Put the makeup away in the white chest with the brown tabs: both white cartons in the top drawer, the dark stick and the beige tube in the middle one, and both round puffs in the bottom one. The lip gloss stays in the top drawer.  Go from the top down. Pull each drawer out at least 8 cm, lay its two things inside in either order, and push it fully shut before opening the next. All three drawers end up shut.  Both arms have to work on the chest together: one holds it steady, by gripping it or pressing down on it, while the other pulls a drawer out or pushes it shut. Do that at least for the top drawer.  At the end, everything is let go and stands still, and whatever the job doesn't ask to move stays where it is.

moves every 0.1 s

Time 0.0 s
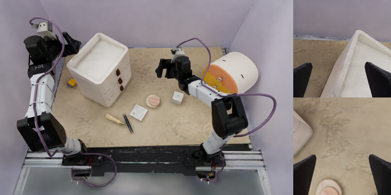C561 R526701410464540584592528526090 L412653415520517596595473485089

R490499496502495497500 L503508494494504505467
R480497493503491494500 L505516489489507511467
R467495488505485493500 L506517485485512515476
R456492485506480493500 L506510484485515518500
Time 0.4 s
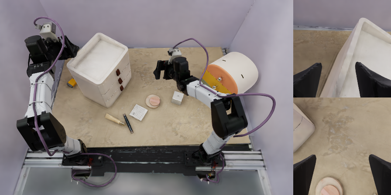C561 R522701408460540582591524533090 L412659412522529593596478484056

R464490490506484495500 L506503487489514515500
R462487491507483495500 L506504485488516515500
R460484492508482496500 L506507483486517516500
R452482489509479496500 L506506482484520517500
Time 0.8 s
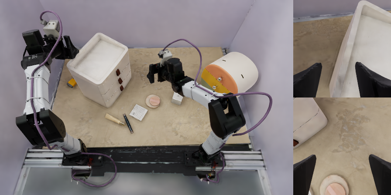C561 R512701404449540577586517548090 L412659409527544586596489475056

R447481487509477496500 L507507480483521517500
R446482486509477496494 L509508478482521516500
R447482485509477496494 L510510477481520514500
R448483485510477496485 L511508481484517511500
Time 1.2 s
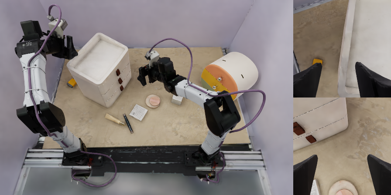C561 R498698400436538567575510566083 L412660407532560573592499461056

R450484484510478497489 L509506484487514509500
R463486489508483498492 L506504487491510506500
R467486490506485499489 L505500491494507504500
R470486492506487500489 L504498494497505503500
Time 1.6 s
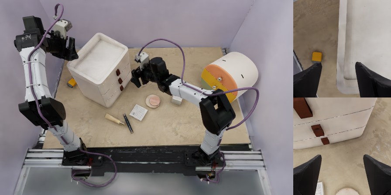C561 R487697397427536558564504577067 L413662404534568565589499454056

R469485492505488501492 L504496497499504503500
R473487491505489501500 L505495498500504502500
R476487492504491501493 L505495499501504502500
R480487495503492501493 L504495500501503501500
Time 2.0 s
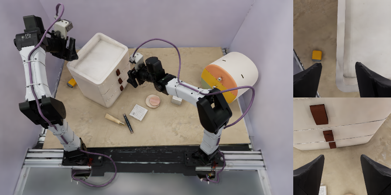C561 R481696395423536553558502582059 L413662404534570563588500453056

R480486496503493502495 L504495500501503501500
R481487496503493502500 L504495500501503501500
R482489495502494502500 L504496500
R483489495502494502500 L503497500
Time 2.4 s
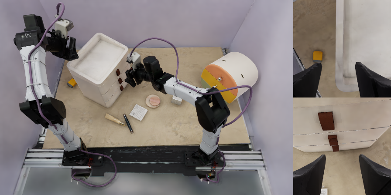C561 R478695395421535551555502584057 L413661404534570563587501451056

R483488496502494502500
R484488496502494502500
R486488497502495502500
R489489497502496502500
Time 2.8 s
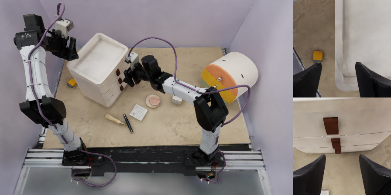C561 R476694395420535549553502585057 L414661404534570563587502451056

R491490497502497502500
R491490497502497502500
R491490497502497502500
R492490498502497502500
R495493499502498502500
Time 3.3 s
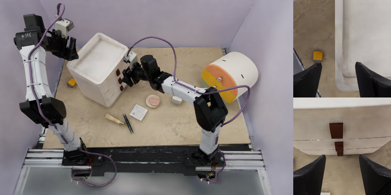C561 R474693394419533548551501586057 L414661404534570563587501451056

R498497500
hold
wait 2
R496499502500501500500 L499504503502500500500
R491497502 L498509506504501500500
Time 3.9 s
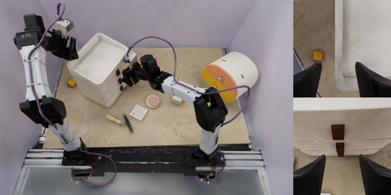C561 R473692394418533547550501587057 L414661404535570563587501451056

R486494504 L498519505503501500489
R484492504 L498522501503500500489
R489493504 L497509499505500501491
R493497505499503498493 L498500497506500502488
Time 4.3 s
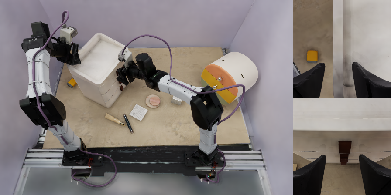C561 R467689394416530545548500588056 L414672404536572559587497450044

R496501505498503498493 L498495497507500502489
R497502506498503498495 L500499495505500501492
R497503505498503498500 L499499495504500501465
R497502504498503498500 L498496497504500501466
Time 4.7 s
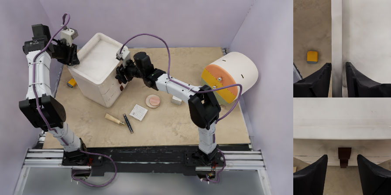C561 R465689396416530545548500588050 L414673404536571560587498450023

R499502503498503498500 L498496498504500501478
R501501502498503498500 L499498497504500500486
R503502502498503498500 L500501497504500500486
R503502502498503499500 L500504497503500500486
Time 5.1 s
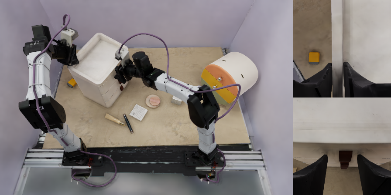C561 R464689396416531545548500588050 L414673404535571561586500450015

R503502502498503499500 L500505497
R503502502498503499500 L499505497
R503502502498503499500 L499505497
R502501501 L499505497
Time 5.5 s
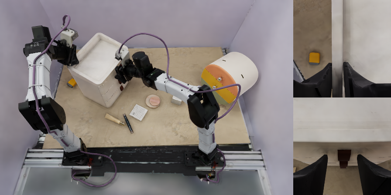C561 R465689396417532546549500587050 L414673404535570562587501450015

L500505497
L499505497
L500505497
L500505497
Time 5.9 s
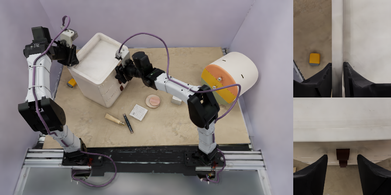C561 R465690396418533547550501586050 L414673404535569564587502450015

L500505497
L500505497
L500505497
L500504498
L500504498
L500504498
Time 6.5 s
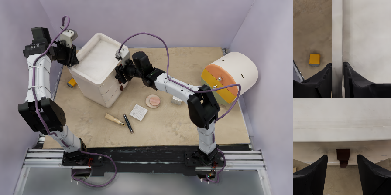C561 R465690396418533547550501586050 L414673404535568564587502450015

R500499501501500500460 L500504498
R500499501501500500460 L500504498
R504499499501499500461 L500504498
R508498497501499501482 L500504498
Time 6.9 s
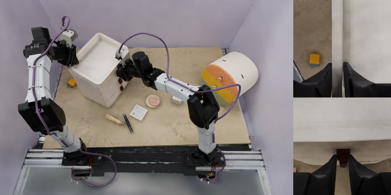C561 R465690396418533547550501586019 L414673404535568564587502450015

R519498491501499501482 L500504498
R530498485502499501482 L500504498
R540498478 L500504498
R543498475501498499490 L499503499
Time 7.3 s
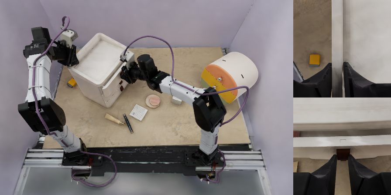C561 R472690392418532548551502586019 L414673404536568564586502449015

R543499476 L499503499
R542499476501497499490 L499503499
R541498476501497500490 L499503499
R538498478502497500490 L498503499
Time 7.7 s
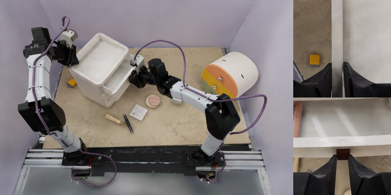C561 R482690387419533548551502586019 L414673404536568564586502449015

R532498481502497500490 L498503499
R527498484502497500490 L498503499
R522498487502497500490 L499503499
R520498488502497500490 L499503499
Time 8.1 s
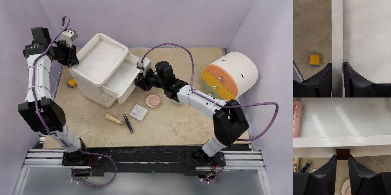C561 R490690382419533548551502586019 L414673404536568564586502449015

R518498489502497500490 L499503499
R517498490502497500490 L498503499
R516498491 L498503499
R516497491502498500490 L498503499
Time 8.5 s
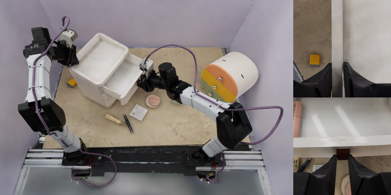C561 R493690381419533548551502586019 L414673404536568564586502449015

R517497491 L499503499
R516497492 L499503499
R513497494 L499503499
R510497495 L499503499
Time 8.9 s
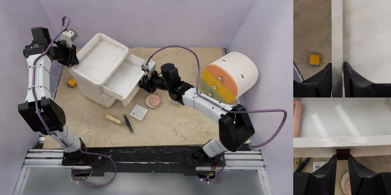C561 R495690380419534548551502586019 L414673404536568564586502449015

R509497496 L499503499
R508497496 L498503499
R508497496 L498503499
R507497496 L498503499
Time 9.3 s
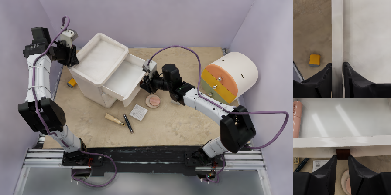C561 R496690379419534547551502586019 L414673404536568564586502449015

R504497498 L499503499
R501497500 L499503499
R499497501 L499503499
R498497501 L498503499
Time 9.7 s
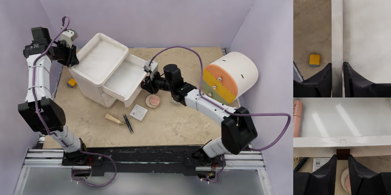C561 R497690378418534547551502586019 L414673404536568564586502449015

R498497501 L498503499
R498497501 L498503499
R498497501 L499503499
R498497502 L499503499
R498497501 L499503499
R498497501 L498503499
R498497502 L498503499
R498497502502500501522 L498503499
R499497502502500501522 L499503499
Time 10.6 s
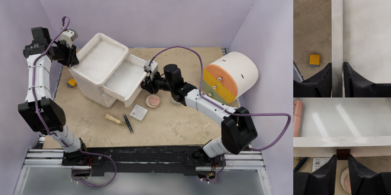C561 R497690378418534547550502587019 L414673404536568564586502449015

R498497501501500501520 L499503499
R501504500497502500500 L499503499
R503508498494503499500 L498503499
R503508498494503499500 L498503499
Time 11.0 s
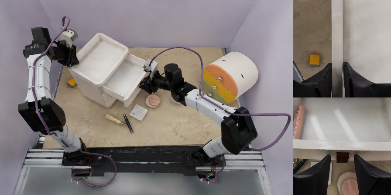C561 R496687379416529546548497588040 L414673404536568564586502449015

R503508498494503499500 L499503499
R509509494495503499500 L499503499
R515510491495503499500 L499503499
R519516484497502499500 L498503499
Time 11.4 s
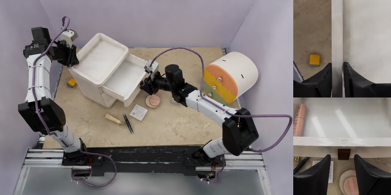C561 R498687378417530547549499587040 L414673404536568564586502449015

R521520481499502500500 L498503499
R513527480500502501500 L498503499
R505529483502503502500 L499503499
R496530486503504503500 L499503499
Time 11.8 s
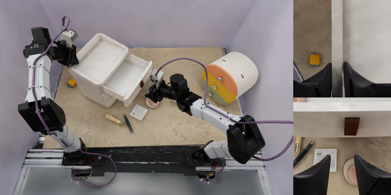C561 R503695372418531547550501587040 L414673404536568564586502449015

R491531487504504503500 L499503499
R488530486504503504518 L498503499
R487529488504503504518 L498503499
R487533489503504503531 L498503499
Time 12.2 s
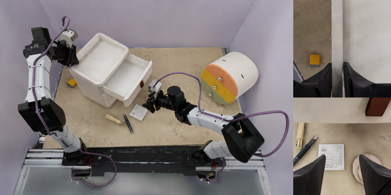C561 R501706365418529549551500586057 L414673404536568564586502449015

R487534489501503502518 L499503499
R490526492501503502513 L499503499
R492520495501503502515 L499503499
R494516496501503502514 L498503499
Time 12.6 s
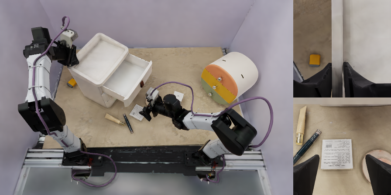C561 R498716361418530549552500586083 L414673404536568564586502449015

R494517494501502501511 L498503499
R495519493 L498503499
R497514496 L499503499
R498512497499501500500 L499503499
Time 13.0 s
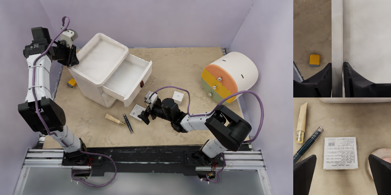C561 R497720359418529550552500585088 L414673404536568564586502449015

R499511497 L499503499
R499513495498500498500 L499503499
R499517494498500497500 L498503499
R499518493498500497500 L498503499
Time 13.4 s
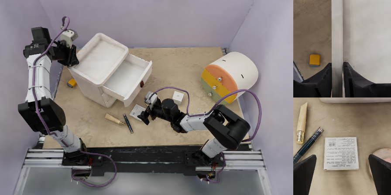C561 R496721359418529549552500586088 L414673404536568564586502449015

R499518493498500497500 L498503499
R500515494498500498500 L499503499
R500510496 L499503499
R500508497 L499503499
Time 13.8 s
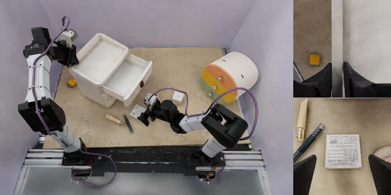C561 R496723358418531549551500586088 L414673404536568564586502449015

R500508497 L498503499
R500508497 L498503499
R501508497 L498503499
R501505498 L499503499
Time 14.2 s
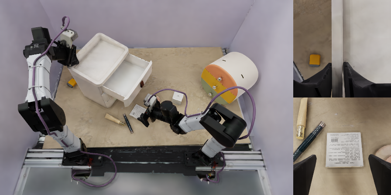C561 R496724357419532549551501586088 L414673404536568564586502449015

L499503499
L499503499
L498503499
L498503499
L498503499
L499503499
R494502504 L499503499
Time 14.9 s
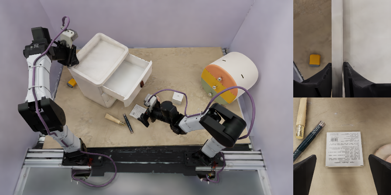C561 R497725357419532549552501586088 L414673404536568564586502449015

R489504508501499501500 L499503499
R483508512 L498503499
R478505517503498503500 L498503499
R477501518505498505500 L498503499
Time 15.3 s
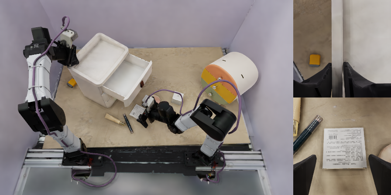C561 R495732359420536548552502586088 L414673404536568564586502449015

R478501516505498505500 L499503499
R483502513505499505500 L499503499
R485503511504499504500 L499503499
R488503508504499503500 L499503499
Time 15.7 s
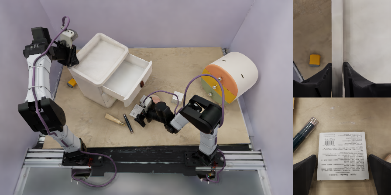C561 R492736361419534548552501586088 L414673404536568564586502449015

R491507506502499501500 L498503499
R495507503 L498503499
R497507502 L498503499
R498507500 L499503499
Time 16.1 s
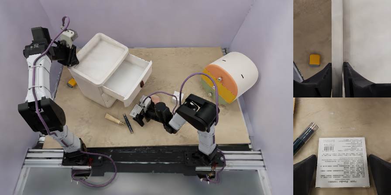C561 R490736362418530549551501586088 L414673404536568564586502449015

R499507500498499498500 L499503499
R499507500498499497460 L499503499
R499507500498499497460 L498503499
R500507500498499497460 L498503499
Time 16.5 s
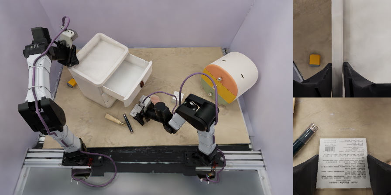C561 R489736363418529549551501586077 L414673404536568564586502449015

R501507499498499497460 L498503499
R502507499499499497460 L499503499
R502507498499499497460 L499503499
R505503496497499496490 L499503499
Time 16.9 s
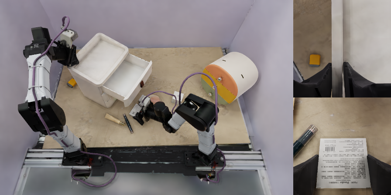C561 R489736363418530549551501586077 L414673404536568564586502449015

R508500494496499495490 L498503499
R513490490496499494490 L498503499
R518481487495499494490 L498503499
R517467490498500498490 L499503499
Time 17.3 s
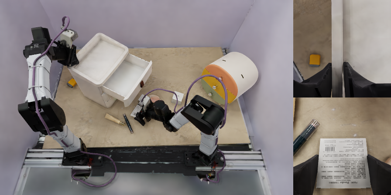C561 R492735360420538546551502586077 L414673404536568564586502449015

R512453495503500504490 L499503499
R505458499505500506490 L499503499
R503471501505500506490 L498503499
R502484502504500504490 L498503499
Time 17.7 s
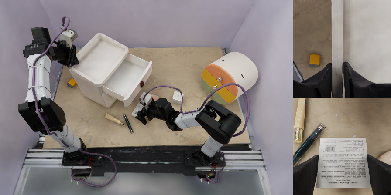C561 R493727359419537546550502586077 L414673404536568564586502449015

R502487502504500504490 L498503499
R501485503505500505490 L499503499
R500483504505500506490 L499503499
R499482505505500506490 L499503499
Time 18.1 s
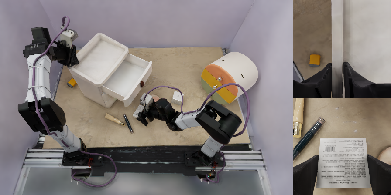C561 R495729358420539546550502586077 L414673404536568564586502449015

R496479506506500507490 L498503499
R495481506506500506490 L498503499
R495487504504500504490 L498503499
R498495502 L499503499
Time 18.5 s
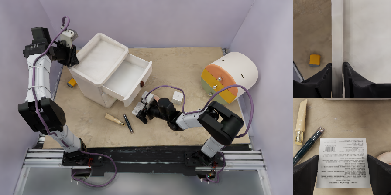C561 R493724360418533547550501586077 L414673404536568564586502449015

L499503499
L499503499
L498503499
L498503499
L498503499
L499503499
L499503499
L499503499
L498503499
R507500496497500496490 L498503499
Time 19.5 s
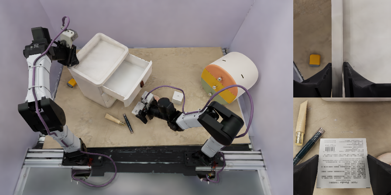C561 R493723360418532547550501586077 L414673404536568564586502449015

R513500493494500493490 L498503499
R519488492493500491490 L499503499
R523477494493500490490 L499503499
R523470496493500490490 L499503499
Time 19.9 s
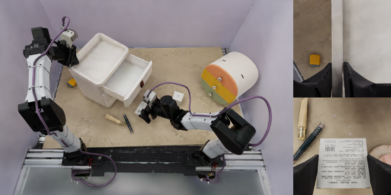C561 R498717358420537547551501586077 L414673404536568564586502449015

R521465497493500490490 L499503499
R522468495492500490490 L498503499
R523472493490500488490 L498503499
R522472494490499488490 L498503499
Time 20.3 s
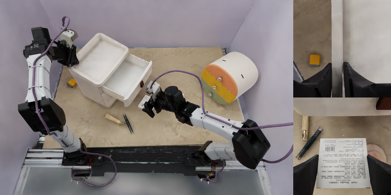C561 R504702360422541548552500585077 L414673404536568564586502449015

R520470495490499488490 L499503499
R517468496490499489490 L499503499
R515467496490499489490 L499503499
R512466498490499489490 L498503499
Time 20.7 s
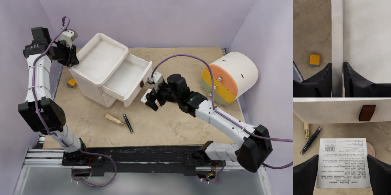C561 R507688361425547547553500585077 L414673404536568564586502449015

R509466501490499489490 L498503499
R502471506489499488490 L498503499
R498476509489499488490 L499503499
R492481513489499487490 L499503499
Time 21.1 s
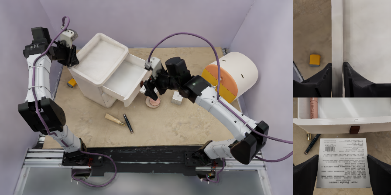C561 R506674365428552545553499585077 L414673404536568564586502449015

R489484516490500488490 L499503499
R484491520490501488490 L498503499
R480499522491501487490 L498503499
R477508524491501488490 L498503499
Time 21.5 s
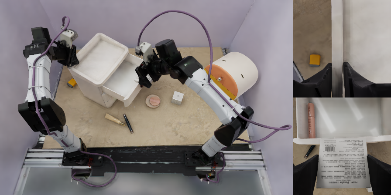C561 R499665375432559543553500585077 L414673404536568564586502449015

R474514523492501488490 L499503499
R483516512493500490490 L499503499
R482516513495500492490 L499503499
R480515515496500494490 L498503499
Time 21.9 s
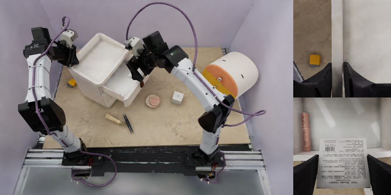C561 R493668381435565540553500585077 L414673404536568564586502449015

R480510516498500496490 L498503499
R477520518498500496490 L498503499
R479529516496501495490 L499503499
R475528522500501499490 L499503499
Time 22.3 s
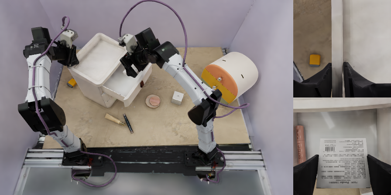C561 R486670388436565540553500585077 L414673404536568564586502449015

R471525528503502503490 L499503499
R475519523505502505490 L498503499
R475518524507503509490 L498503499
R476523524507503511490 L498503499
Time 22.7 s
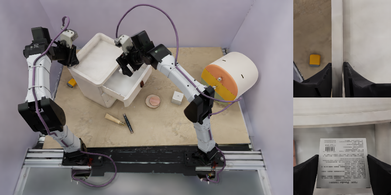C561 R479679396434562543554499584077 L414673404536568564586502449015

R477522524508504514490 L499503499
R478506525511505518490 L499503499
R480493524513505520490 L499503499
R482483520513504520490 L498503499
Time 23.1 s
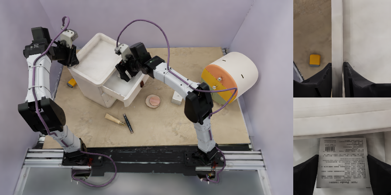C561 R475694400432558546556499583077 L414673404536568564586502449015

R486475514511503517490 L498503499
R491479510508503513490 L498503499
R495485506505502509490 L499503499
R498491503503502507490 L499503499
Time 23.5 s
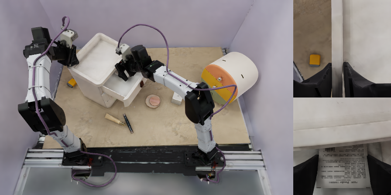C561 R472694404428547551557498582077 L414673404536568564586502449015

R499493501501502505490 L499503499
R500494501501502505490 L498503499
R501495500500502504490 L498503499
R501497499499501503490 L498503499
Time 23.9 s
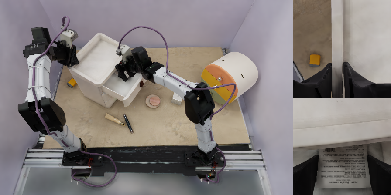C561 R471695404427545552557498582077 L414673404536568564586502449015

R502500498499501502490 L499503499
R502500498 L499503499
R502500498 L499503499
R503500498498501501490 L498503499
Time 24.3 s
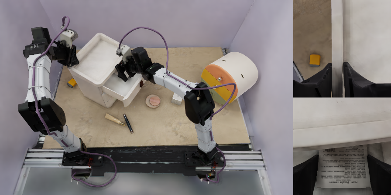C561 R471695404427544552557498582077 L414673404536568564586502449015

R503500498497501501490 L498503499
R503500498497501501490 L498503499
R503500497 L499503499
R503500497 L499503499
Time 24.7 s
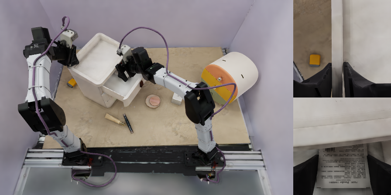C561 R471695404427544552558499582077 L414673404536568564586502449015

R502499498 L499503499
R501499499 L499503499
L498503499
L498503499
L498503499
L499503499
L499503499
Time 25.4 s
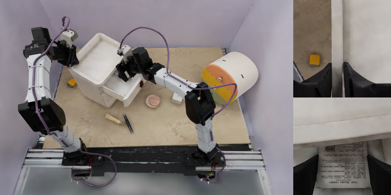C561 R471695404427544552558500581077 L414673404536568564586502449015

R500499499500500500514 L499503499
R500499500500500500513 L498503499
R500499500500500500512 L498503499
R499498500 L498503499
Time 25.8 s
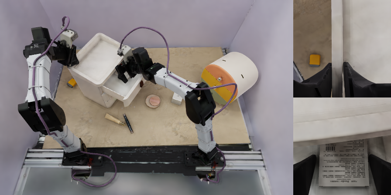C561 R472696403427545551558501581089 L414673404536568564586502449015

R499496501 L499503499
R499496502 L499503499
R499496502 L499503499
R500493500501500500500 L498503499
R501489499500500499500 L498503499
R504481495499500498500 L498503499
R507474493498500497500 L499503499
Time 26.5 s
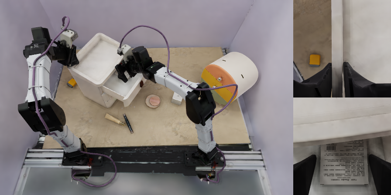C561 R472693403428546551558501581089 L414673404536568564586502449015

R513468486497498496500 L499503499
R518466481497497495500 L498503499
R525469477496496494500 L498503499
R530473476496495494500 L498503499
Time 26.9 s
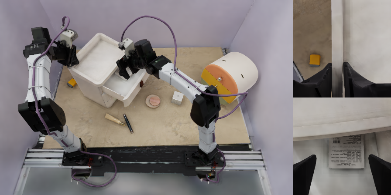C561 R477681398427548549557502582089 L414673404536568564586502449015

R535478478497494493500 L499503499
R537482479497494493500 L499503499
R539486481498493493500 L499503499
R539489482499493494500 L498503499
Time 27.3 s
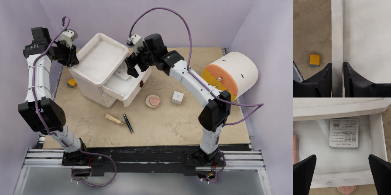C561 R488672393428551546555502583089 L414673404536568564586502449015

R540494484499492495500 L498503499
R541500485499492495500 L498503499
R542515485498491494500 L499503499
R541527485497491493500 L499503499
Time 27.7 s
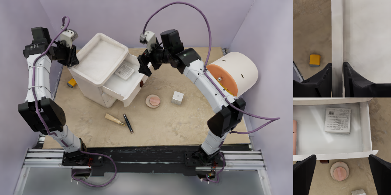C561 R502666390426550545552500585089 L414673404536568564586502449015

R539537486496491493500 L499503499
R536540488496492493500 L498503499
R533542490497492494500 L498503499
R532542490498492494500 L498503499
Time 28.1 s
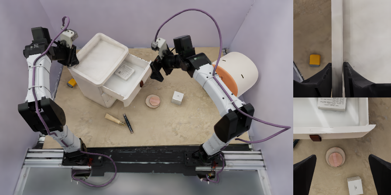C561 R515674387428555542550500587089 L414673404536568564586502449015

R531544491498491495500 L499503499
R530543492499491496500 L499503499
R529542494499491496500 L499503499
R528542494500491496500 L498503499
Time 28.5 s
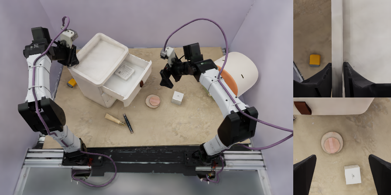C561 R527684385429559538547500588089 L414673404536568564586502449015

R526541494501491497495 L498503499
R527543494500491497495 L498503499
R527542494500491497494 L499503499
R527542495501491498500 L499503499
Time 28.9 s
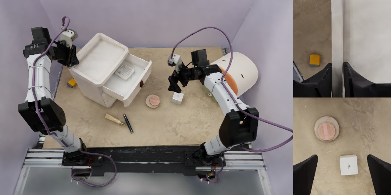C561 R537694384430562536545499589083 L414673404536568564586502449015

R526543494500491498500 L499503499
R526545493500491498500 L498503499
R524541493500491498500 L498503499
R521540493499492498500 L498503499
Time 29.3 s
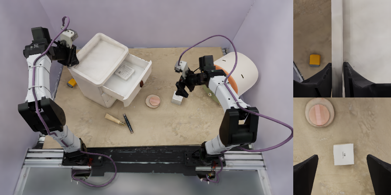C561 R547703383431564535542497590082 L414673404536568564586502449015

R516537493498492499500 L499503499
R512535493496493500500 L499503499
R509534492495494500500 L499503499
R507532491494495501500 L498503499
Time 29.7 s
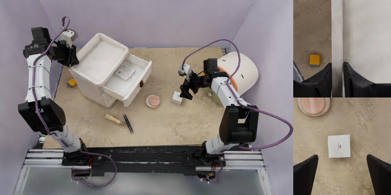C561 R552708383432565534540495591082 L414673404536568564586502449015

R505530491494495501500 L498503499
R503527491494495501500 L498503499
R502527491493496502500 L499503499
R501527490493496502500 L499503499
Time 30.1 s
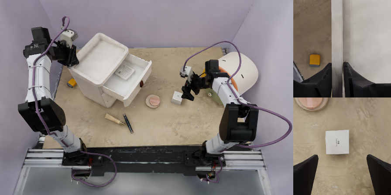C561 R555711383432565533539494592082 L414673404536568564586502449015

R502527489492497502500 L499503499
R502527489492497502500 L498503499
R500524489493497502500 L498503499
R498522489493497502500 L498503499
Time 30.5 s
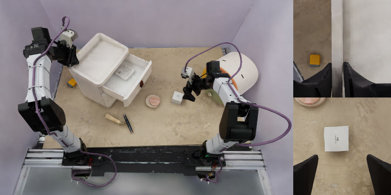C561 R557712382432566533540495592082 L414673404536568564586502449015

R496521489493497503500 L498503499
R496520490493497503500 L499503499
R496520491493497503500 L499503499
R496519491493497502500 L499503499
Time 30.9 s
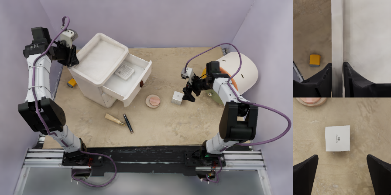C561 R557714382432566531539497592082 L414673404536568564586502449015

R496517491494497502500 L498503499
R497510493496498501500 L498503499
R498503496 L498503499
R498500498 L499503499
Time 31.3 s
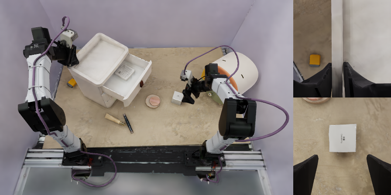C561 R556718380430566528537500593082 L414673404536568564586502449015

L499503499
L499503499
L498503499
R493502504500501500500 L498503499
R487505511501503500500 L498503499
R481510514 L499503499
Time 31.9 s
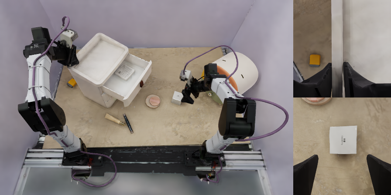C561 R554718380430566527537501593082 L414673404536568564586502449015

R476514517503502500500 L499503499
R480518516503502499500 L499503499
R485519515503502498500 L498503499
R491520513503503498500 L498503499
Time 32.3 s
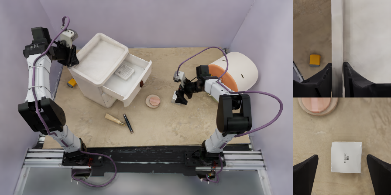C561 R547724382428565525535503594082 L414673404536568564586502449015

R494519512503503498500 L498503499
R498519509502504497500 L498503499
R499518507501503497500 L499503499
R500512507502503497500 L499503499
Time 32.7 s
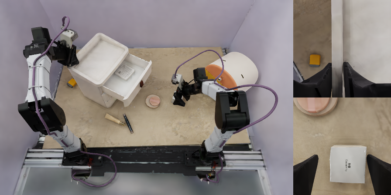C561 R545730382428565524535504593082 L414673404536568564586502449015

R501506507502503497500 L499503499
R502502508503503497460 L498503499
R502501508503503497460 L498503499
R502501507503503497460 L498503499
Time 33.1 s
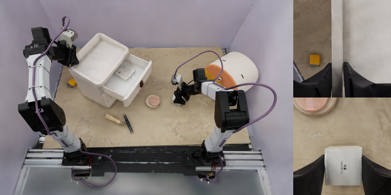C561 R545731382428565525536504593055 L414673404536568564586502449015

R501501506502503497460 L499503499
R501501506502502497460 L499503499
R502501505502502497460 L499503499
R503496501501501497490 L498503499
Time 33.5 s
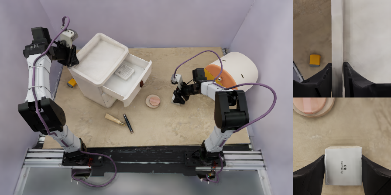C561 R545731383429565526537504593055 L414673404536568564586502449015

R504491498500501497490 L498503499
R505482496499500498490 L498503499
R507472495498500498490 L498503499
R507462499500500499490 L498503499
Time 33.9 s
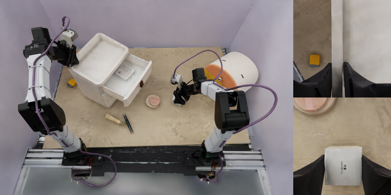C561 R546729381431568525538505592055 L414673404536568564586502449015

R506453507504500500490 L499503499
R504460508505499501490 L499503499
R504471505504499501490 L499503499
R504482501 L498503499
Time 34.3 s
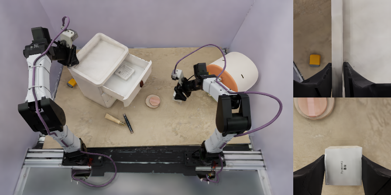C561 R546722383431567527538502592055 L414673404537568564586502449015

R504486499 L498503499
R504485501 L498503499
R504485502503499501490 L499503499
R503485503503499501490 L499503499
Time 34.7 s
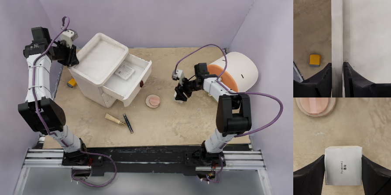C561 R547721382431568526538503592055 L414673404537568564586502449015

R500487504503499501490 L499503499
R498492502 L498503499
R498498499 L498503499
R498501498 L498503499
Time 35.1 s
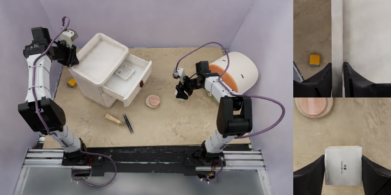C561 R548718384431567528538501593055 L414673404537568564586502449015

R498501499 L499503499
R498501499 L499503499
R498501499 L499503499
R498501499 L498503499
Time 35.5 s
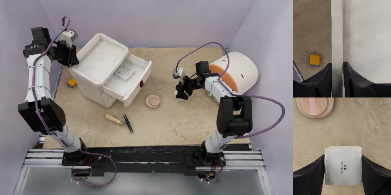C561 R547718383431567527538501593055 L414673404537568564586502449015

L498503499
L498503499
L499503499
L499503499
L498503499
L498503499
L498503499
L499503499
R496495498499501501490 L499503499
R492488496498502501490 L498503499
R485476495497503502490 L498503499
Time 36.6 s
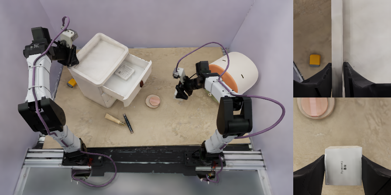C561 R547718383430566527538502592055 L414673404537568564586502449015

R479465493497504502490 L498503499
R475456494499504502490 L499503499
R475453496500504501490 L499503499
R478455496499505500490 L498503499
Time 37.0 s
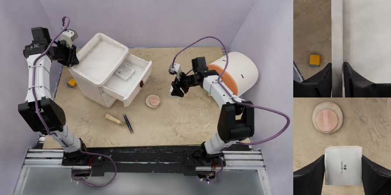C561 R539708381428564528538503592055 L414673404537568564586502449015

R480458496498506499490 L498503499
R481460496498506499490 L498503499
R481460496498506499490 L499503499
R480459496499506499490 L499503499
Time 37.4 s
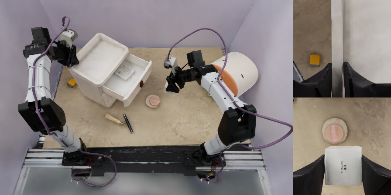C561 R531696381427562528539504592055 L414673404537568564586502449015

R480458497499506498490 L499503499
R480459497499507498490 L498503499
R480459498500507498490 L498503499
R479463499499507498490 L498503499
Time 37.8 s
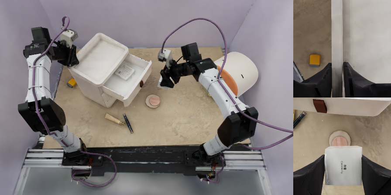C561 R522680380426560530540502592055 L414673404537568564586502449015

R477466500499507498490 L499503499
R475470503499507498490 L499503499
R473475505498507498490 L499503499
R470480507498507498490 L498503499
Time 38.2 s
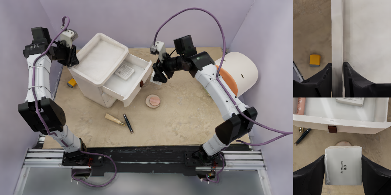C561 R512669379425557532540502592055 L414673404537568564586502449015

R467481509499508498490 L498503499
R464485510499507498490 L498503499
R462488511500507498490 L499503499
R461493512500507498490 L499503499
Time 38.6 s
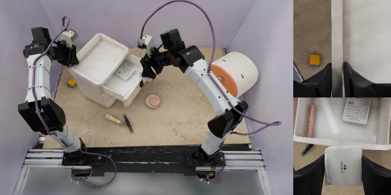C561 R499662380424556532540502592055 L414673404537568564586502449015

R460498513500507497490 L499503499
R459502513500506497490 L498503499
R458505513500506497490 L498503499
R460512511500505497490 L498503499
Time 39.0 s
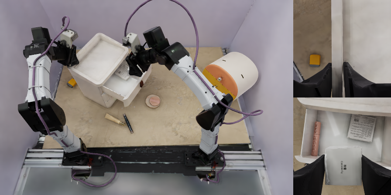C561 R487662381424557532540502592055 L414673404537568564586502449015

R461517510501504496490 L499503499
R466526507500503494490 L499503499
R469531505500502493490 L499503499
R476537502499501491490 L498503499
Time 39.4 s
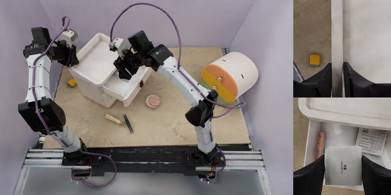C561 R474670381426561528537502593055 L414673404537568564586502449015

R482538501499500490490 L498503499
R489528503501501492490 L498503499
R492523505502501493490 L499503499
R493519506503501495490 L499503499
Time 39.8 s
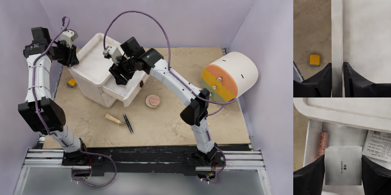C561 R470679379429566524535504594055 L414673404537568564586502449015

R493520506504501495490 L499503499
R493524506503501495490 L498503499
R494525507503501495490 L498503499
R494522508504501496490 L498503499
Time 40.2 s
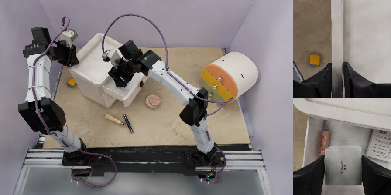C561 R470682377431568522534505594055 L414673404537568564586502449015

R494519510505501497490 L498503499
R495515510505502497490 L498503499
R495513509505502498490 L499503499
R496512508505502498490 L499503499
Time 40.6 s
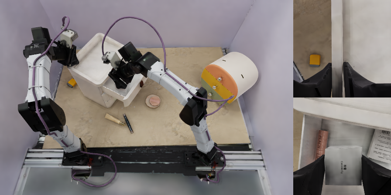C561 R470686378432570521534505594055 L414673404537568564586502449015

R497514507504502497490 L499503499
R498509507505502498490 L498503499
R497503508506502499490 L498503499
R497502508506502499490 L498503499
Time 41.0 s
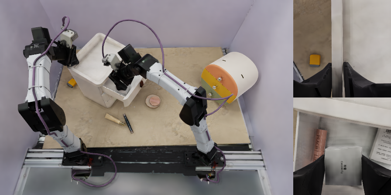C561 R470689377433571521534505594055 L414673404537568564586502449015

R497499508506501499490 L499503499
R496498508506501499490 L499503499
R497498508506501499490 L499503499
R497498507505501500490 L498503499
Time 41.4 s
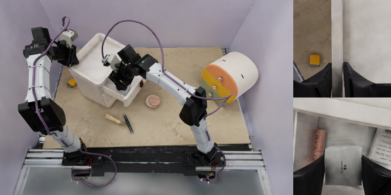C561 R470690378434571522534503594055 L414673404537568564586502449015

R497498506504501500490 L498503499
R498498505 L498503499
R499499503 L498503499
R499499502 L499503499
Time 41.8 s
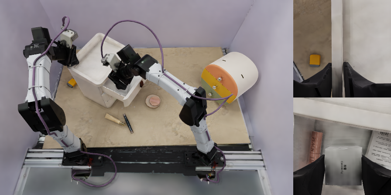C561 R470689379434571525535500594055 L414673404537568564586502449015

L499503499
L499503499
R500503499 L498503499
R500504499 L498503499
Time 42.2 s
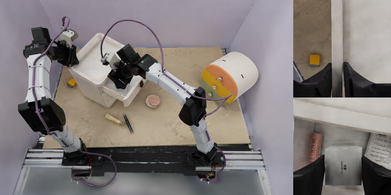C561 R469689380434570526535499594055 L414673404537568564586502449015

R500502498 L498503499
R500501498 L498503499
L498503499
L499503499
L499503499
R500500498499500500522 L499503499
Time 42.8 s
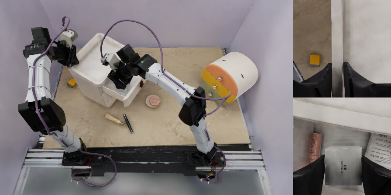C561 R469689380434570525535499594055 L414673404537568564586502449015

R501501499499500500522 L498503499
R501500499499500500521 L498503499
L498503499
L498503499
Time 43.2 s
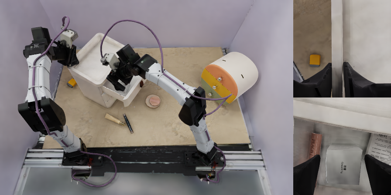C561 R469689380434570525535499594075 L414673404537568564586502449015

L499503499
L499503499
R503495497 L499503499
R506490496498500498500 L498503499
R506480497499501500500 L498503499
R506474500500501502500 L498503499
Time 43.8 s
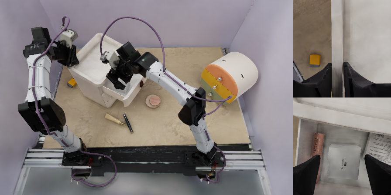C561 R469685380433570525535499594075 L414673404537568564586502449015

R514474499501503504500 L499503499
R522473498501504505500 L499503499
R532470497502505508500 L499503499
R538457499505507513500 L498503499
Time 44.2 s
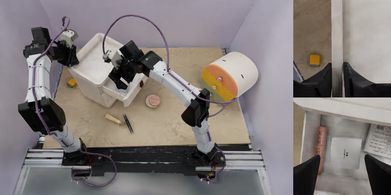C561 R474681377432569525536501593075 L414673404537568564586502449015

R542452499508508516500 L498503499
R541453499510508517500 L498503499
R539466497510507517500 L498503499
R538478497509506517500 L498503499
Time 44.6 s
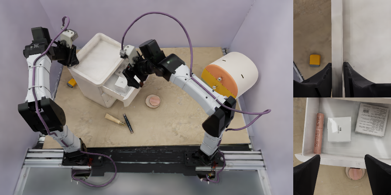C561 R488671375427559534542500591075 L414673404537568564586502449015

R536491499509506517491 L499503499
R533497501509505517491 L499503499
R526505503510505517487 L499503499
R521512505511504517493 L498503499
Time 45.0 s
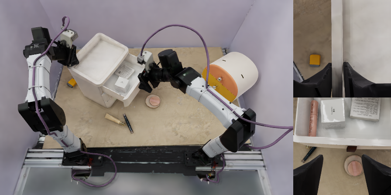C561 R499676372423549540546500589063 L414673404537568564586502449015

R513520509511504516489 L498503499
R507524513511503516493 L498503499
R499524517510503515493 L498503499
R494524518510503514500 L499503499
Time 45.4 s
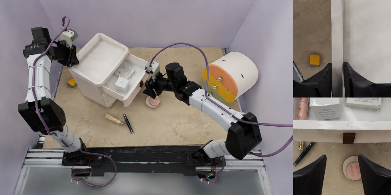C561 R502689373420541544548501588053 L414673404537568564586502449015

R493521516507502511500 L499503499
R493524514504502508500 L499503499
R491517514502502506500 L498503499
R489509514502503504500 L498503499
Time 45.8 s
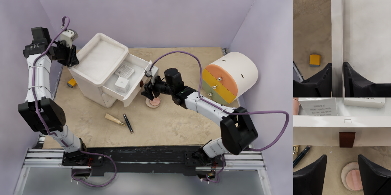C561 R499696376418536545548501588053 L414673404537568564586502449015

R487500515502503504500 L498503499
R485496515503503503500 L499503499
R481491517503503503500 L499503499
R477488518504504504500 L499503499
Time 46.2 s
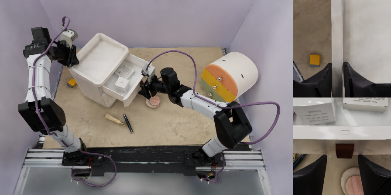C561 R495698379418536544548502588053 L414673404537568564586502449015

R473488521503504503500 L498503499
R470489524503504503500 L498503499
R467488525503504503500 L498503499
R467489525502504502500 L498503499
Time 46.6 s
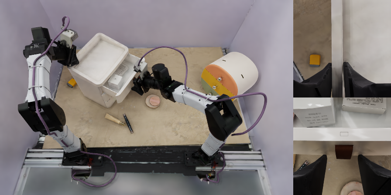C561 R485697385418535544548502588053 L414673404537568564586502449015

R467489523502504502500 L499503499
R468489523501504501500 L499503499
R470490521501504501500 L499503499
R474492518500503500500 L498503499
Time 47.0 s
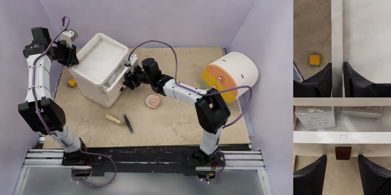C561 R475695390417534545548501588053 L414673404537568564586502449015

R483495513500503500500 L498503499
R486496511500503500500 L498503499
R489496510500504500500 L498503499
R488496510500504500500 L498503499
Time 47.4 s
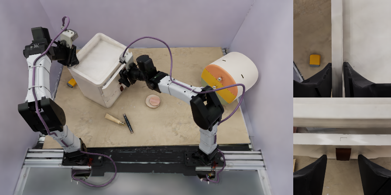C561 R469693394417534545548501588053 L414673404537568564586502449015

R491496508500503501500 L499503499
R493496507500503501500 L499503499
R495497507500503501500 L499503499
R493496508500503501500 L498503499
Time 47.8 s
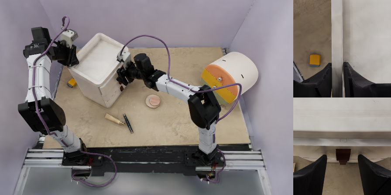C561 R467692395417533545548501588053 L414673404537568564586502449015

R493496507500503501500 L498503499
R493496507500503501500 L498503499
R494495506500503501500 L498503499
R496496506500503501500 L499503499
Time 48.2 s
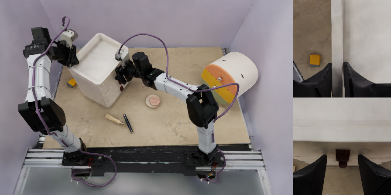C561 R465691396417533545548501588053 L414673404537568564586502449015

R498498505500503501500 L499503499
R498498504501503501500 L499503499
R498498504501503501500 L498503499
R498498504501503501500 L498503499
R498498504501503502500 L498503499
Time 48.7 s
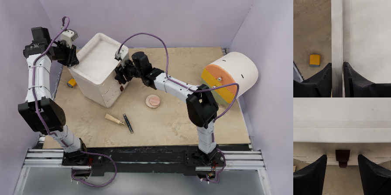C561 R465691396417534545548501588053 L414673404537568564586502449015

R498498504501503502500 L498503499
R498498503 L498503499
R498498503 L499503499
R498497503 L499503499
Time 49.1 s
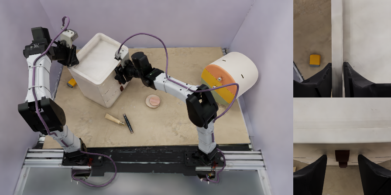C561 R465692396418534546550502587053 L414673404537568564586502449015

R498497503 L499503499
R498497503 L498503499
R498497503 L498503499
R498498503 L498503499
R498498502 L499503499
R498497502 L499503499
R498498502 L499503499
R503498500503500503500 L498503499
R508499497504500504500 L498503499
R511508495506500506500 L498503499
R515515494506500507500 L498503499
R516519493504500505500 L498503499
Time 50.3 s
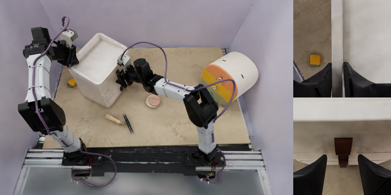C561 R466700395417530547550501587053 L414673404537568564586502449015

R515514494503500504500 L499503499
R512503497503500504500 L499503499
R509504498 L498503499
R509509498500500500500 L498503499
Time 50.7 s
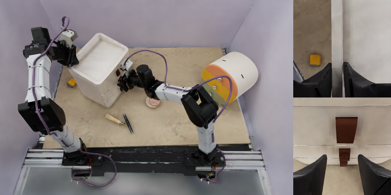C561 R466703395416525549550500587053 L414673404537568564586502449015

R508514497 L498503499
R509519497496500497500 L498503499
R508522498495500496494 L498503499
R506523500494500495494 L498503499
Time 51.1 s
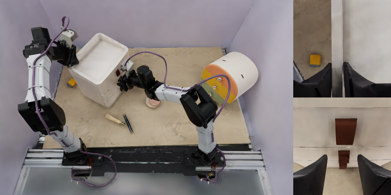C561 R466704395416522549550500586049 L414673404537568564586502449015

R504520500495500495500 L498503499
R504516501496500495500 L498503499
R502508502497500496500 L498503499
R500502502498499497500 L499503499
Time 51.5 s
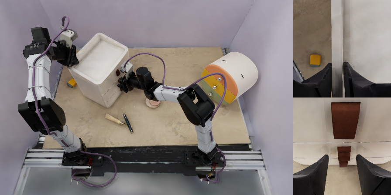C561 R465708396416524549550500586047 L414673404537568564586502449015

R500500501498499497500 L498503499
R502502499497499497500 L498503499
R504505498497499496500 L498503499
R504506497497499496500 L498503499
R504506497497499496500 L498503499
R504505497497499496500 L498503499
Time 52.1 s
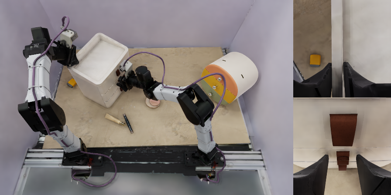C561 R464707397416523549550500586047 L414673404537568564586502449015

R504505497497499496500 L499503499
R504506498497499496500 L499503499
R504505498498500497500 L498503499
R504504498 L498503499
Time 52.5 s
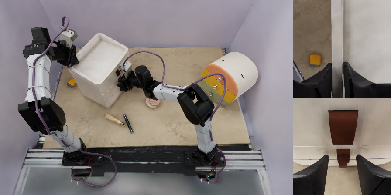C561 R465708396417527548550501586047 L414673404537568564586502449015

R503501499 L498503499
R503499500 L498503499
R502498500 L498503499
R502498500 L498503499
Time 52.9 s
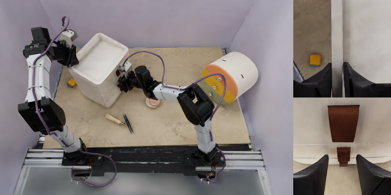C561 R465709396417528548550501586047 L414673404537568564586502449015

R502498500 L498503499
R502498500 L498503499
R501498500 L498503499
R501498500 L498503499
R501498500 L498503499
R501498500 L498503499
R501498499 L498503499
R500496500 L498503499
R500495500 L498503499
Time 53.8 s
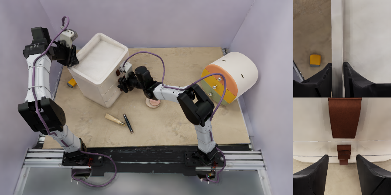C561 R466710395417529548550501586047 L414673404537568564586502449015

R499494501 L498503499
R499495501 L498503499
R499497501 L499503499
R499498501 L499503499
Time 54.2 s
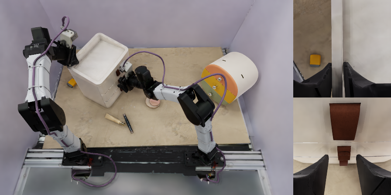C561 R466709395417528548550501587047 L414673404537568564586502449015

L498503499
L498503499
L498503499
R500499501500500500483 L498503499
R500500502500500500483 L498503499
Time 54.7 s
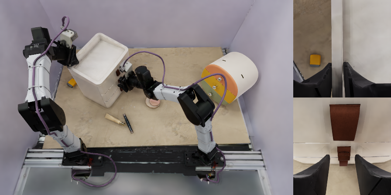C561 R465709395417528548550501587037 L414673404537568564586502449015

R500499502500500500460 L498503499
R500499501500500500469 L498503499
R499500501500499500479 L498503499
R499500500499499500482 L498503499
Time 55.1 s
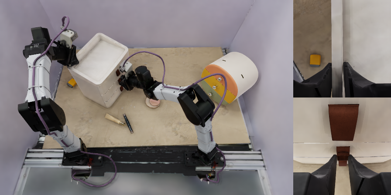C561 R466709396417528548550500586019 L414673404537568564586502449015

R499499500499499501482 L498503499
R499499500499499501482 L498503499
R503499498 L498503499
R507498495 L499503499
R517497489500499501490 L498503499
R527497483501498501490 L498503499
R535497479 L498503499
R537497478 L498503499
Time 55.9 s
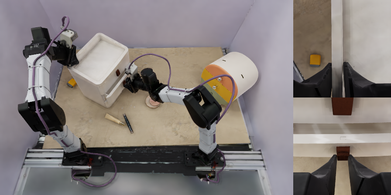C561 R474709391417528548550501587019 L414673404537568564586502449015

R537497478 L498503499
R536497477500498502490 L498503499
R534497479 L498503499
R530497481 L498503499
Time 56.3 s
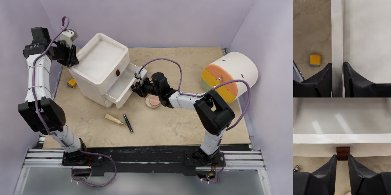C561 R484709385417529548550501587019 L414673404537568564586502449015

R524497484 L498503499
R520497487 L499503499
R516497489 L498503499
R513497491500499502490 L498503499
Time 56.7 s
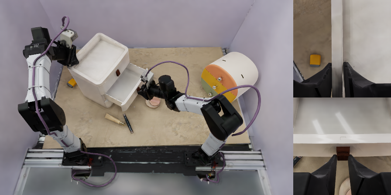C561 R492709381417529547550501587019 L414673404537568564586502449015

R511497492 L498503499
R508497494 L498503499
R508497494 L498503499
R508497494 L498503499
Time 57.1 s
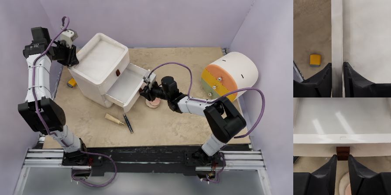C561 R495709379417529547550501587019 L414673404537568564586502449015

R509496494500500502490 L498503499
R508496495 L498503499
R505497496 L498503499
R503496498 L498503499
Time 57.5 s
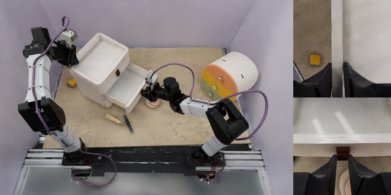C561 R497709378417529547550501587019 L414673404537568564586502449015

R502496499 L499503499
R501496499 L498503499
R501496499 L498503499
R501496499 L498503499
R501497499 L498503499
R500497499 L498503499
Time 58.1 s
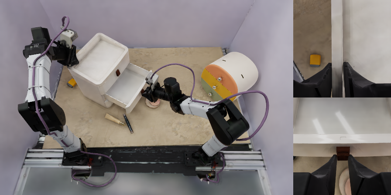C561 R498709378417529547550501587019 L414673404537568564586502449015

R499497500 L498503499
R499497500 L499503499
R498496500 L499503499
R499497500 L498503499
R499497500 L498503499
R498497500500500502522 L498503499
R498497500500500502522 L498503499
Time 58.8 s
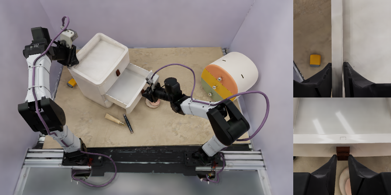C561 R497708378416527548550502587029 L414673404537568564586502449015

R498497501501500501520 L498503499
R501506500 L498503499
R503515499498500495500 L498503499
R503517499497500494500 L498503499
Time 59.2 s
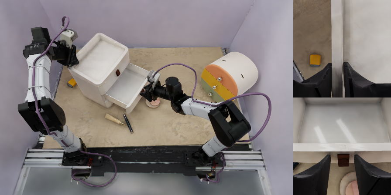C561 R496704379415522548549502587040 L414673404537568564586502449015

R503516499497500494500 L498503499
R509517494497501495500 L498503499
R514515489498501495500 L498503499
R517514480498504496500 L498503499
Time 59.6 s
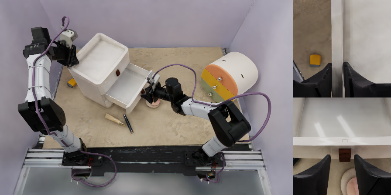C561 R497706377415525547549502587040 L414673404537568564586502449015

R518511473499506496500 L498503499
R511505468500509497500 L498503499
R503505466500511498500 L498503499
R495509462499511498500 L498503499
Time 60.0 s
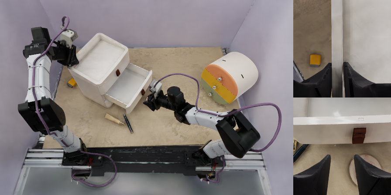C561 R501709366419528551553500585040 L414673404537568564586502449015

R493513463498512498500 L498503499
R490512466498513499500 L498503499
R488509468498513500500 L498503499
R485507470498513501500 L498503499
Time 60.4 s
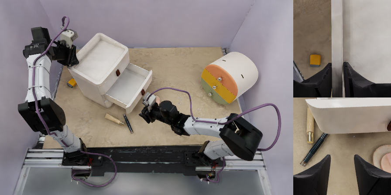C561 R495714352422533553556499583040 L414673404537568564586502449015

R483505472499512501500 L498503499
R490503483499511502500 L498503499
R487506485499510501500 L498503499
R482507485499510501500 L498503499
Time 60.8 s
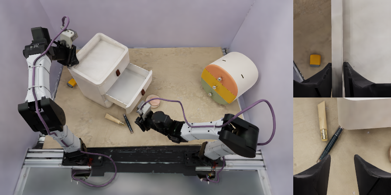C561 R491716344424535555559499581040 L414673404537568564586502449015

R482504487499508501500 L498503499
R472501484499505502505 L498503499
R468496488500506504505 L498503499
R472496491500506503500 L498503499
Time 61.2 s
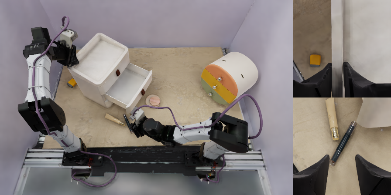C561 R484720337427538556560498580044 L414673404537568564586502449015

R467501490499504502500 L498503499
R464502496499504501500 L498503499
R470501500499504501500 L498503499
R467504503498503500506 L498503499
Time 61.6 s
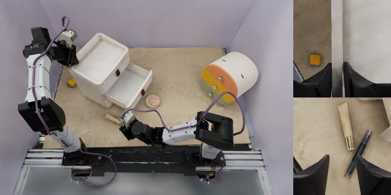C561 R474722335427539556560498580045 L414673404537568564586502449015

R468507506498503499506 L498503499
R462508512498503498508 L498503499
R464510513498502497500 L498503499
R474509513498501497500 L498503499
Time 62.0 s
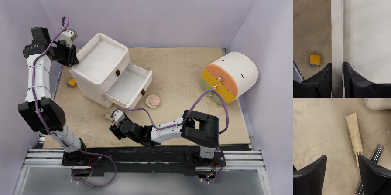C561 R463724337427541555560498580053 L414673404537568564586502449015

R480507512498501498500 L499503499
R485506513 L498503499
R486505511 L498503499
R488505509 L498503499
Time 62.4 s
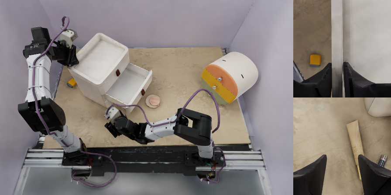C561 R458725340428542555561499580053 L414673404537568564586502449015

R490503507 L498503499
R491503507 L498503499
R492502508 L498503499
R491502509 L498503499
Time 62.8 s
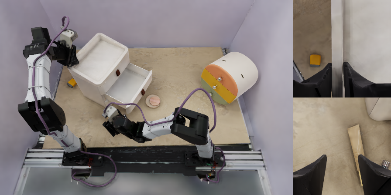C561 R455726341428542555561500580053 L414673404537568564586502449015

R491502509 L498503499
R493502507 L498503499
R496502504 L498503499
R498502503 L498503499
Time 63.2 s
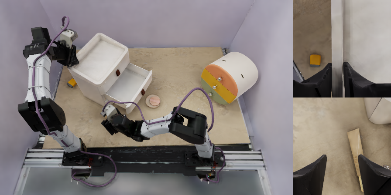C561 R454726343428542555561500579053 L414673404537568564586502449015

R499502503 L498503499
R499502503 L499503499
R499502503 L499503499
R499501503 L498503499
R499501502 L498503499
L498503499
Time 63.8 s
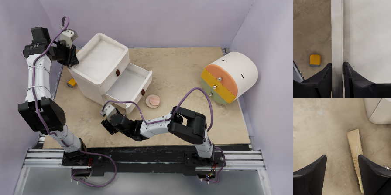C561 R454727343428543555561499579053 L414673404537568564586502449015

L498503499
L498503499
L498503499
L498503499
L498503499
R501500505499499501500 L498503499
R503501510500498501500 L498503499
R502507515 L498503499
R500512516500498502500 L498503499
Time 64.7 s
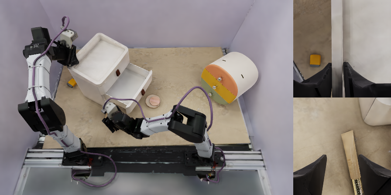C561 R455728347429544556561499579053 L414673404537568564586502449015

R497517511 L498503499
R494518506500498503500 L498503499
R493514502500498504500 L498503499
R492510500501498504500 L498503499
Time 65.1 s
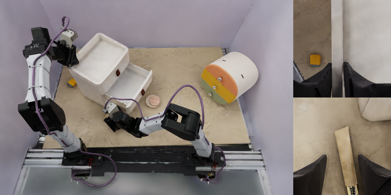C561 R455736350430546555561498579053 L414673404537568564586502449015

R494509500501498504500 L498503499
R495509500501499503500 L498503499
R498509499 L498503499
R500508498 L498503499
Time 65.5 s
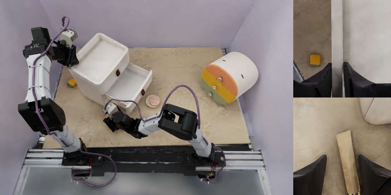C561 R453736350428542555561499579053 L414673404537568564586502449015

R502508497 L498503499
R503509497 L498503499
R503508497499499499460 L498503499
R503508497499499499460 L498503499
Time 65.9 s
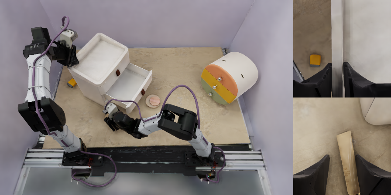C561 R453736350428542555561500579031 L414673404537568564586502449015

R504508497499499499460 L498503499
R505509497499499498482 L498503499
R505509498499499498483 L498503499
R505509497499499498483 L498503499
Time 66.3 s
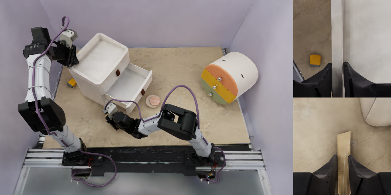C561 R452736350427541555560500580018 L414673404537568564586502449015

R505509498498499497490 L498503499
R506506496498500496490 L498503499
R507503493498500495490 L498503499
R509495489498501495490 L498503499
R510488485498501494490 L498503499
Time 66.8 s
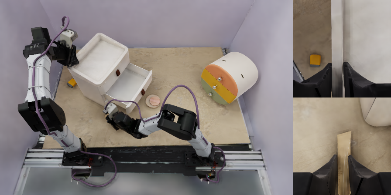C561 R452736350427540555560500580018 L414673404537568564586502449015

R511478482497501494490 L498503499
R508469479498501495490 L498503499
R503459481499501500490 L498503499
R497450484501501504490 L498503499
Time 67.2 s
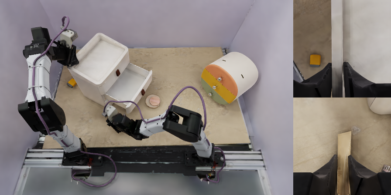C561 R457735344431549552558496581017 L414673404537568564586502449015

R494452492501502508490 L498503499
R492455497502503509490 L498503499
R491461500502503509490 L498503499
R491464500502503509490 L498503499
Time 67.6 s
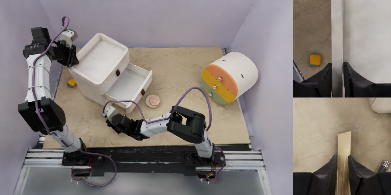C561 R458732343431551552558496581017 L414673404537568564586502449015

R490463501502503510490 L498503499
R489462501502503510490 L498503499
R489464501502502510490 L498503499
R490471501502502508490 L498503499
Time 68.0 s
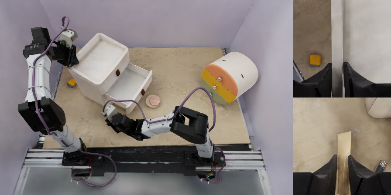C561 R457728343430548553559497580017 L414673404537568564586502449015

R492482502501501505490 L498503499
R494491502501501503490 L498503499
R496497501 L499503499
R498500501 L499503499
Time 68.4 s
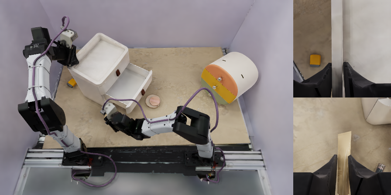C561 R455723343429544555561499580017 L414673404537568564586502448015

R498500500 L498503499
R498500500 L498503499
R498501500 L498503499
R498501500 L498503499
L498503499
L498503499
R500502499 L498503499
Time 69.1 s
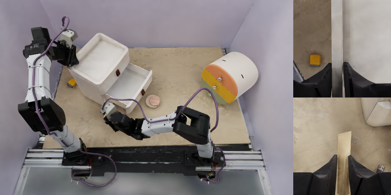C561 R454722343429543555561499579017 L414673404537568564586502448015

R500503499 L498503499
R500504499 L498503499
R501504499 L498503499
R501504500 L498503499
R501504500 L498503499
R504500496498496496490 L498503499
R507495492497493493490 L498503499
R510484487495488490490 L498503499
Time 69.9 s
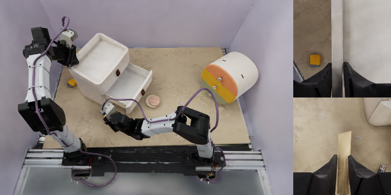C561 R454723342428545553559499581017 L414673404537568564586502448015

R513471486494484488490 L498503499
R515454489495480490490 L498503499
R516445493495478492490 L498503499
R521449500496476492490 L498503499
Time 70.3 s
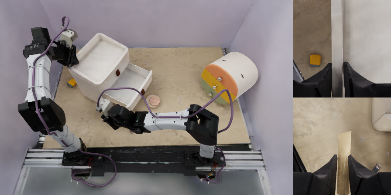C561 R455709340423550539545500589017 L414673404537568564586502448015

R525458503496474491490 L498503499
R529465505496472490490 L498503499
R531468506496470491490 L498503499
R533469510497468493490 L498503499
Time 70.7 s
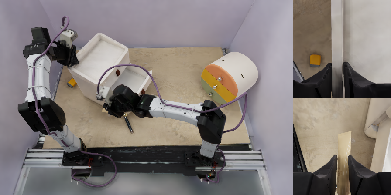C561 R459697346419555522526500596017 L414673404537568564586502448015

R534469512497466496490 L498503499
R535473514497465498490 L498503499
R534479513496464499490 L498503499
R532490514495465498490 L498503499
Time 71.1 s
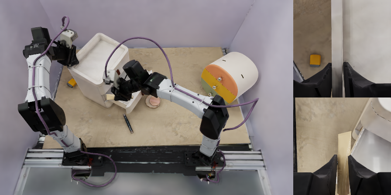C561 R465685357415553506505497600017 L414673404537568564586502448015

R532501514494466496490 L498503499
R526509502492474496490 L498503499
R525509498492475497490 L498503499
R523507497491476499490 L498503499
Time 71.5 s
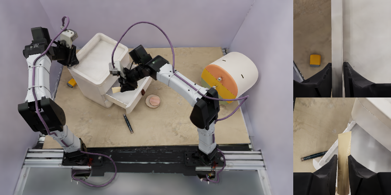C561 R471684367417555486481496598017 L414673404537568564586502448015

R514507508492478503490 L498502499
R510514518491481505490 L498503499
R511518508490487503490 L498503499
R503524502491489505490 L498503499
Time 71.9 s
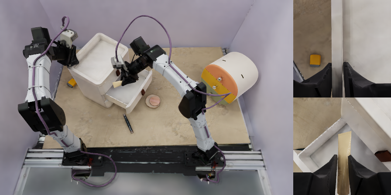C561 R471687378418552476469494595017 L414673404537568564586502448015

R496526496492490507490 L498503499
R493519494494492508490 L498503499
R488527498493494508490 L498503499
R486534498491497507490 L498503499
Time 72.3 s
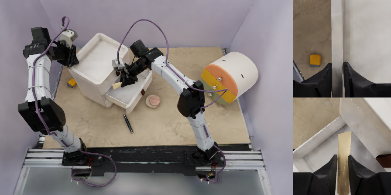C561 R468693379417548472465493593017 L414673404537568564586502448015

R485535497490498507490 L498503499
R485536495489498507490 L498503499
R489524492490498505490 L498503499
R490520490491497505490 L499503499
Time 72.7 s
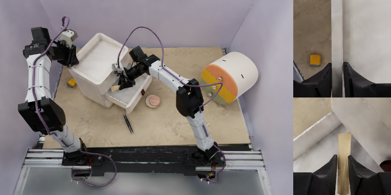C561 R464702381414544472466493594017 L414673404537568564586502448015

R491517488491497504490 L499503499
R494517487490497503490 L498503499
R497521485489497502490 L498503499
R499521485489497501490 L498503499
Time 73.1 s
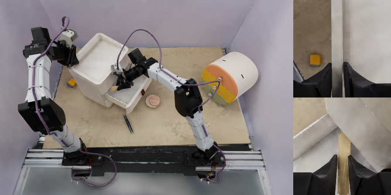C561 R461706382413541473467492594017 L414673404537568564586502448015

R501520484489497500490 L498503499
R501517484489497500490 L498503499
R502515484490496500490 L498503499
R503516483489496499490 L498503499
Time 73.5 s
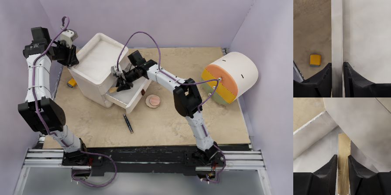C561 R460708382413540473467493594017 L414673404537568564586502448015

R504518482489496499490 L498503499
R504518482489496499490 L498503499
R505515482489496499490 L498503499
R504511483490496499490 L498503499
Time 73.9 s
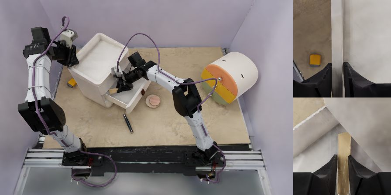C561 R460711382413540472467494594017 L414673404537568564586502448015

R504509483490496499490 L498503499
R504509483490497499490 L498503499
R504509483490497500490 L498503499
R505508484491497499490 L498503499
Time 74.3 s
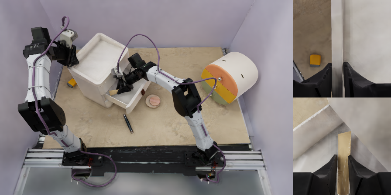C561 R461713379413540470466498594017 L414673404537568564586502448015

R503504488493498500490 L498503499
R501498494496498501490 L498503499
R501499496 L498503499
R502500498 L498503499
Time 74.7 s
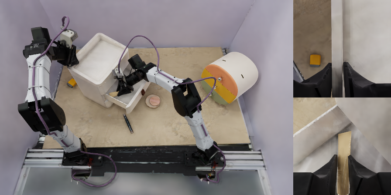C561 R461713377413537466464501593017 L414673404537568564586502448015

R502501499 L498503499
R502501501 L498503499
R501501501 L498503499
L498503499
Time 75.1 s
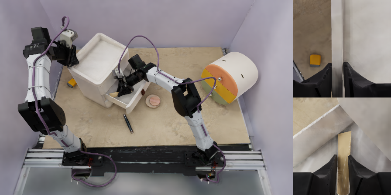C561 R461713376414537465464503593017 L414673404537568564586502448015

R500501502 L498503499
R500500502 L498503499
R500500502 L498503499
R500500502 L498503499
R500500502 L498503499
R500500502501501500516 L498503499
R500500502501501500516 L497503499
R500500502501501500515 L498503499
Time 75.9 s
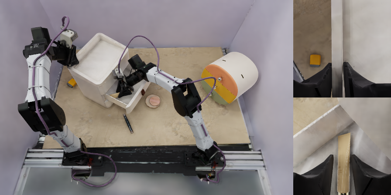C561 R461713376414537465464503593030 L414673404537568564586502448015

R500500502 L498503499
R500500502 L498503499
R500500502 L498503499
L498503499
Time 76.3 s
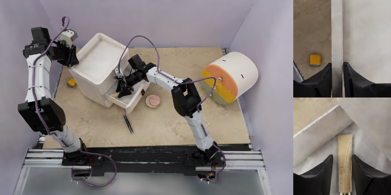C561 R461713376414537466464503593032 L414673404537568564586502448015

R501495500500501499500 L498503499
R503489499500501498500 L498503499
R504478500500502498500 L498503499
R505467500501504498500 L498503499
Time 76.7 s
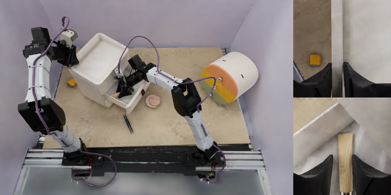C561 R462713376414538466465505593032 L414673404537568564586502448015

R508455499502509497500 L498503499
R512443499503513496500 L498503499
R517434495505519498500 L498503499
R520434493506523499500 L498503499
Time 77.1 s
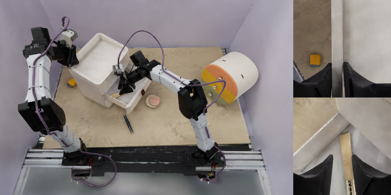C561 R465704376413542474474505596032 L414673404537568564586502448015

R523447486505526501500 L498503499
R521455485504528503500 L498503499
R522466482504530503500 L498503499
R523471482504531504500 L498503499
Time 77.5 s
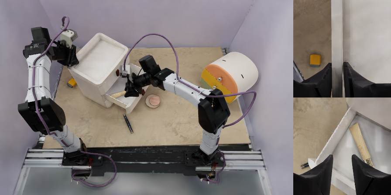C561 R476694367411545498501505600032 L414673404537568564586502448015

R514474492505524504500 L498503499
R515476492505525506500 L498503499
R516478491505527506500 L497503499
R522489481504530506500 L498503499
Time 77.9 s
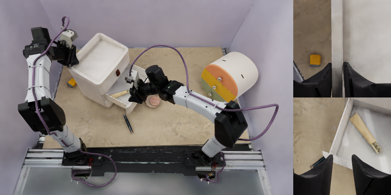C561 R483693359413545518522504597032 L414673404537568564586502448015

R522485478505532507500 L498503499
R517486484507533510500 L498503499
R514492489507534510500 L498503499
R508502494506534510505 L498503499
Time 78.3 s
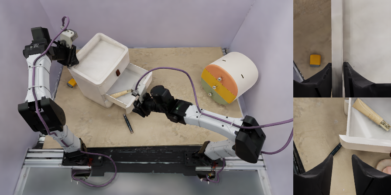C561 R488695347418542539544502590033 L414673404537568564586502448015

R504508498506534511505 L498503499
R500512501506535511506 L498503499
R498514503507535512500 L498503499
R495516505507535511500 L498503499
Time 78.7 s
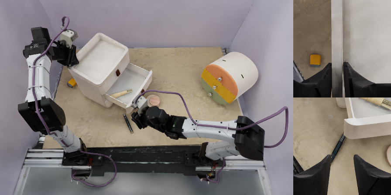C561 R488704341429539559564501577039 L414673404537568564586502448015

R494522506506535510500 L498503499
R497513509505529509500 L498503499
R496512509505526508500 L498503499
R495510509505523507500 L498503499
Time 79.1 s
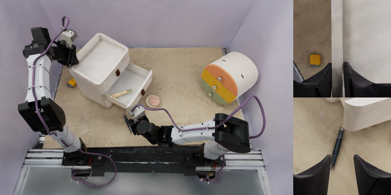C561 R487714340442537572578500563039 L414673404537568564586502448015

R493512506505521506500 L498503499
R490511505505518505500 L498503499
R486500507505516507500 L498503499
R484492509505514508500 L498503499
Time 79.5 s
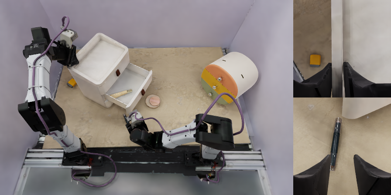C561 R486724339454537580586496551039 L414673404537568564586502448015

R485490508505512508500 L498503499
R488490506505510506500 L498503499
R490492506504508505500 L498503499
R489492505504507504500 L498503499
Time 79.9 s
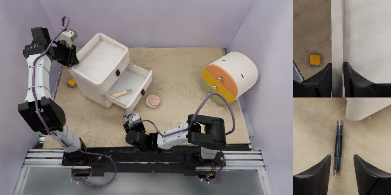C561 R483726340457536583588497547039 L414673404537568564586502448015

R489492506504507504500 L498503499
R488493505504506504500 L498503499
R490492504504506503500 L498503499
R492490504504505504500 L498503499
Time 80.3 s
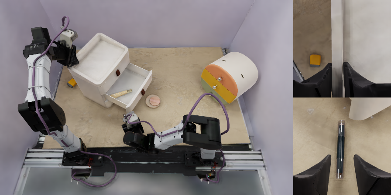C561 R482727340459535584589497545039 L414673404537568564586502448015

R493488504504505504500 L498503499
R495488505504505504500 L498503499
R495488505504505503500 L498503499
R495488504504504503500 L497503499
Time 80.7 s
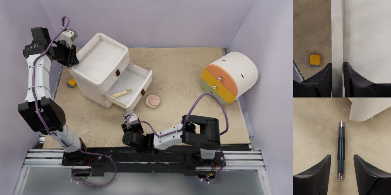C561 R481726340460534585590498543039 L414673404537568564586502448015

R495489504503503503500 L498503499
R498493502502502502500 L498503499
R500497502 L498503499
L498503499
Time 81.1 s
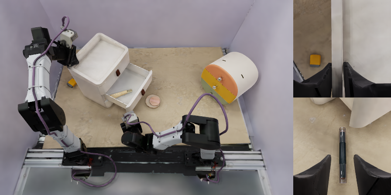C561 R480724341461531587591499541039 L414673404537568564586502448015

L498503499
L498503499
L498503499
L498503499
R495503503500499501500 L498503499
R491506507500498502500 L497503499
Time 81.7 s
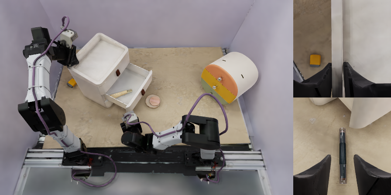C561 R479724341461530587591500541039 L414673404537568564586502448015

R490513512 L498503499
R491517515 L498503499
R493519516 L498503499
R494518514 L498503499
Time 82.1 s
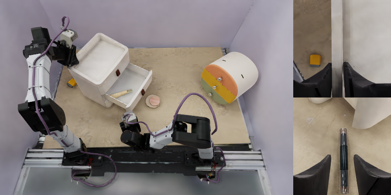C561 R478730345462530587591500540039 L414673404537568564586502448015

R494516510 L498503499
R495516507 L498503499
R497516505500498499500 L498503499
R500517504 L498503499
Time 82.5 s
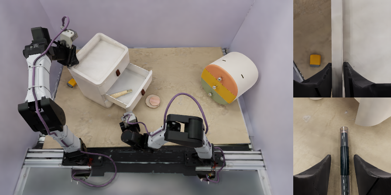C561 R477735346461530587591500541039 L414673404537568564586502448015

R501512504499498498500 L498503499
R501507503 L498503499
R503507503499498497500 L498503499
R503507502499498497500 L498503499
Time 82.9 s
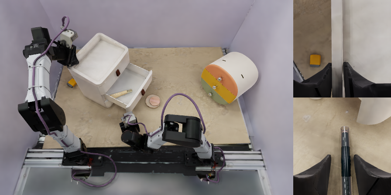C561 R476736346461529587591501541039 L414673404537568564586502448015

R503507502499498497461 L498503499
R503507502498498497461 L498503499
R503507502498498497474 L498503499
R503507500499498496486 L497503499
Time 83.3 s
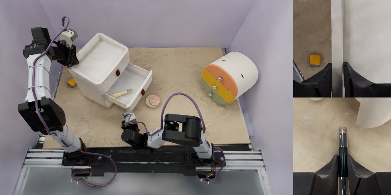C561 R476736347460529587591502541015 L414673404537568564586502448015

R504507499499498496486 L498503499
R504507498499499496486 L498503499
R507504495499500496490 L498503499
R510501492499500495490 L498503499
R515494486499501494490 L498503499
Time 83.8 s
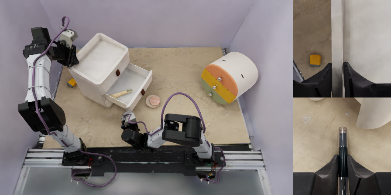C561 R476736347460529587591501542015 L414673404537568564586502448015

R520488481498501494490 L498503499
R522480475499502495490 L498503499
R520473472500502498490 L498503499
R512466474501503503490 L498503499
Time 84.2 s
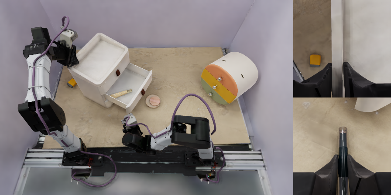C561 R481733340460535584589494545015 L414673404537568564586502448015

R508461478502503506490 L498503499
R506468488502505507490 L498503499
R506475495503505506490 L498503499
R505482500503506506490 L498503499
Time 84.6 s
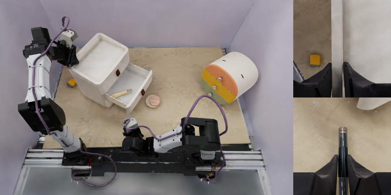C561 R482729335458536584588495546015 L414673404537568564586502448015

R504484501503506506490 L498503499
R503483501503505507490 L498503499
R502483501503505507490 L498503499
R502484500503504506490 L497503499
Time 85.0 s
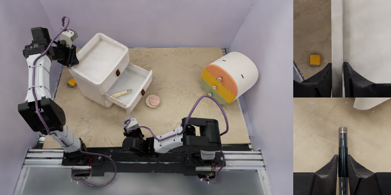C561 R482727336460534585589496544015 L414673404537568564586502448015

R501486501502504505490 L498503499
R500492501501503504490 L498503499
R500497501 L498503499
L498503499
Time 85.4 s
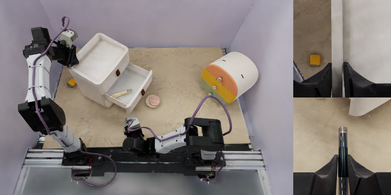C561 R482724336461531587591499541015 L414673404537568564586502448015

L498503499
L498503499
R499502500 L498503499
R499502500 L498503499
L498503499
L497503499498498500490
L498503499
L498503499
L499503499
R496498494498492497490 L498503499
R492495489496486495490 L498503499
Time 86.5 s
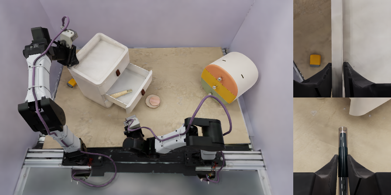C561 R482724335460532586590499543015 L414673404537568564586502448015

R490487484494478492490 L498503499
R491479482494474491490 L499503499
R495472486493471490490 L499503499
R499470491493470488490 L499503499
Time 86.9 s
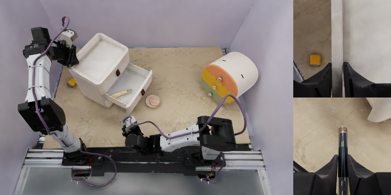C561 R479717331444538573579499561015 L414673404537568564586502448015

R503469497493469487490 L498503499
R502466499493468487490 L498503499
R500461500493466489490 L498503499
R500459500493465489490 L498503499
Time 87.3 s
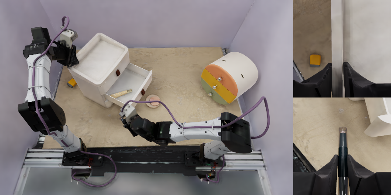C561 R480708333433547558565498576015 L414673404537568564586502448015

R501461502493464490490 L499503499
R501462503494463491490 L499503499
R502467507494463492490 L499503499
R502471510495463493490 L498503499
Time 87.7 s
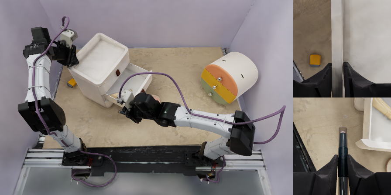C561 R481693341423554534540499592015 L414673404537568564586502448015

R501479515495463493490 L498503499
R501489518495463492490 L498503499
R502496522495464491490 L499503499
R502496523496465493490 L499503499
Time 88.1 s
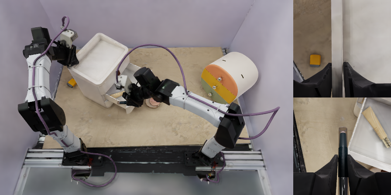C561 R480688352421560515518499598015 L414673404537568564586502448015

R502497522496467495490 L499503499
R503498519496468496490 L498503499
R502501516496470497490 L498503499
R501504514495472499490 L498503499
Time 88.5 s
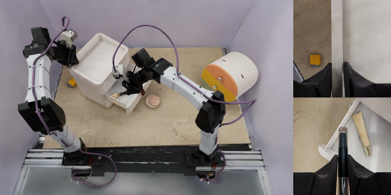C561 R479687366424565495492498600015 L414673404537568564586502448015

R498508515496474502490 L499503499
R494510518496476505490 L499503499
R496507510496481506490 L499503499
R495512509494484509490 L498503499
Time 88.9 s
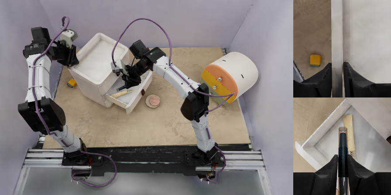C561 R477691376425564483475497597015 L414673404537568564586502448015

R495516507491486511490 L498503499
R488517514491487517490 L498502499
R484520522490489521490 L498503499
R482521524490492523490 L499503499
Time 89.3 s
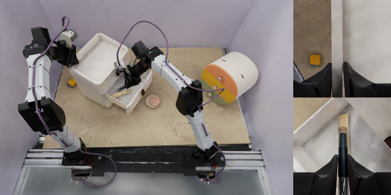C561 R474701382422556473468501595015 L414673404537568564586502448015

R478513526493494525490 L499503499
R479501519496495523490 L499503499
R481499514496496520490 L498503499
R485501509495496516490 L498503499
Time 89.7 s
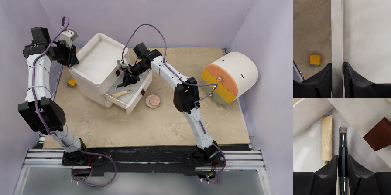C561 R469706389415544471466497594015 L414673404537568564586502448015

R489506507493497514490 L498503499
R494508504492498510490 L498503499
R497508501492498508490 L499503499
R499506498493498507490 L499503499
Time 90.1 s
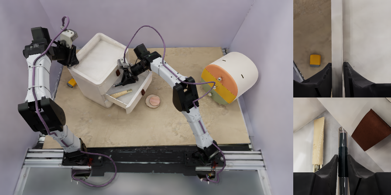C561 R467709392413539471467496594015 L414673404537568564586502448015

R499508495492498506490 L499502499
R500511494492498505490 L498503499
R500506495492498505490 L498503499
R500502496493497505490 L498503499
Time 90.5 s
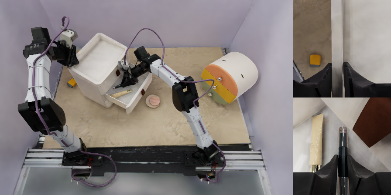C561 R466713392412538471467497594015 L414673404537568564586502448015

R501502495493497505490 L498502499
R502504494492497504490 L498503499
R502502495493497504490 L499503499
R502501495493497504490 L499502499
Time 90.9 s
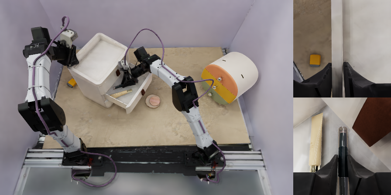C561 R466713392412538470467498594015 L414673404537568564586502448015

R502500495493497504490 L499502499
R502499495494498505490 L498502499
R502499495494498504490 L498502499
R502499495494498504490 L498502499
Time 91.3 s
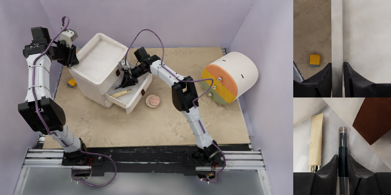C561 R466714391412536469466499594015 L414673404537568564586502448015

R502498495494498503490 L499502499
R501499495495498502490 L500502499
R501500495496499501490 L500502499
R500500496497499500490 L500502499
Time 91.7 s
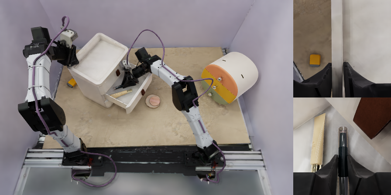C561 R467714391411533467465501594015 L414673404537568563586502448015

R500498497 L499502499
R500498498 L499502499
L500502499
L500502499
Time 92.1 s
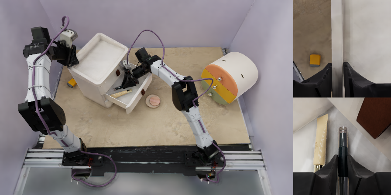C561 R467714390412532466465503594015 L414673404537568563586502448015

R499498501 L500502499
R499498502 L499502499
R499499501 L499502499
L499502499
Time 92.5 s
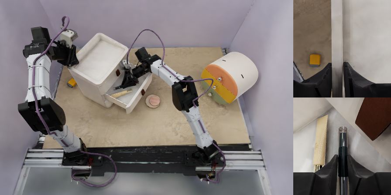C561 R467713390412532466465503594015 L414673404537568563586502448015

L500502499
L500502499
R500501501501500500514 L500502499
R500501501501500500514 L499502499
R500501501501500500513 L499502499
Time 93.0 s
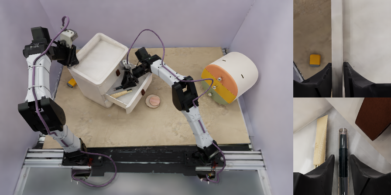C561 R467713390412532466465503594027 L414673404537568563586502448015

L499502499
L499502499
L499502499
L500502499
R501495499500501499500 L500502499
R502490498499501498500 L500502499
R504481498 L499502499
R507471500500502498500 L499502499
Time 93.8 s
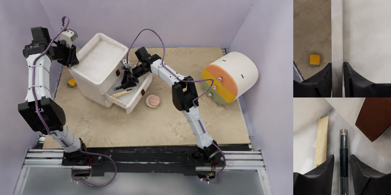C561 R467713390412532466465503594028 L414673404537568563586502448015

R511464501502504497500 L499502499
R517464500502506495500 L500502499
R526460499502509493500 L500502499
R533451499503511493500 L500502499
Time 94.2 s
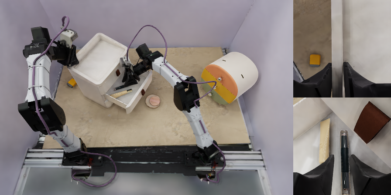C561 R469707390412535468467504594028 L414673404537568563586502448015

R538448496503514495500 L499502499
R539451495503515496500 L499502499
R539460493503517498500 L499502499
R536464497505518500500 L500502499
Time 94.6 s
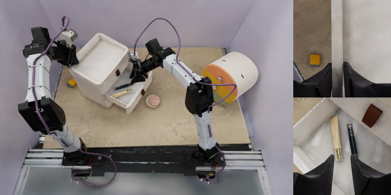C561 R480695388410539478478504597028 L414673404537568563586502448015

R536472495505519501500 L500502499
R536474496505520503500 L500502499
R536479495505521504505 L499502499
R535482495505522505505 L499502499
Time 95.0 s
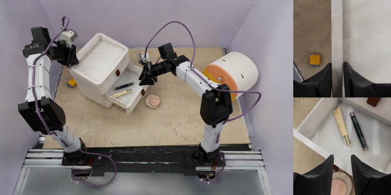C561 R492691383408539493494504600029 L414673404537568563586502448015

R533489495506522506509 L499502499
R531495496506523506506 L500502499
R528504498506523507509 L500502499
R524510502507524507505 L500502499
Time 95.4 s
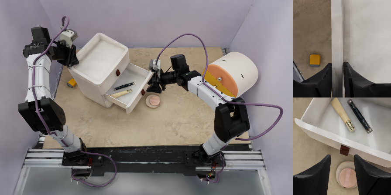C561 R503694376407536512514504599041 L414673404537568563586502448015

R518516506507524507508 L499502499
R513517509508524508505 L499502499
R506516513509524508508 L499502499
R500514515510524508505 L500502499
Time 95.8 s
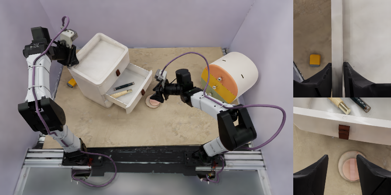C561 R509706374411534529533505594049 L414673404537568563586502448015

R490511515510522508500 L500502499
R482510514510519508500 L500502499
R480512512507515506500 L499502499
R482516510504513504500 L499502499
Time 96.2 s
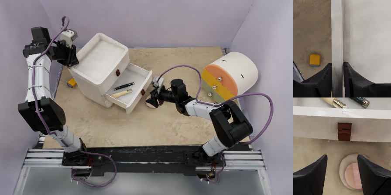C561 R504713374414531540543503590051 L414673404537568563586502448015

R484507512503510503500 L499502499
R484497516504509504500 L500502499
R483491518504507504500 L500502499
R481486520505506504500 L500502499
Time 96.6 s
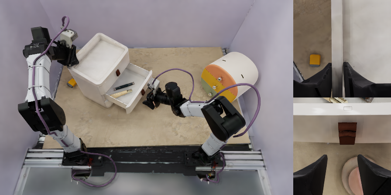C561 R500719375416533543547504588051 L414673404537568563586502448015

R477482523506505504500 L499502499
R475482523506505504500 L499502499
R470484524504505503500 L499502499
R467486525504505503500 L500502499
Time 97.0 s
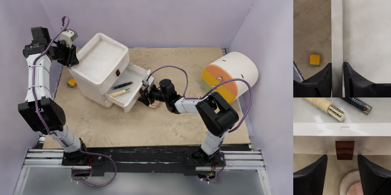C561 R492718380416532545548503588051 L414673404537568563586502448015

R464485526503505503500 L500502499
R463486526503504502500 L500502499
R464486525502504502500 L499502499
R464485524502504502500 L499502499
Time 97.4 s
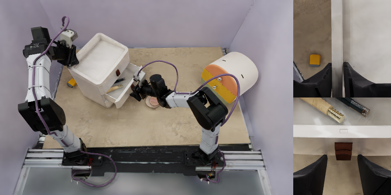C561 R481716387416531545548502588051 L414673404537568563586502448015

R466485523501504502500 L499502499
R469485520501504502500 L499502499
R477487516501504502500 L500502499
R481487513501504502500 L499502499
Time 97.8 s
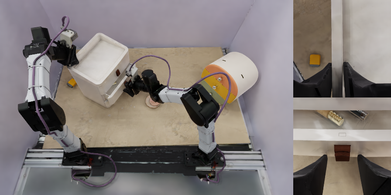C561 R473714392416530545548502588051 L414673404537568563586502448015

R483488511501504501500 L500502499
R483488511502504502500 L499502499
R486488509502504502500 L500502499
R489488508502503502500 L500502499
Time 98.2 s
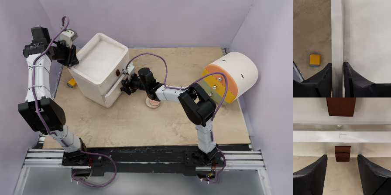C561 R469713394416531545548502588051 L414673404537568563586502448015

R490489508502503502500 L500502499
R489487509502503503500 L499502499
R488487508502503503500 L499502499
R488487507502503503500 L499502499
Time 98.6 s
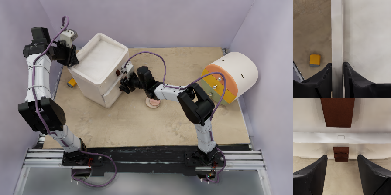C561 R467713395416530545548502588051 L414673404537568563586502448015

R488486507503503503500 L499502499
R490487506503503503500 L500502499
R492488505502504503500 L500502499
R494490504502504502500 L500502499
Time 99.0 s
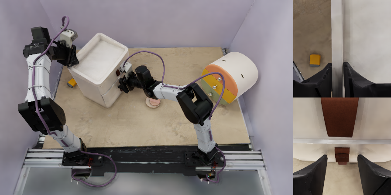C561 R466712396416530545548501588051 L414673404537568563586502448015

R495490504502504502500 L499502499
R495490504502503502500 L499502499
R495490504502503503500 L499502499
R496491504502503503500 L500502499
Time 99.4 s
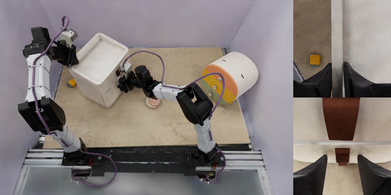C561 R465711396416530546549501587051 L414673404537568563586502448015

R497492503502502502500 L500502499
R498494503 L500502499
R498494503 L499502499
R499495503 L499502499
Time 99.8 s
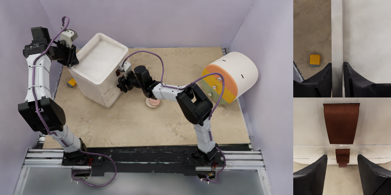C561 R465710396417529547550501587051 L414673404537568563586502448015

R499496502 L499502499
R499497501 L500502499
R500498501 L500502499
R500498501 L500502499
R499497501 L499502499
R499498501 L499502499
R500498501 L499502499
R500498501 L500502499
R500498501 L500502499
R500498501 L500502499
R500498501 L499502499
R505498498502500502500 L499502499
R511499495503500504500 L499502499
R514510494504500505500 L500502499
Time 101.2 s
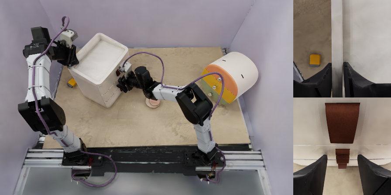C561 R465710396416525548550500587051 L414673404537568563586502448015

R517520492504500505500 L500502499
R516531490501500502500 L500502499
R515536492498500500500 L499502499
R512537494496500498500 L499502499
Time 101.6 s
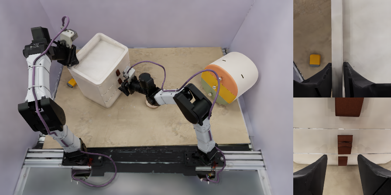C561 R466713395415518550550498586051 L414673404537568563586502448015

R510541495494500496500 L499502499
R508540495493499495500 L500502499
R507537495492499495500 L500502499
R507534494492499495500 L499502499
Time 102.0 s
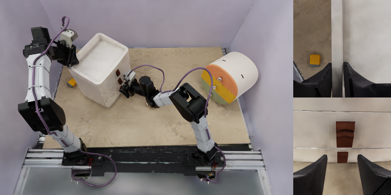C561 R466721395415518550550498586051 L414673404537568563586502448015

R505528495492500495496 L499502499
R503523497493500495500 L499502499
R500521498493500495500 L500502499
R500518499493500495500 L500502499
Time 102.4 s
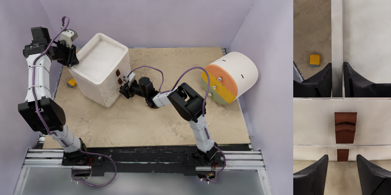C561 R466723396415519550550498586048 L414673404537568563586502448015

R499515501494500496500 L500502499
R499515500494500496500 L499502499
R501517498493500495500 L499502499
R503518496493500495500 L499502499
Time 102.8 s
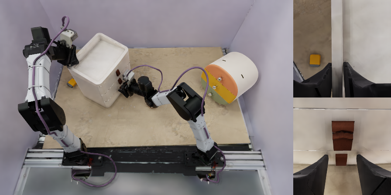C561 R464723397415517550550498586048 L414673404537568563586502448015

R503518496493500495500 L500502499
R503518496493500495500 L500502499
R503518496493500495500 L500502499
R503518496493500495500 L500502499
R503517496493500495500 L499502499
R503516496494500495500 L499502499
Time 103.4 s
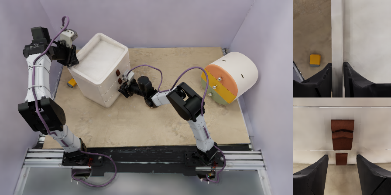C561 R464723397415518550550499586048 L414673404537568563586502448015

R504515496494500495500 L499502499
R504513496495500496500 L500502499
R503509497497500497500 L500502499
R502505498 L500502499
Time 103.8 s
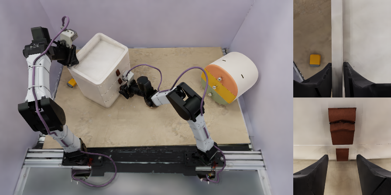C561 R465727396416523549550501586048 L414673404537568563586502448015

R502502499 L500502499
L500502499
L500502499
L499502499
R501500500500500500460 L499502499
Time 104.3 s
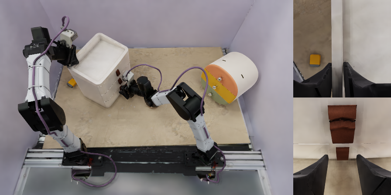C561 R465727396416524549550501586042 L414673404537568563586502448015

R501500500500500500460 L499502499
R501500500500500500464 L500502499
R501500500500500500482 L500502499
R501500500500500500482 L500502499
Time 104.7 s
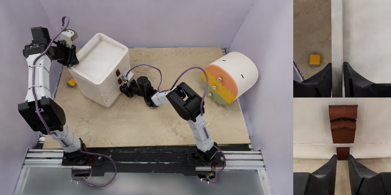C561 R465727396416524548550501587019 L414673404537568563586502448015

R501500500500500500482 L499502499
R505499498 L499502499
R508497496501500501490 L499502499
R518496489502499501490 L500502499
R527495483 L500502499
R535495478 L500502499
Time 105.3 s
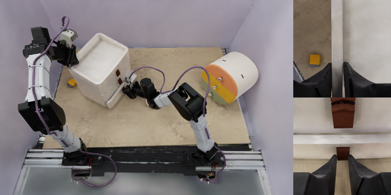C561 R470727393416523549550501586019 L414673404537568563586502448015

R537495477 L500502499
R537495477 L500502499
R537495477 L500502499
R535495477 L499502499
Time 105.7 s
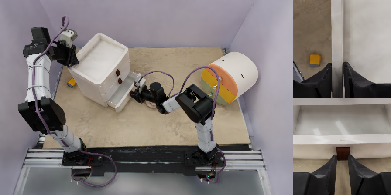C561 R481727387416523549550501586019 L414673404537568563586502448015

R532495479 L499502499
R525495483 L499502499
R520495486 L500502499
R516496488 L500502499
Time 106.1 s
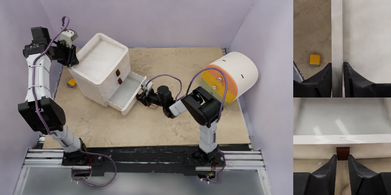C561 R490727382416523549551501586019 L414673404537568563586502448015

R515496489501498500490 L500502499
R512496490 L500502499
R510496492 L500502499
R509496492500499500490 L499502499
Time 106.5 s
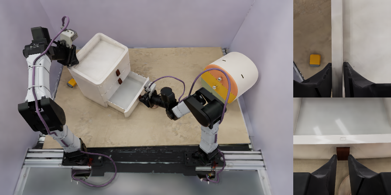C561 R494727380416523549551501586019 L414673404537568563586502448015

R510496492 L499502499
R510497492 L499502499
R509497493 L500502499
R506497495 L500502499
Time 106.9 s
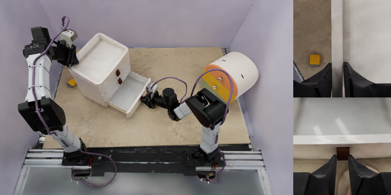C561 R496727379416523549551501586019 L414673404537568563586502448015

R504497496 L500502499
R503497496 L500502499
R503497496 L500502499
R503497496 L500502499
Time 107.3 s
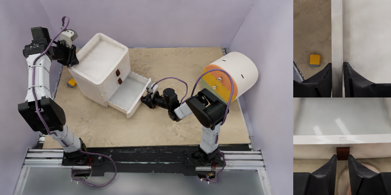C561 R496727379416523549551501586019 L414673404537568563586502448015

R502497497 L499502499
R500497498 L499502499
R499497499 L499502499
R498497499 L500502499
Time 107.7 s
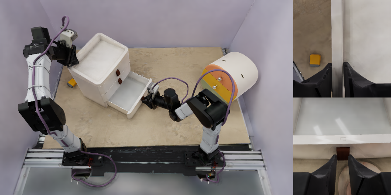C561 R497727378416524549551501586019 L414673404537568563586502448015

R498497499 L500502499
R498497499 L500502499
R498497500 L500502499
R498497500 L500502499
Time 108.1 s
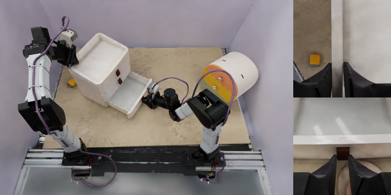C561 R498727378416524549551501586019 L414673404537568563586502448015

R498497500 L499502499
R498497500 L499502499
R499497500 L499502499
R499497501500500500522 L500502499
R499497501500500500522 L500502499
R498498500500499500520 L500502499
R500501503 L500502499
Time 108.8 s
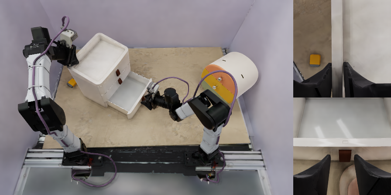C561 R497725377415523547549501587040 L414673404537568563586502448015

R501505503 L500502499
R501504504 L500502499
R501504503 L499502499
R506503500 L499502499
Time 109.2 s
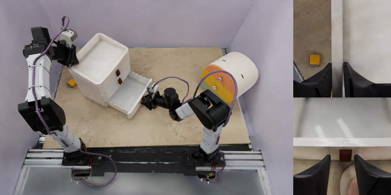C561 R497726377415523547549502587040 L414673404537568563586502448015

R511503496 L499502499
R522507491497500495500 L500502499
R532511487494500491500 L500502499
R529509487495499492500 L500502499
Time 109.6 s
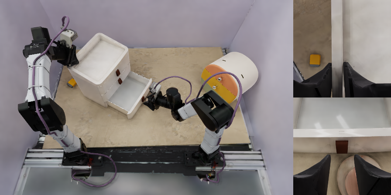C561 R502726377416527548550502587040 L414673404537568563586502448015

R526507489494499490500 L500502499
R524511488491498488500 L500502499
R525512491490498486516 L499502499
R524506496492498487516 L499502499
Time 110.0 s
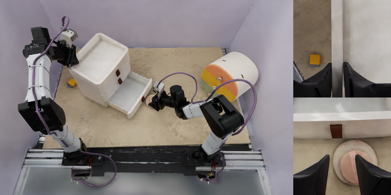C561 R508727375419536546550502586044 L414673404537568563586502448015

R517503499494498490512 L499502499
R513503499495498492518 L500502499
R511503498496498494517 L500502499
R510501499497498495512 L500502499
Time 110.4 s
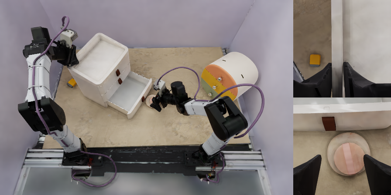C561 R513727376423546544551502586072 L414673404537568563586502448015

R507498500499499497500 L499502499
R505494503 L499502499
R505492505501499498500 L499502499
R504492505 L500502499
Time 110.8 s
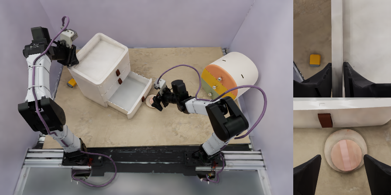C561 R515727377424548544551502586072 L414673404537568563586502448015

R503493503 L500502499
R501495500 L500502499
R501497499 L500502499
R501496500 L500502499
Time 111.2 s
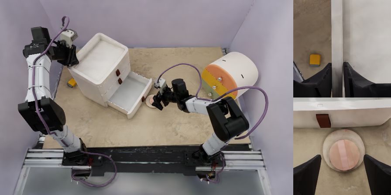C561 R516726377424549544551501586072 L414673404537568563586502448015

R501496500 L500502499
R500496500 L499502499
R500496501 L499502499
L499502499
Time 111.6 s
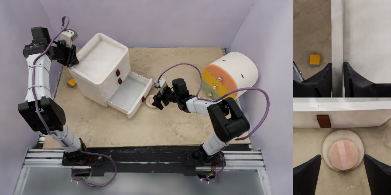C561 R516725378424548544550500587072 L414673404537568563586502448015

L500502499
L500502499
L500502499
L500502499
R496503504501500501500 L500502499
R492507507502500502500 L500502499
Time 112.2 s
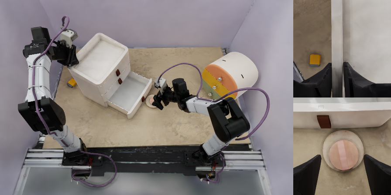C561 R516725378424548543550501587072 L414673404537568563586502448015

R490513508 L499502499
R489520507 L499502499
R492523505 L499502499
R493523503 L500502499
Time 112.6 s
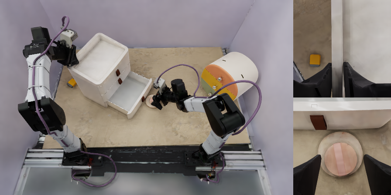C561 R514729380424547544550500587072 L414673404537568563586502448015

R494524499500501500500 L500502499
R497527495498501499500 L500502499
R498524492497501499500 L499502499
R500520492497501499500 L499502499
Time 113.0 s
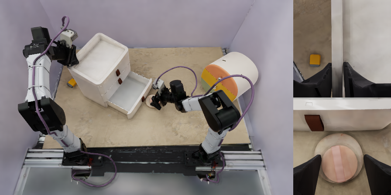C561 R513732381423546544549499587072 L414673404537568563586502448015

R500517492497501499500 L500502499
R500515492497501499500 L500502499
R500516492497501499460 L500502499
R500516492497501499460 L499502499
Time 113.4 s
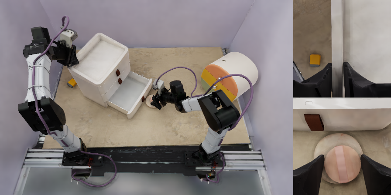C561 R513733381423546544549499587062 L414673404537568563586502448015

R501514492497501499460 L499502499
R501511493496501499460 L499502499
R501509493496501499460 L500502499
R502508494496501498460 L500502499
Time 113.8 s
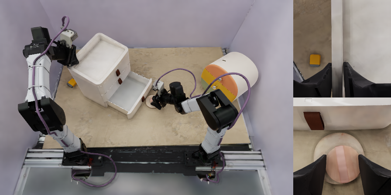C561 R513734381423545545550499587053 L414673404537568563586502448015

R504505492495500498490 L500502499
R505502490494500497490 L500502499
R508494488493499497490 L500502499
R511487485492499496490 L499502499
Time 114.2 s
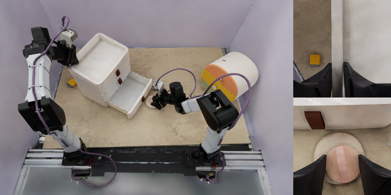C561 R513734380423546545550499586053 L414673404537568563586502448015

R513477486493499497490 L499502499
R513468490496499498490 L499502499
R510459499501499500490 L500502499
R506452507505499503490 L500502499
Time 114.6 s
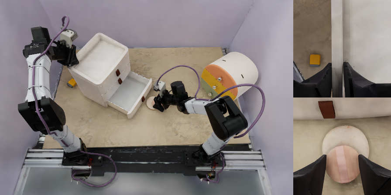C561 R517730374426553541551505586053 L414673404537568563586502448015

R503457512507499504490 L500502499
R501465514507499504490 L500502499
R500474511506499503490 L499502499
R500476511506499503490 L499502499
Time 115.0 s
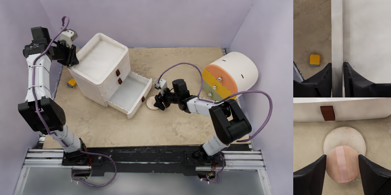C561 R517726374426553541551505586053 L414673404537568563586502448015

R499475513507499503490 L499502499
R499474513508498503490 L500502499
R499475513508499503490 L500502499
R499482509506498502490 L500502499
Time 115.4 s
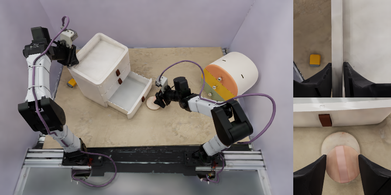C561 R517722376425550543551503586053 L414673404537568563586502448015

R499492503503499501490 L500502499
L499502499
R500504499 L499502499
R500504499 L499502499
R500503499 L500502499
R500503499 L500502499
R500503499 L500502499
R500503499 L500502499
R501503499 L500502499
R501503499 L500502499
R501503499 L499502499
R498498501498502499490 L499502499
R495494503497504498490 L499502499
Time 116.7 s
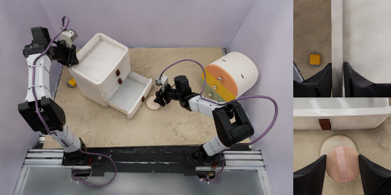C561 R517719378424548544550501587053 L414673404537568563586502448015

R488483509497506498490 L500502499
R481472515498508499490 L500502499
R473469519500509500490 L500502499
R471473521499510500490 L500502499
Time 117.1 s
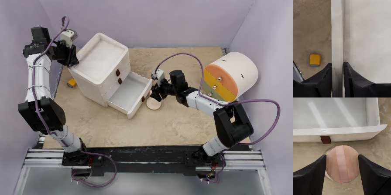C561 R510710382425547547553500585053 L414673404537568563586502448015

R469483522498510499490 L499502499
R467489523497510499490 L499502499
R465494525498510499490 L499502499
R464497525498510500490 L500502499
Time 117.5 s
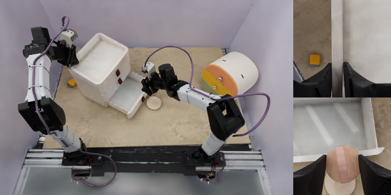C561 R499707388428548550557500582053 L414673404537568563586502448015

R464501526500510501490 L500502499
R464504528501510502490 L500502499
R466508529503510504490 L500502499
R466509532505510507490 L500502499
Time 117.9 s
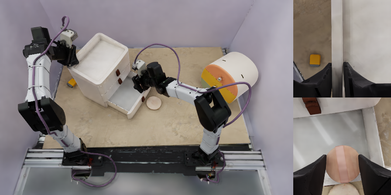C561 R490710393431550552561500580053 L414673404537568563586502448015

R468512532507510508490 L500502499
R470513532508509509490 L499502499
R472514530509508509490 L499502499
R474513528509507509490 L499502499
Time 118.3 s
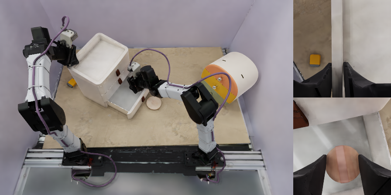C561 R483723400433548557565500576053 L414673404537568563586502448015

R479502523508506509490 L500502499
R482499519507505508490 L500502499
R484496516507505508490 L500502499
R485497515507504507490 L500502499
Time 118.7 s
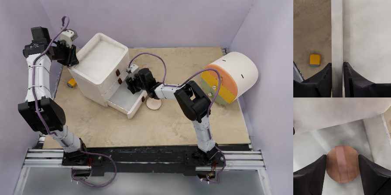C561 R480728403434545560567500574053 L414673404537568563586502448015

R487502512505504506490 L499502499
R489503510504503505490 L500502499
R491499509504503505490 L499502499
R491496509504503505490 L500502499
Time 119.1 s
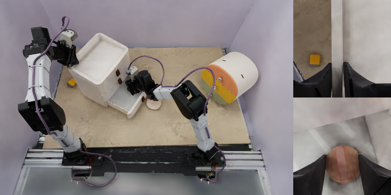C561 R479733404434545560567500574053 L414673404537568563586502448015

R491494508504503505490 L499502499
R492496507504503504490 L500502499
R493498507503503504490 L500502499
R493498506503503504490 L500502499
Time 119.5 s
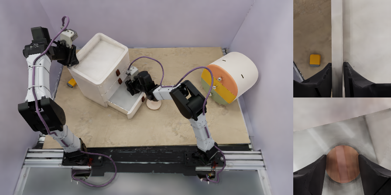C561 R478734405434544561568500574053 L414673404537568563586502448015

R493496506503503504490 L499502499
R493494506503503504490 L499502499
R494494505503503503490 L499502499
R494494505503503503490 L500502499
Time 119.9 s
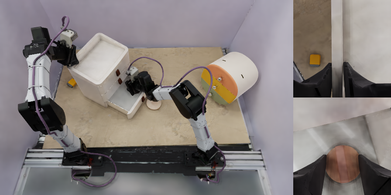C561 R478734405434543561568500573053 L414673404537568563586502448015

R494494505503503503490 L500502499
R494495505502502503490 L500502499
R496495504502501502490 L500502499
R497496503 L499502499
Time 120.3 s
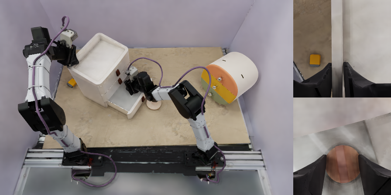C561 R477734406434541563569500572053 L414673404537568563586502448015

R499496502 L500502499
R499498501 L499502499
L500502499
L499502499
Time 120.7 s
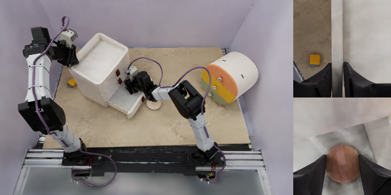C561 R477733406434540564569500572053 L414673404537568563586502448015

L500502499
L500502499
R500501499499500500519 L500502499
R500501499499500500519 L499502499
R501500499499500500518 L499502499
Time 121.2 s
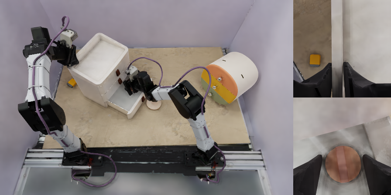C561 R476733406434540564569500572070 L414673404537568563586502448015

L500502499
L500502499
L500502499
L499502499
R502497498 L500502499
R503492496498500498500 L499502499
R505484494498499498500 L500502499
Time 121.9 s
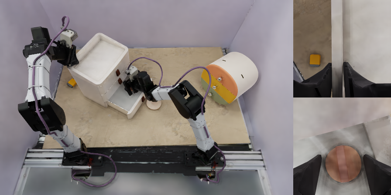C561 R477734406434541563570501572071 L414673404537568563586502448015

R506476492498499497500 L499502499
R508463488499497498500 L500502499
R510455485499496499500 L499502499
R514452479500494499500 L500502499
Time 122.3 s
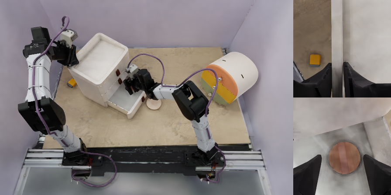C561 R478728404435544562569501572071 L414673404537568563586502448015

R518457473499492498500 L500502499
R525467468498492497500 L500502499
R530476467498491496500 L500502499
R535482467499491496500 L499502499
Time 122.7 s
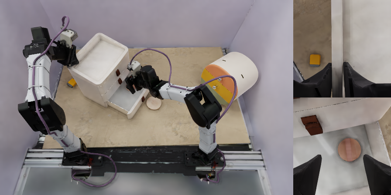C561 R482713396430542558564502577071 L414673404537568563586502448015

R538485468499491496500 L500502499
R542489470500491497500 L499502499
R543491471500491498500 L500502499
R544498471501491499506 L499502499
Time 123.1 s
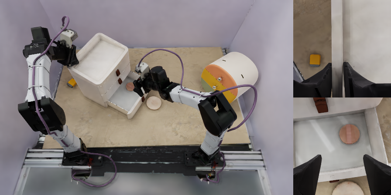C561 R492708389427543554560502580071 L414673404537568563586502448015

R543502471502491499506 L500502499
R540510473503491500509 L499502499
R537512476504491501505 L500502499
R533515479505491502507 L499502499
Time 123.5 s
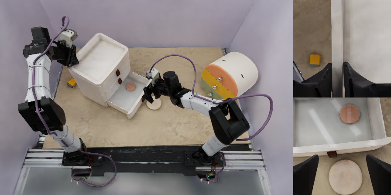C561 R505712381425544550556503583081 L414673404537568563586502448015

R531517482506492503500 L500502499
R528518483507492503507 L500502499
R525517485507493503505 L500502499
R519512488507493503500 L499502499
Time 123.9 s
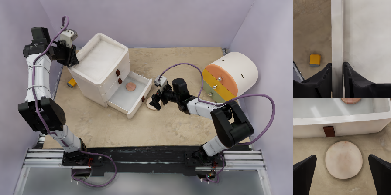C561 R514720376423543547554503584088 L414673404537568563586502448015

R515508490506494502500 L499502499
R512505492506495502500 L500502499
R511506492505496502500 L500502499
R511507491504496501500 L500502499
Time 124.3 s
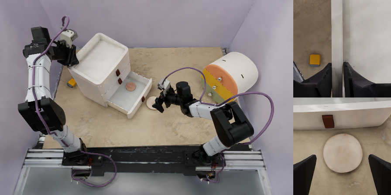C561 R517723375422541547552503585088 L414673404537568563586502448015

R509505493503497501500 L499502499
R508504493503497500500 L500502499
R508506493502497500500 L499502499
R510508492 L500502499
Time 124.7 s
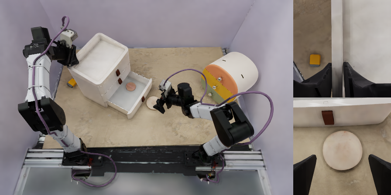C561 R518723374421540546551502586088 L414673404537568563586502448015

R510509492 L499502499
R510509492501498500500 L500502499
R507508492 L500502499
R506506493 L500502499
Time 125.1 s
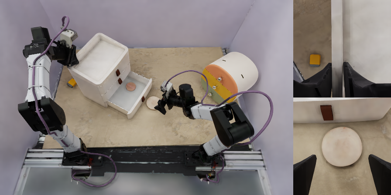C561 R520725374421540547552502586088 L414673404537568563586502448015

R505505494 L499502499
R505505494 L499502499
R505506494 L500502499
R505506494 L500502499
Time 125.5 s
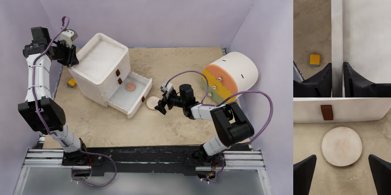C561 R520725374421540547551502586088 L414673404537568563586502448015

R504505494 L500502499
R502502496 L499502499
L500502499
L499502499
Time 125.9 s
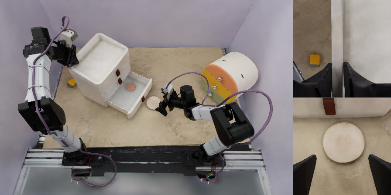C561 R521727372420540545550502587088 L414673404537568563586502448015

L500502499
L499502499
L500502499
R497503505502501501500 L499502499
R494506509504501501500 L500502499
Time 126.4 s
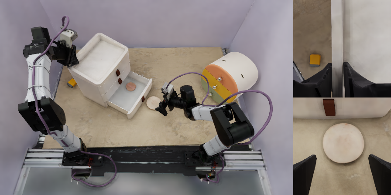C561 R521726373420539546550500587088 L414673404537568563586502448015

R492516509 L500502499
R491527507500501500500 L500502499
R490529505497502499500 L499502499
R487525505497502498500 L499502499
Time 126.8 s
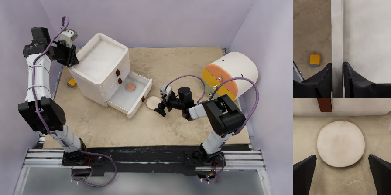C561 R519733374420539545549500587088 L414673404537568563586502448015

R483516507498502499500 L499502499
R481509511 L500502499
R480503515500503501500 L500502499
R480503514499503500500 L500502499
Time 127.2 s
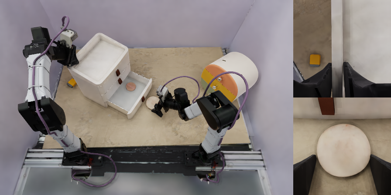C561 R515736375419539544548500588088 L414673404537568563586502448015

R481504512498503500500 L500502499
R482504512498503499500 L500502499
R486504510498503499500 L499502499
R491504507498503499500 L499502499
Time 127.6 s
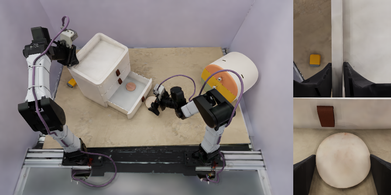C561 R511736377419539544548499588088 L414673404537568563586502448015

R495505505497503499460 L499502499
R496504504497503499460 L500502499
R496504504497503499460 L500502499
R496504504497503499460 L500502499
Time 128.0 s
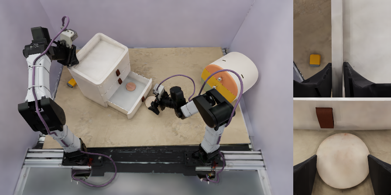C561 R510736378420539545549499587081 L414673404537568563586502448015

R496505503497502499460 L500502499
R501502498496501499490 L499502499
R506499494496500498490 L499502499
R513492489495500498490 L499502499
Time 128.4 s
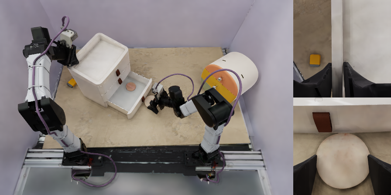C561 R510736379420540545550501587081 L414673404537568563586502448015

R519486484495499498490 L500502499
R523477483496499498490 L500502499
R525473482 L500502499
R524473484500498500490 L500502499
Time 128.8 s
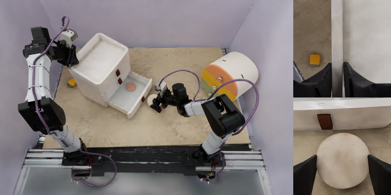C561 R514728377421541547552502586081 L414673404537568563586502448015

R522475486501498500490 L500502499
R516487487 L499502499
R511497488500497499490 L499502499
R507504489499496499490 L499502499
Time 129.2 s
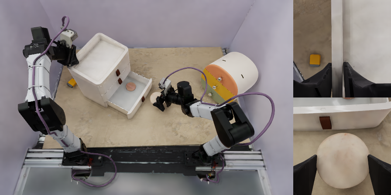C561 R517721376422539548553501585081 L414673404537568563586502448015

R506506490499496499490 L500502499
R505504491500497500490 L500502499
R505503492501497500490 L500502499
R504502493 L499502499
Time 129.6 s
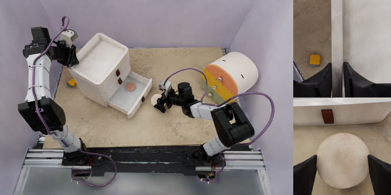C561 R519724374421542546551503586081 L414673404537568563586502448015

R501497497 L499502499
R499494500 L500502499
R499495501 L500502499
R500498501 L500502499
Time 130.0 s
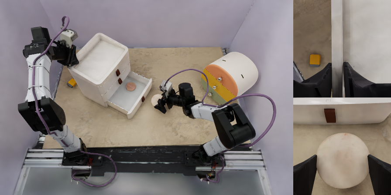C561 R519723373420540545550501587081 L414673404537568563586502448015

L499502499
L499502499
R498497498497501498490 L500502499
R497495495494501495490 L500502499
R491484495493501493490 L500502499
R485474497493501492490 L499502499
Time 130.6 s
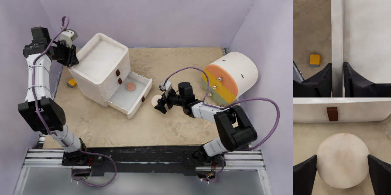C561 R518721372421544543549503587081 L414673404537568563586502448015

R477466501495501492490 L499502499
R475467501495501491490 L500502499
R472473503494502491490 L500502499
R470476504494503491490 L500502499
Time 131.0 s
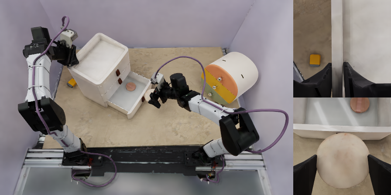C561 R509707374421546541546499589081 L414673404537568563586502448015

R466483506494503492490 L499502499
R465490508494503493490 L500502499
R474499506494503494490 L500502499
R472504507494503495490 L500502499
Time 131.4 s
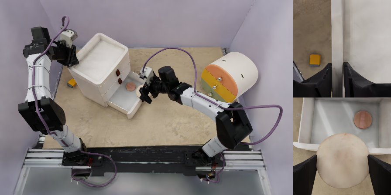C561 R498701376422549539544498590081 L414673404537568563586502448015

R467507507494503496490 L499502499
R458510511497502498490 L499502499
R454513512499501501490 L499502499
R457518514501502503490 L500502499
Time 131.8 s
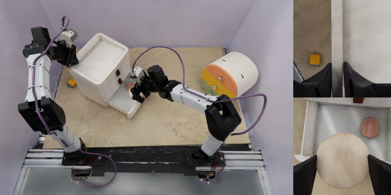C561 R488706377423553535542500591081 L414673404537568563586502448015

R458518518503503505490 L500502499
R459518519504503507490 L500502499
R459518519505502508490 L499502499
R461517518505502508490 L499502499
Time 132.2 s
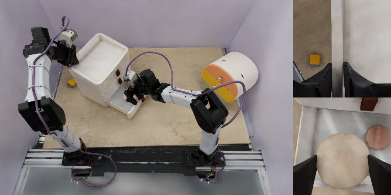C561 R479716379422551535541501591081 L414673404537568563586502448015

R463515517505502508490 L499502499
R465512516505503508490 L500502499
R467511515505503508490 L500502499
R471511513504503507490 L500502499
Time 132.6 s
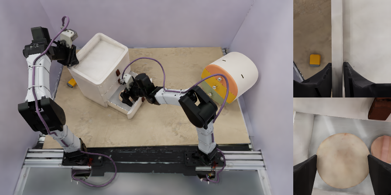C561 R472724382420548535540500592081 L414673404537568563586502448015

R474512512503502506490 L499502499
R478510510502502505490 L500502499
R481508509502503504490 L500502499
R484505506502502504490 L500502499
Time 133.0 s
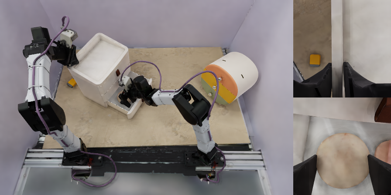C561 R469730383419546535540500592081 L414673404537568563586502448015

R485504505502502503490 L499502499
R486504505501502503490 L499502499
R488505504501502502490 L499502499
R488507503 L500502499
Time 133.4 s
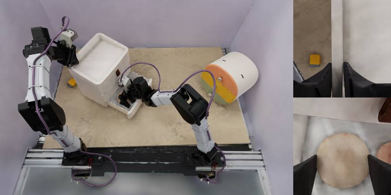C561 R468732384418545536540500592081 L414673404537568563586502448015

R489507503500503501490 L500502499
R489506503 L500502499
R490505502 L500502499
R490502503 L499502499
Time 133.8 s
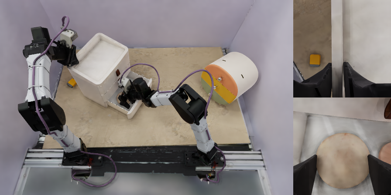C561 R468734384419546535540500592081 L414673404537568563586502448015

R490500503500502502490 L500502499
R491500503500502502490 L499502499
R491500503 L500502499
R492500503 L499502499
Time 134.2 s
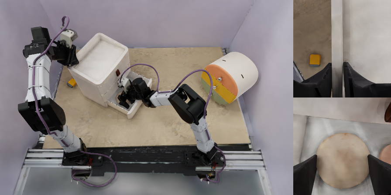C561 R467734384418545536541501591081 L414673404537568563586502448015

R494499502 L500502499
R497500501 L500502499
L500502499
L499502499
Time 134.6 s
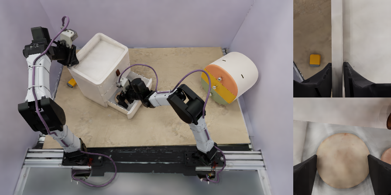C561 R466734384418545537542501591081 L414673404537568563586502448015

L499502499
L499502499
L500502499
R500500501500500500514 L500502499
R500500501500500500509 L500502499
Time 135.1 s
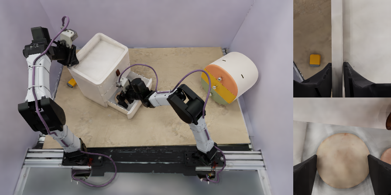C561 R466734384418544537542501591084 L414673404537568563586502448015

R500500500500500500509 L499502499
L500502499
L500502499
L500502499
L499502499
R502497499500500499500 L499502499
R503493498499500498500 L499502499
R505487498 L500502499
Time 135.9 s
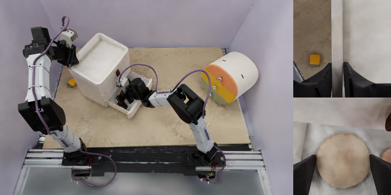C561 R466734384419545537542501591089 L414673404537568563586502448015

R506481497 L500502499
R510471497499501498500 L500502499
R513461498 L500502499
R518451499 L500502499
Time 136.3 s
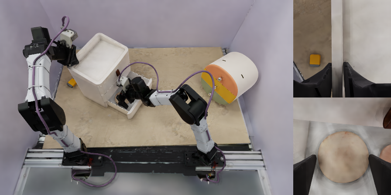C561 R467730383419547536542502591089 L414673404537568563586502448015

R523447500501502500500 L499502499
R531451496501503500500 L499502499
R538458494501503500500 L499502499
R545469488500503500500 L500502499
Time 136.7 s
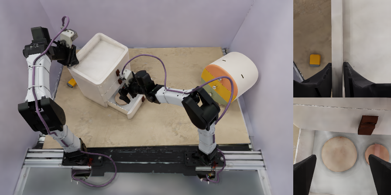C561 R472714384419542541545500589089 L414673404537568563586502448015

R548480483499502500500 L500502499
R549487481499501501500 L500502499
R547489479500500502500 L499502499
R546491479502499505488 L499502499
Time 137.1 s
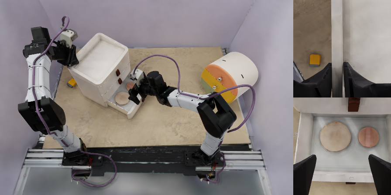C561 R486709380420541544548501588087 L414673404537568563586502448015

R543490480504499507488 L500502499
R540495483507499509483 L500502499
R536498487509499511491 L500502499
R528508491510499511486 L499502499
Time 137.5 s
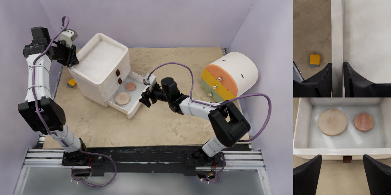C561 R498711375419534547550501587068 L414673404537568563586502448015

R522516496510499511491 L500502499
R510520501509499511485 L500502499
R501524505508499510491 L500502499
R496532505505499508493 L499502499
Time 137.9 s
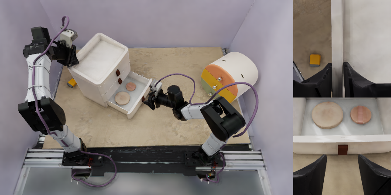C561 R502720376417526549551500586053 L414673404537568563586502448015

R495534503504498506500 L499502499
R497519501503498505500 L499502499
R500517498502498503500 L500502499
R502517495500499502500 L500502499
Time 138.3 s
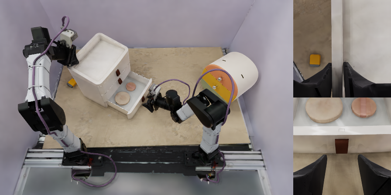C561 R500729378416523549551500586052 L414673404537568563586502448015

R498517497 L500502499
R494518499496500499500 L499502499
R490508503 L499502499
R485498508 L500502499
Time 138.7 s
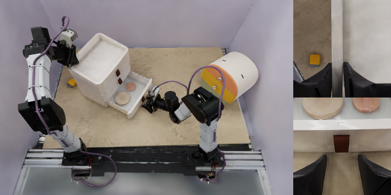C561 R498733378416524549550501586052 L414673404537568563586502448015

R480499509 L500502499
R480505508497501498500 L500502499
R476508510496501497500 L499502499
R472509513495501497500 L500502499
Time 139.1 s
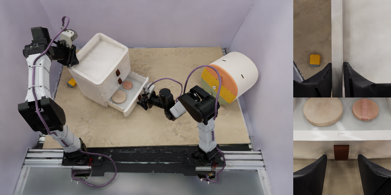C561 R491732383415522549550500587052 L414673404537568563586502448015

R470508514495501497500 L500502499
R469508515495501497500 L500502499
R469506514495501496500 L499502499
R469505514496501496500 L499502499
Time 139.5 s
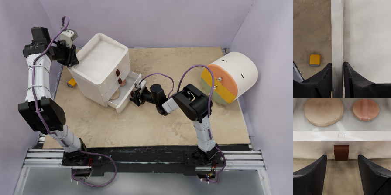C561 R480731389415522548550501587052 L414673404537568563586502448015

R470504514496501497500 L499502499
R473503512497501497500 L500502499
R482506507496500497500 L500502499
R486505505496500497500 L500502499
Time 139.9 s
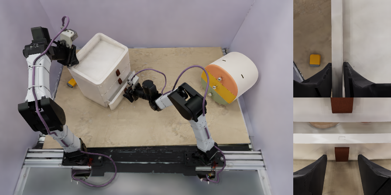C561 R471730393415522548550500587052 L414673404537568563586502448015

R488505504497500497500 L499502499
R488504504497500498500 L499502499
R491505502497500498500 L499502499
R493504501497500498500 L500502499
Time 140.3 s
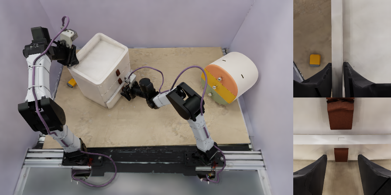C561 R468729395415522548550501587052 L414673404537568563586502448015

R493504500498500498500 L500502499
R492503501 L500502499
R492503501 L499502499
R493503501 L499502499
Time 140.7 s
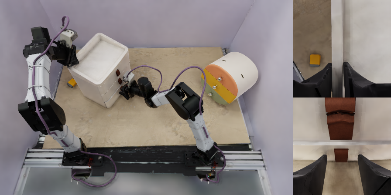C561 R465728397415522548550500587052 L414673404537568563586502448015

R493502501 L500502499
R496503499 L500502499
R497504498 L500502499
R497504498 L499502499
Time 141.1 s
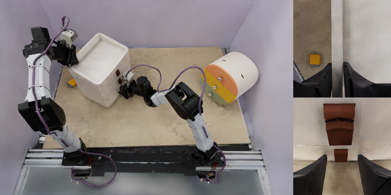C561 R464728397415523548550501587052 L414673404537568563586502449015

R497503498 L499502499
R497503498 L500502499
R497503498 L500502499
R498502498 L500502499
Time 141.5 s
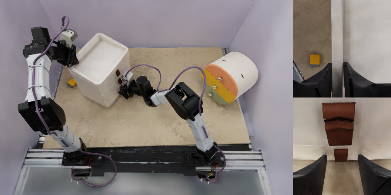C561 R464729397416524548550501587052 L414673404537568563586502449015

R498502498 L499502499
R498501498 L499502499
R498500498 L500502499
R498500499 L500502499
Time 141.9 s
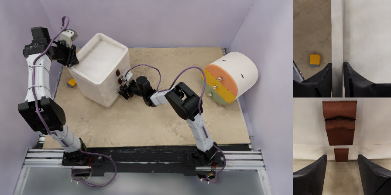C561 R464729397416525548550501587052 L414673404537568563586502449015

R498499499 L500502499
L499502499
L500502499
L499502499
L500502499
L499502499
L500502499
R505495496 L500496499
R511490493 L500489499
R520482487500499501509 L500489499499498500528
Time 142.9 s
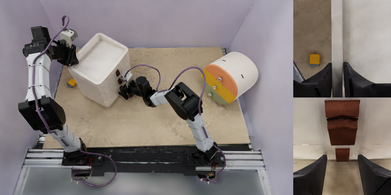C561 R464730396416526548550501587053 L414674404537569562585501448016

R530475483500500500509 L500489498500498500528
R535462483500500500513 L500484494501498499532
R535451487501500501507 L502475493502498498509
R534452489500500500511 L501466490502498497516
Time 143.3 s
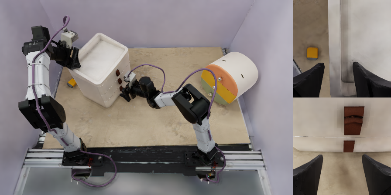C561 R468722391415525547549501587066 L413675401536574557585499448048

R536461488498501498506 L500458490504498497511
R535471491496501497511 L498451492507498498519
R533476492496501496507 L495446497511497498511
R529481494497501497511 L494446504514497499519
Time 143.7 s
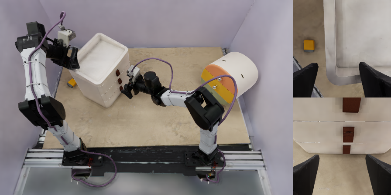C561 R473706389415521548549501587079 L412669396536577552585495448071

R526483495498501497506 L495450509515498499511
R522491496498501497505 L498458511515498499508
R520499497498501497500 L500464512514498498500
R519503499498501497500 L501468511514498498500
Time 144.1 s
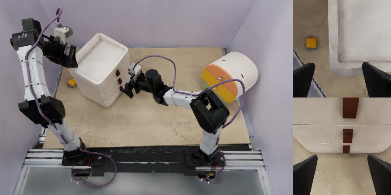C561 R475702388415521548549501587085 L411666395535577552586496448080

R518503499498501497500 L501467513515498498500
R518503500 L501466514516498499500
R518502500 L501466514516498499500
R516501500 L501467514516498499500
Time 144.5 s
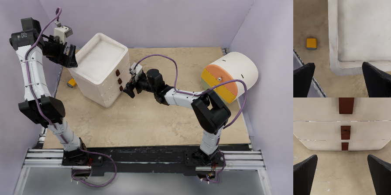C561 R477702388415523548550502587085 L411665395536577553586496448080

R511502499 L501471513514498499500
R504502498 L501476510512499499500
R500504498 L501481508509499500500
R499503499 L500488506506500500500
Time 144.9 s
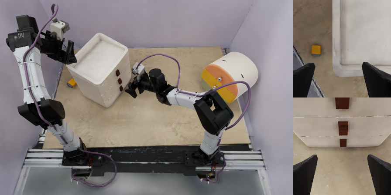C561 R479702388416524548550502587085 L411658398536570561586500449080

R499502499 L499496504503500500500
L499502503
L499505501
L499506499
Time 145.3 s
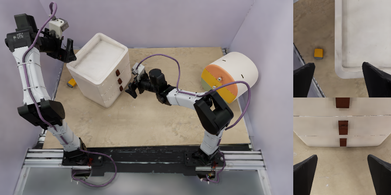C561 R480702387416525548550501587085 L411656399536568564586502449080

L499506499
L499506499
L500506499
L500506499
L500505499
L500504499
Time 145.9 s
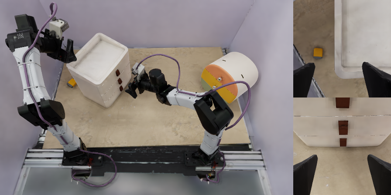C561 R480702387416525548550501587085 L411657399536569563586501449080

L500502499
L500502499
hold
hold
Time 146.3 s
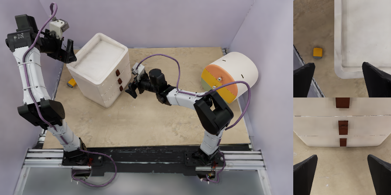C561 R480702387416525548550501587085 L411657399536569563586501449080

hold
hold
hold
hold
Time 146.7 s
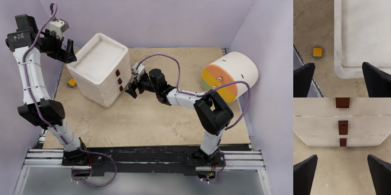C561 R480702387416525548550501587085 L411657399536569563586501449080

hold
hold
hold
hold
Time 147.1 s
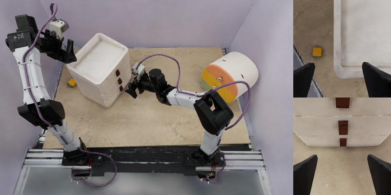C561 R480702387416525548550501587085 L411658398536569562586500449080

hold
hold
hold
hold
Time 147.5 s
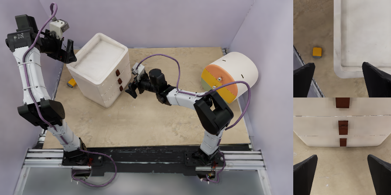C561 R480702387416525548550501587085 L411658398536569562586500449080

done
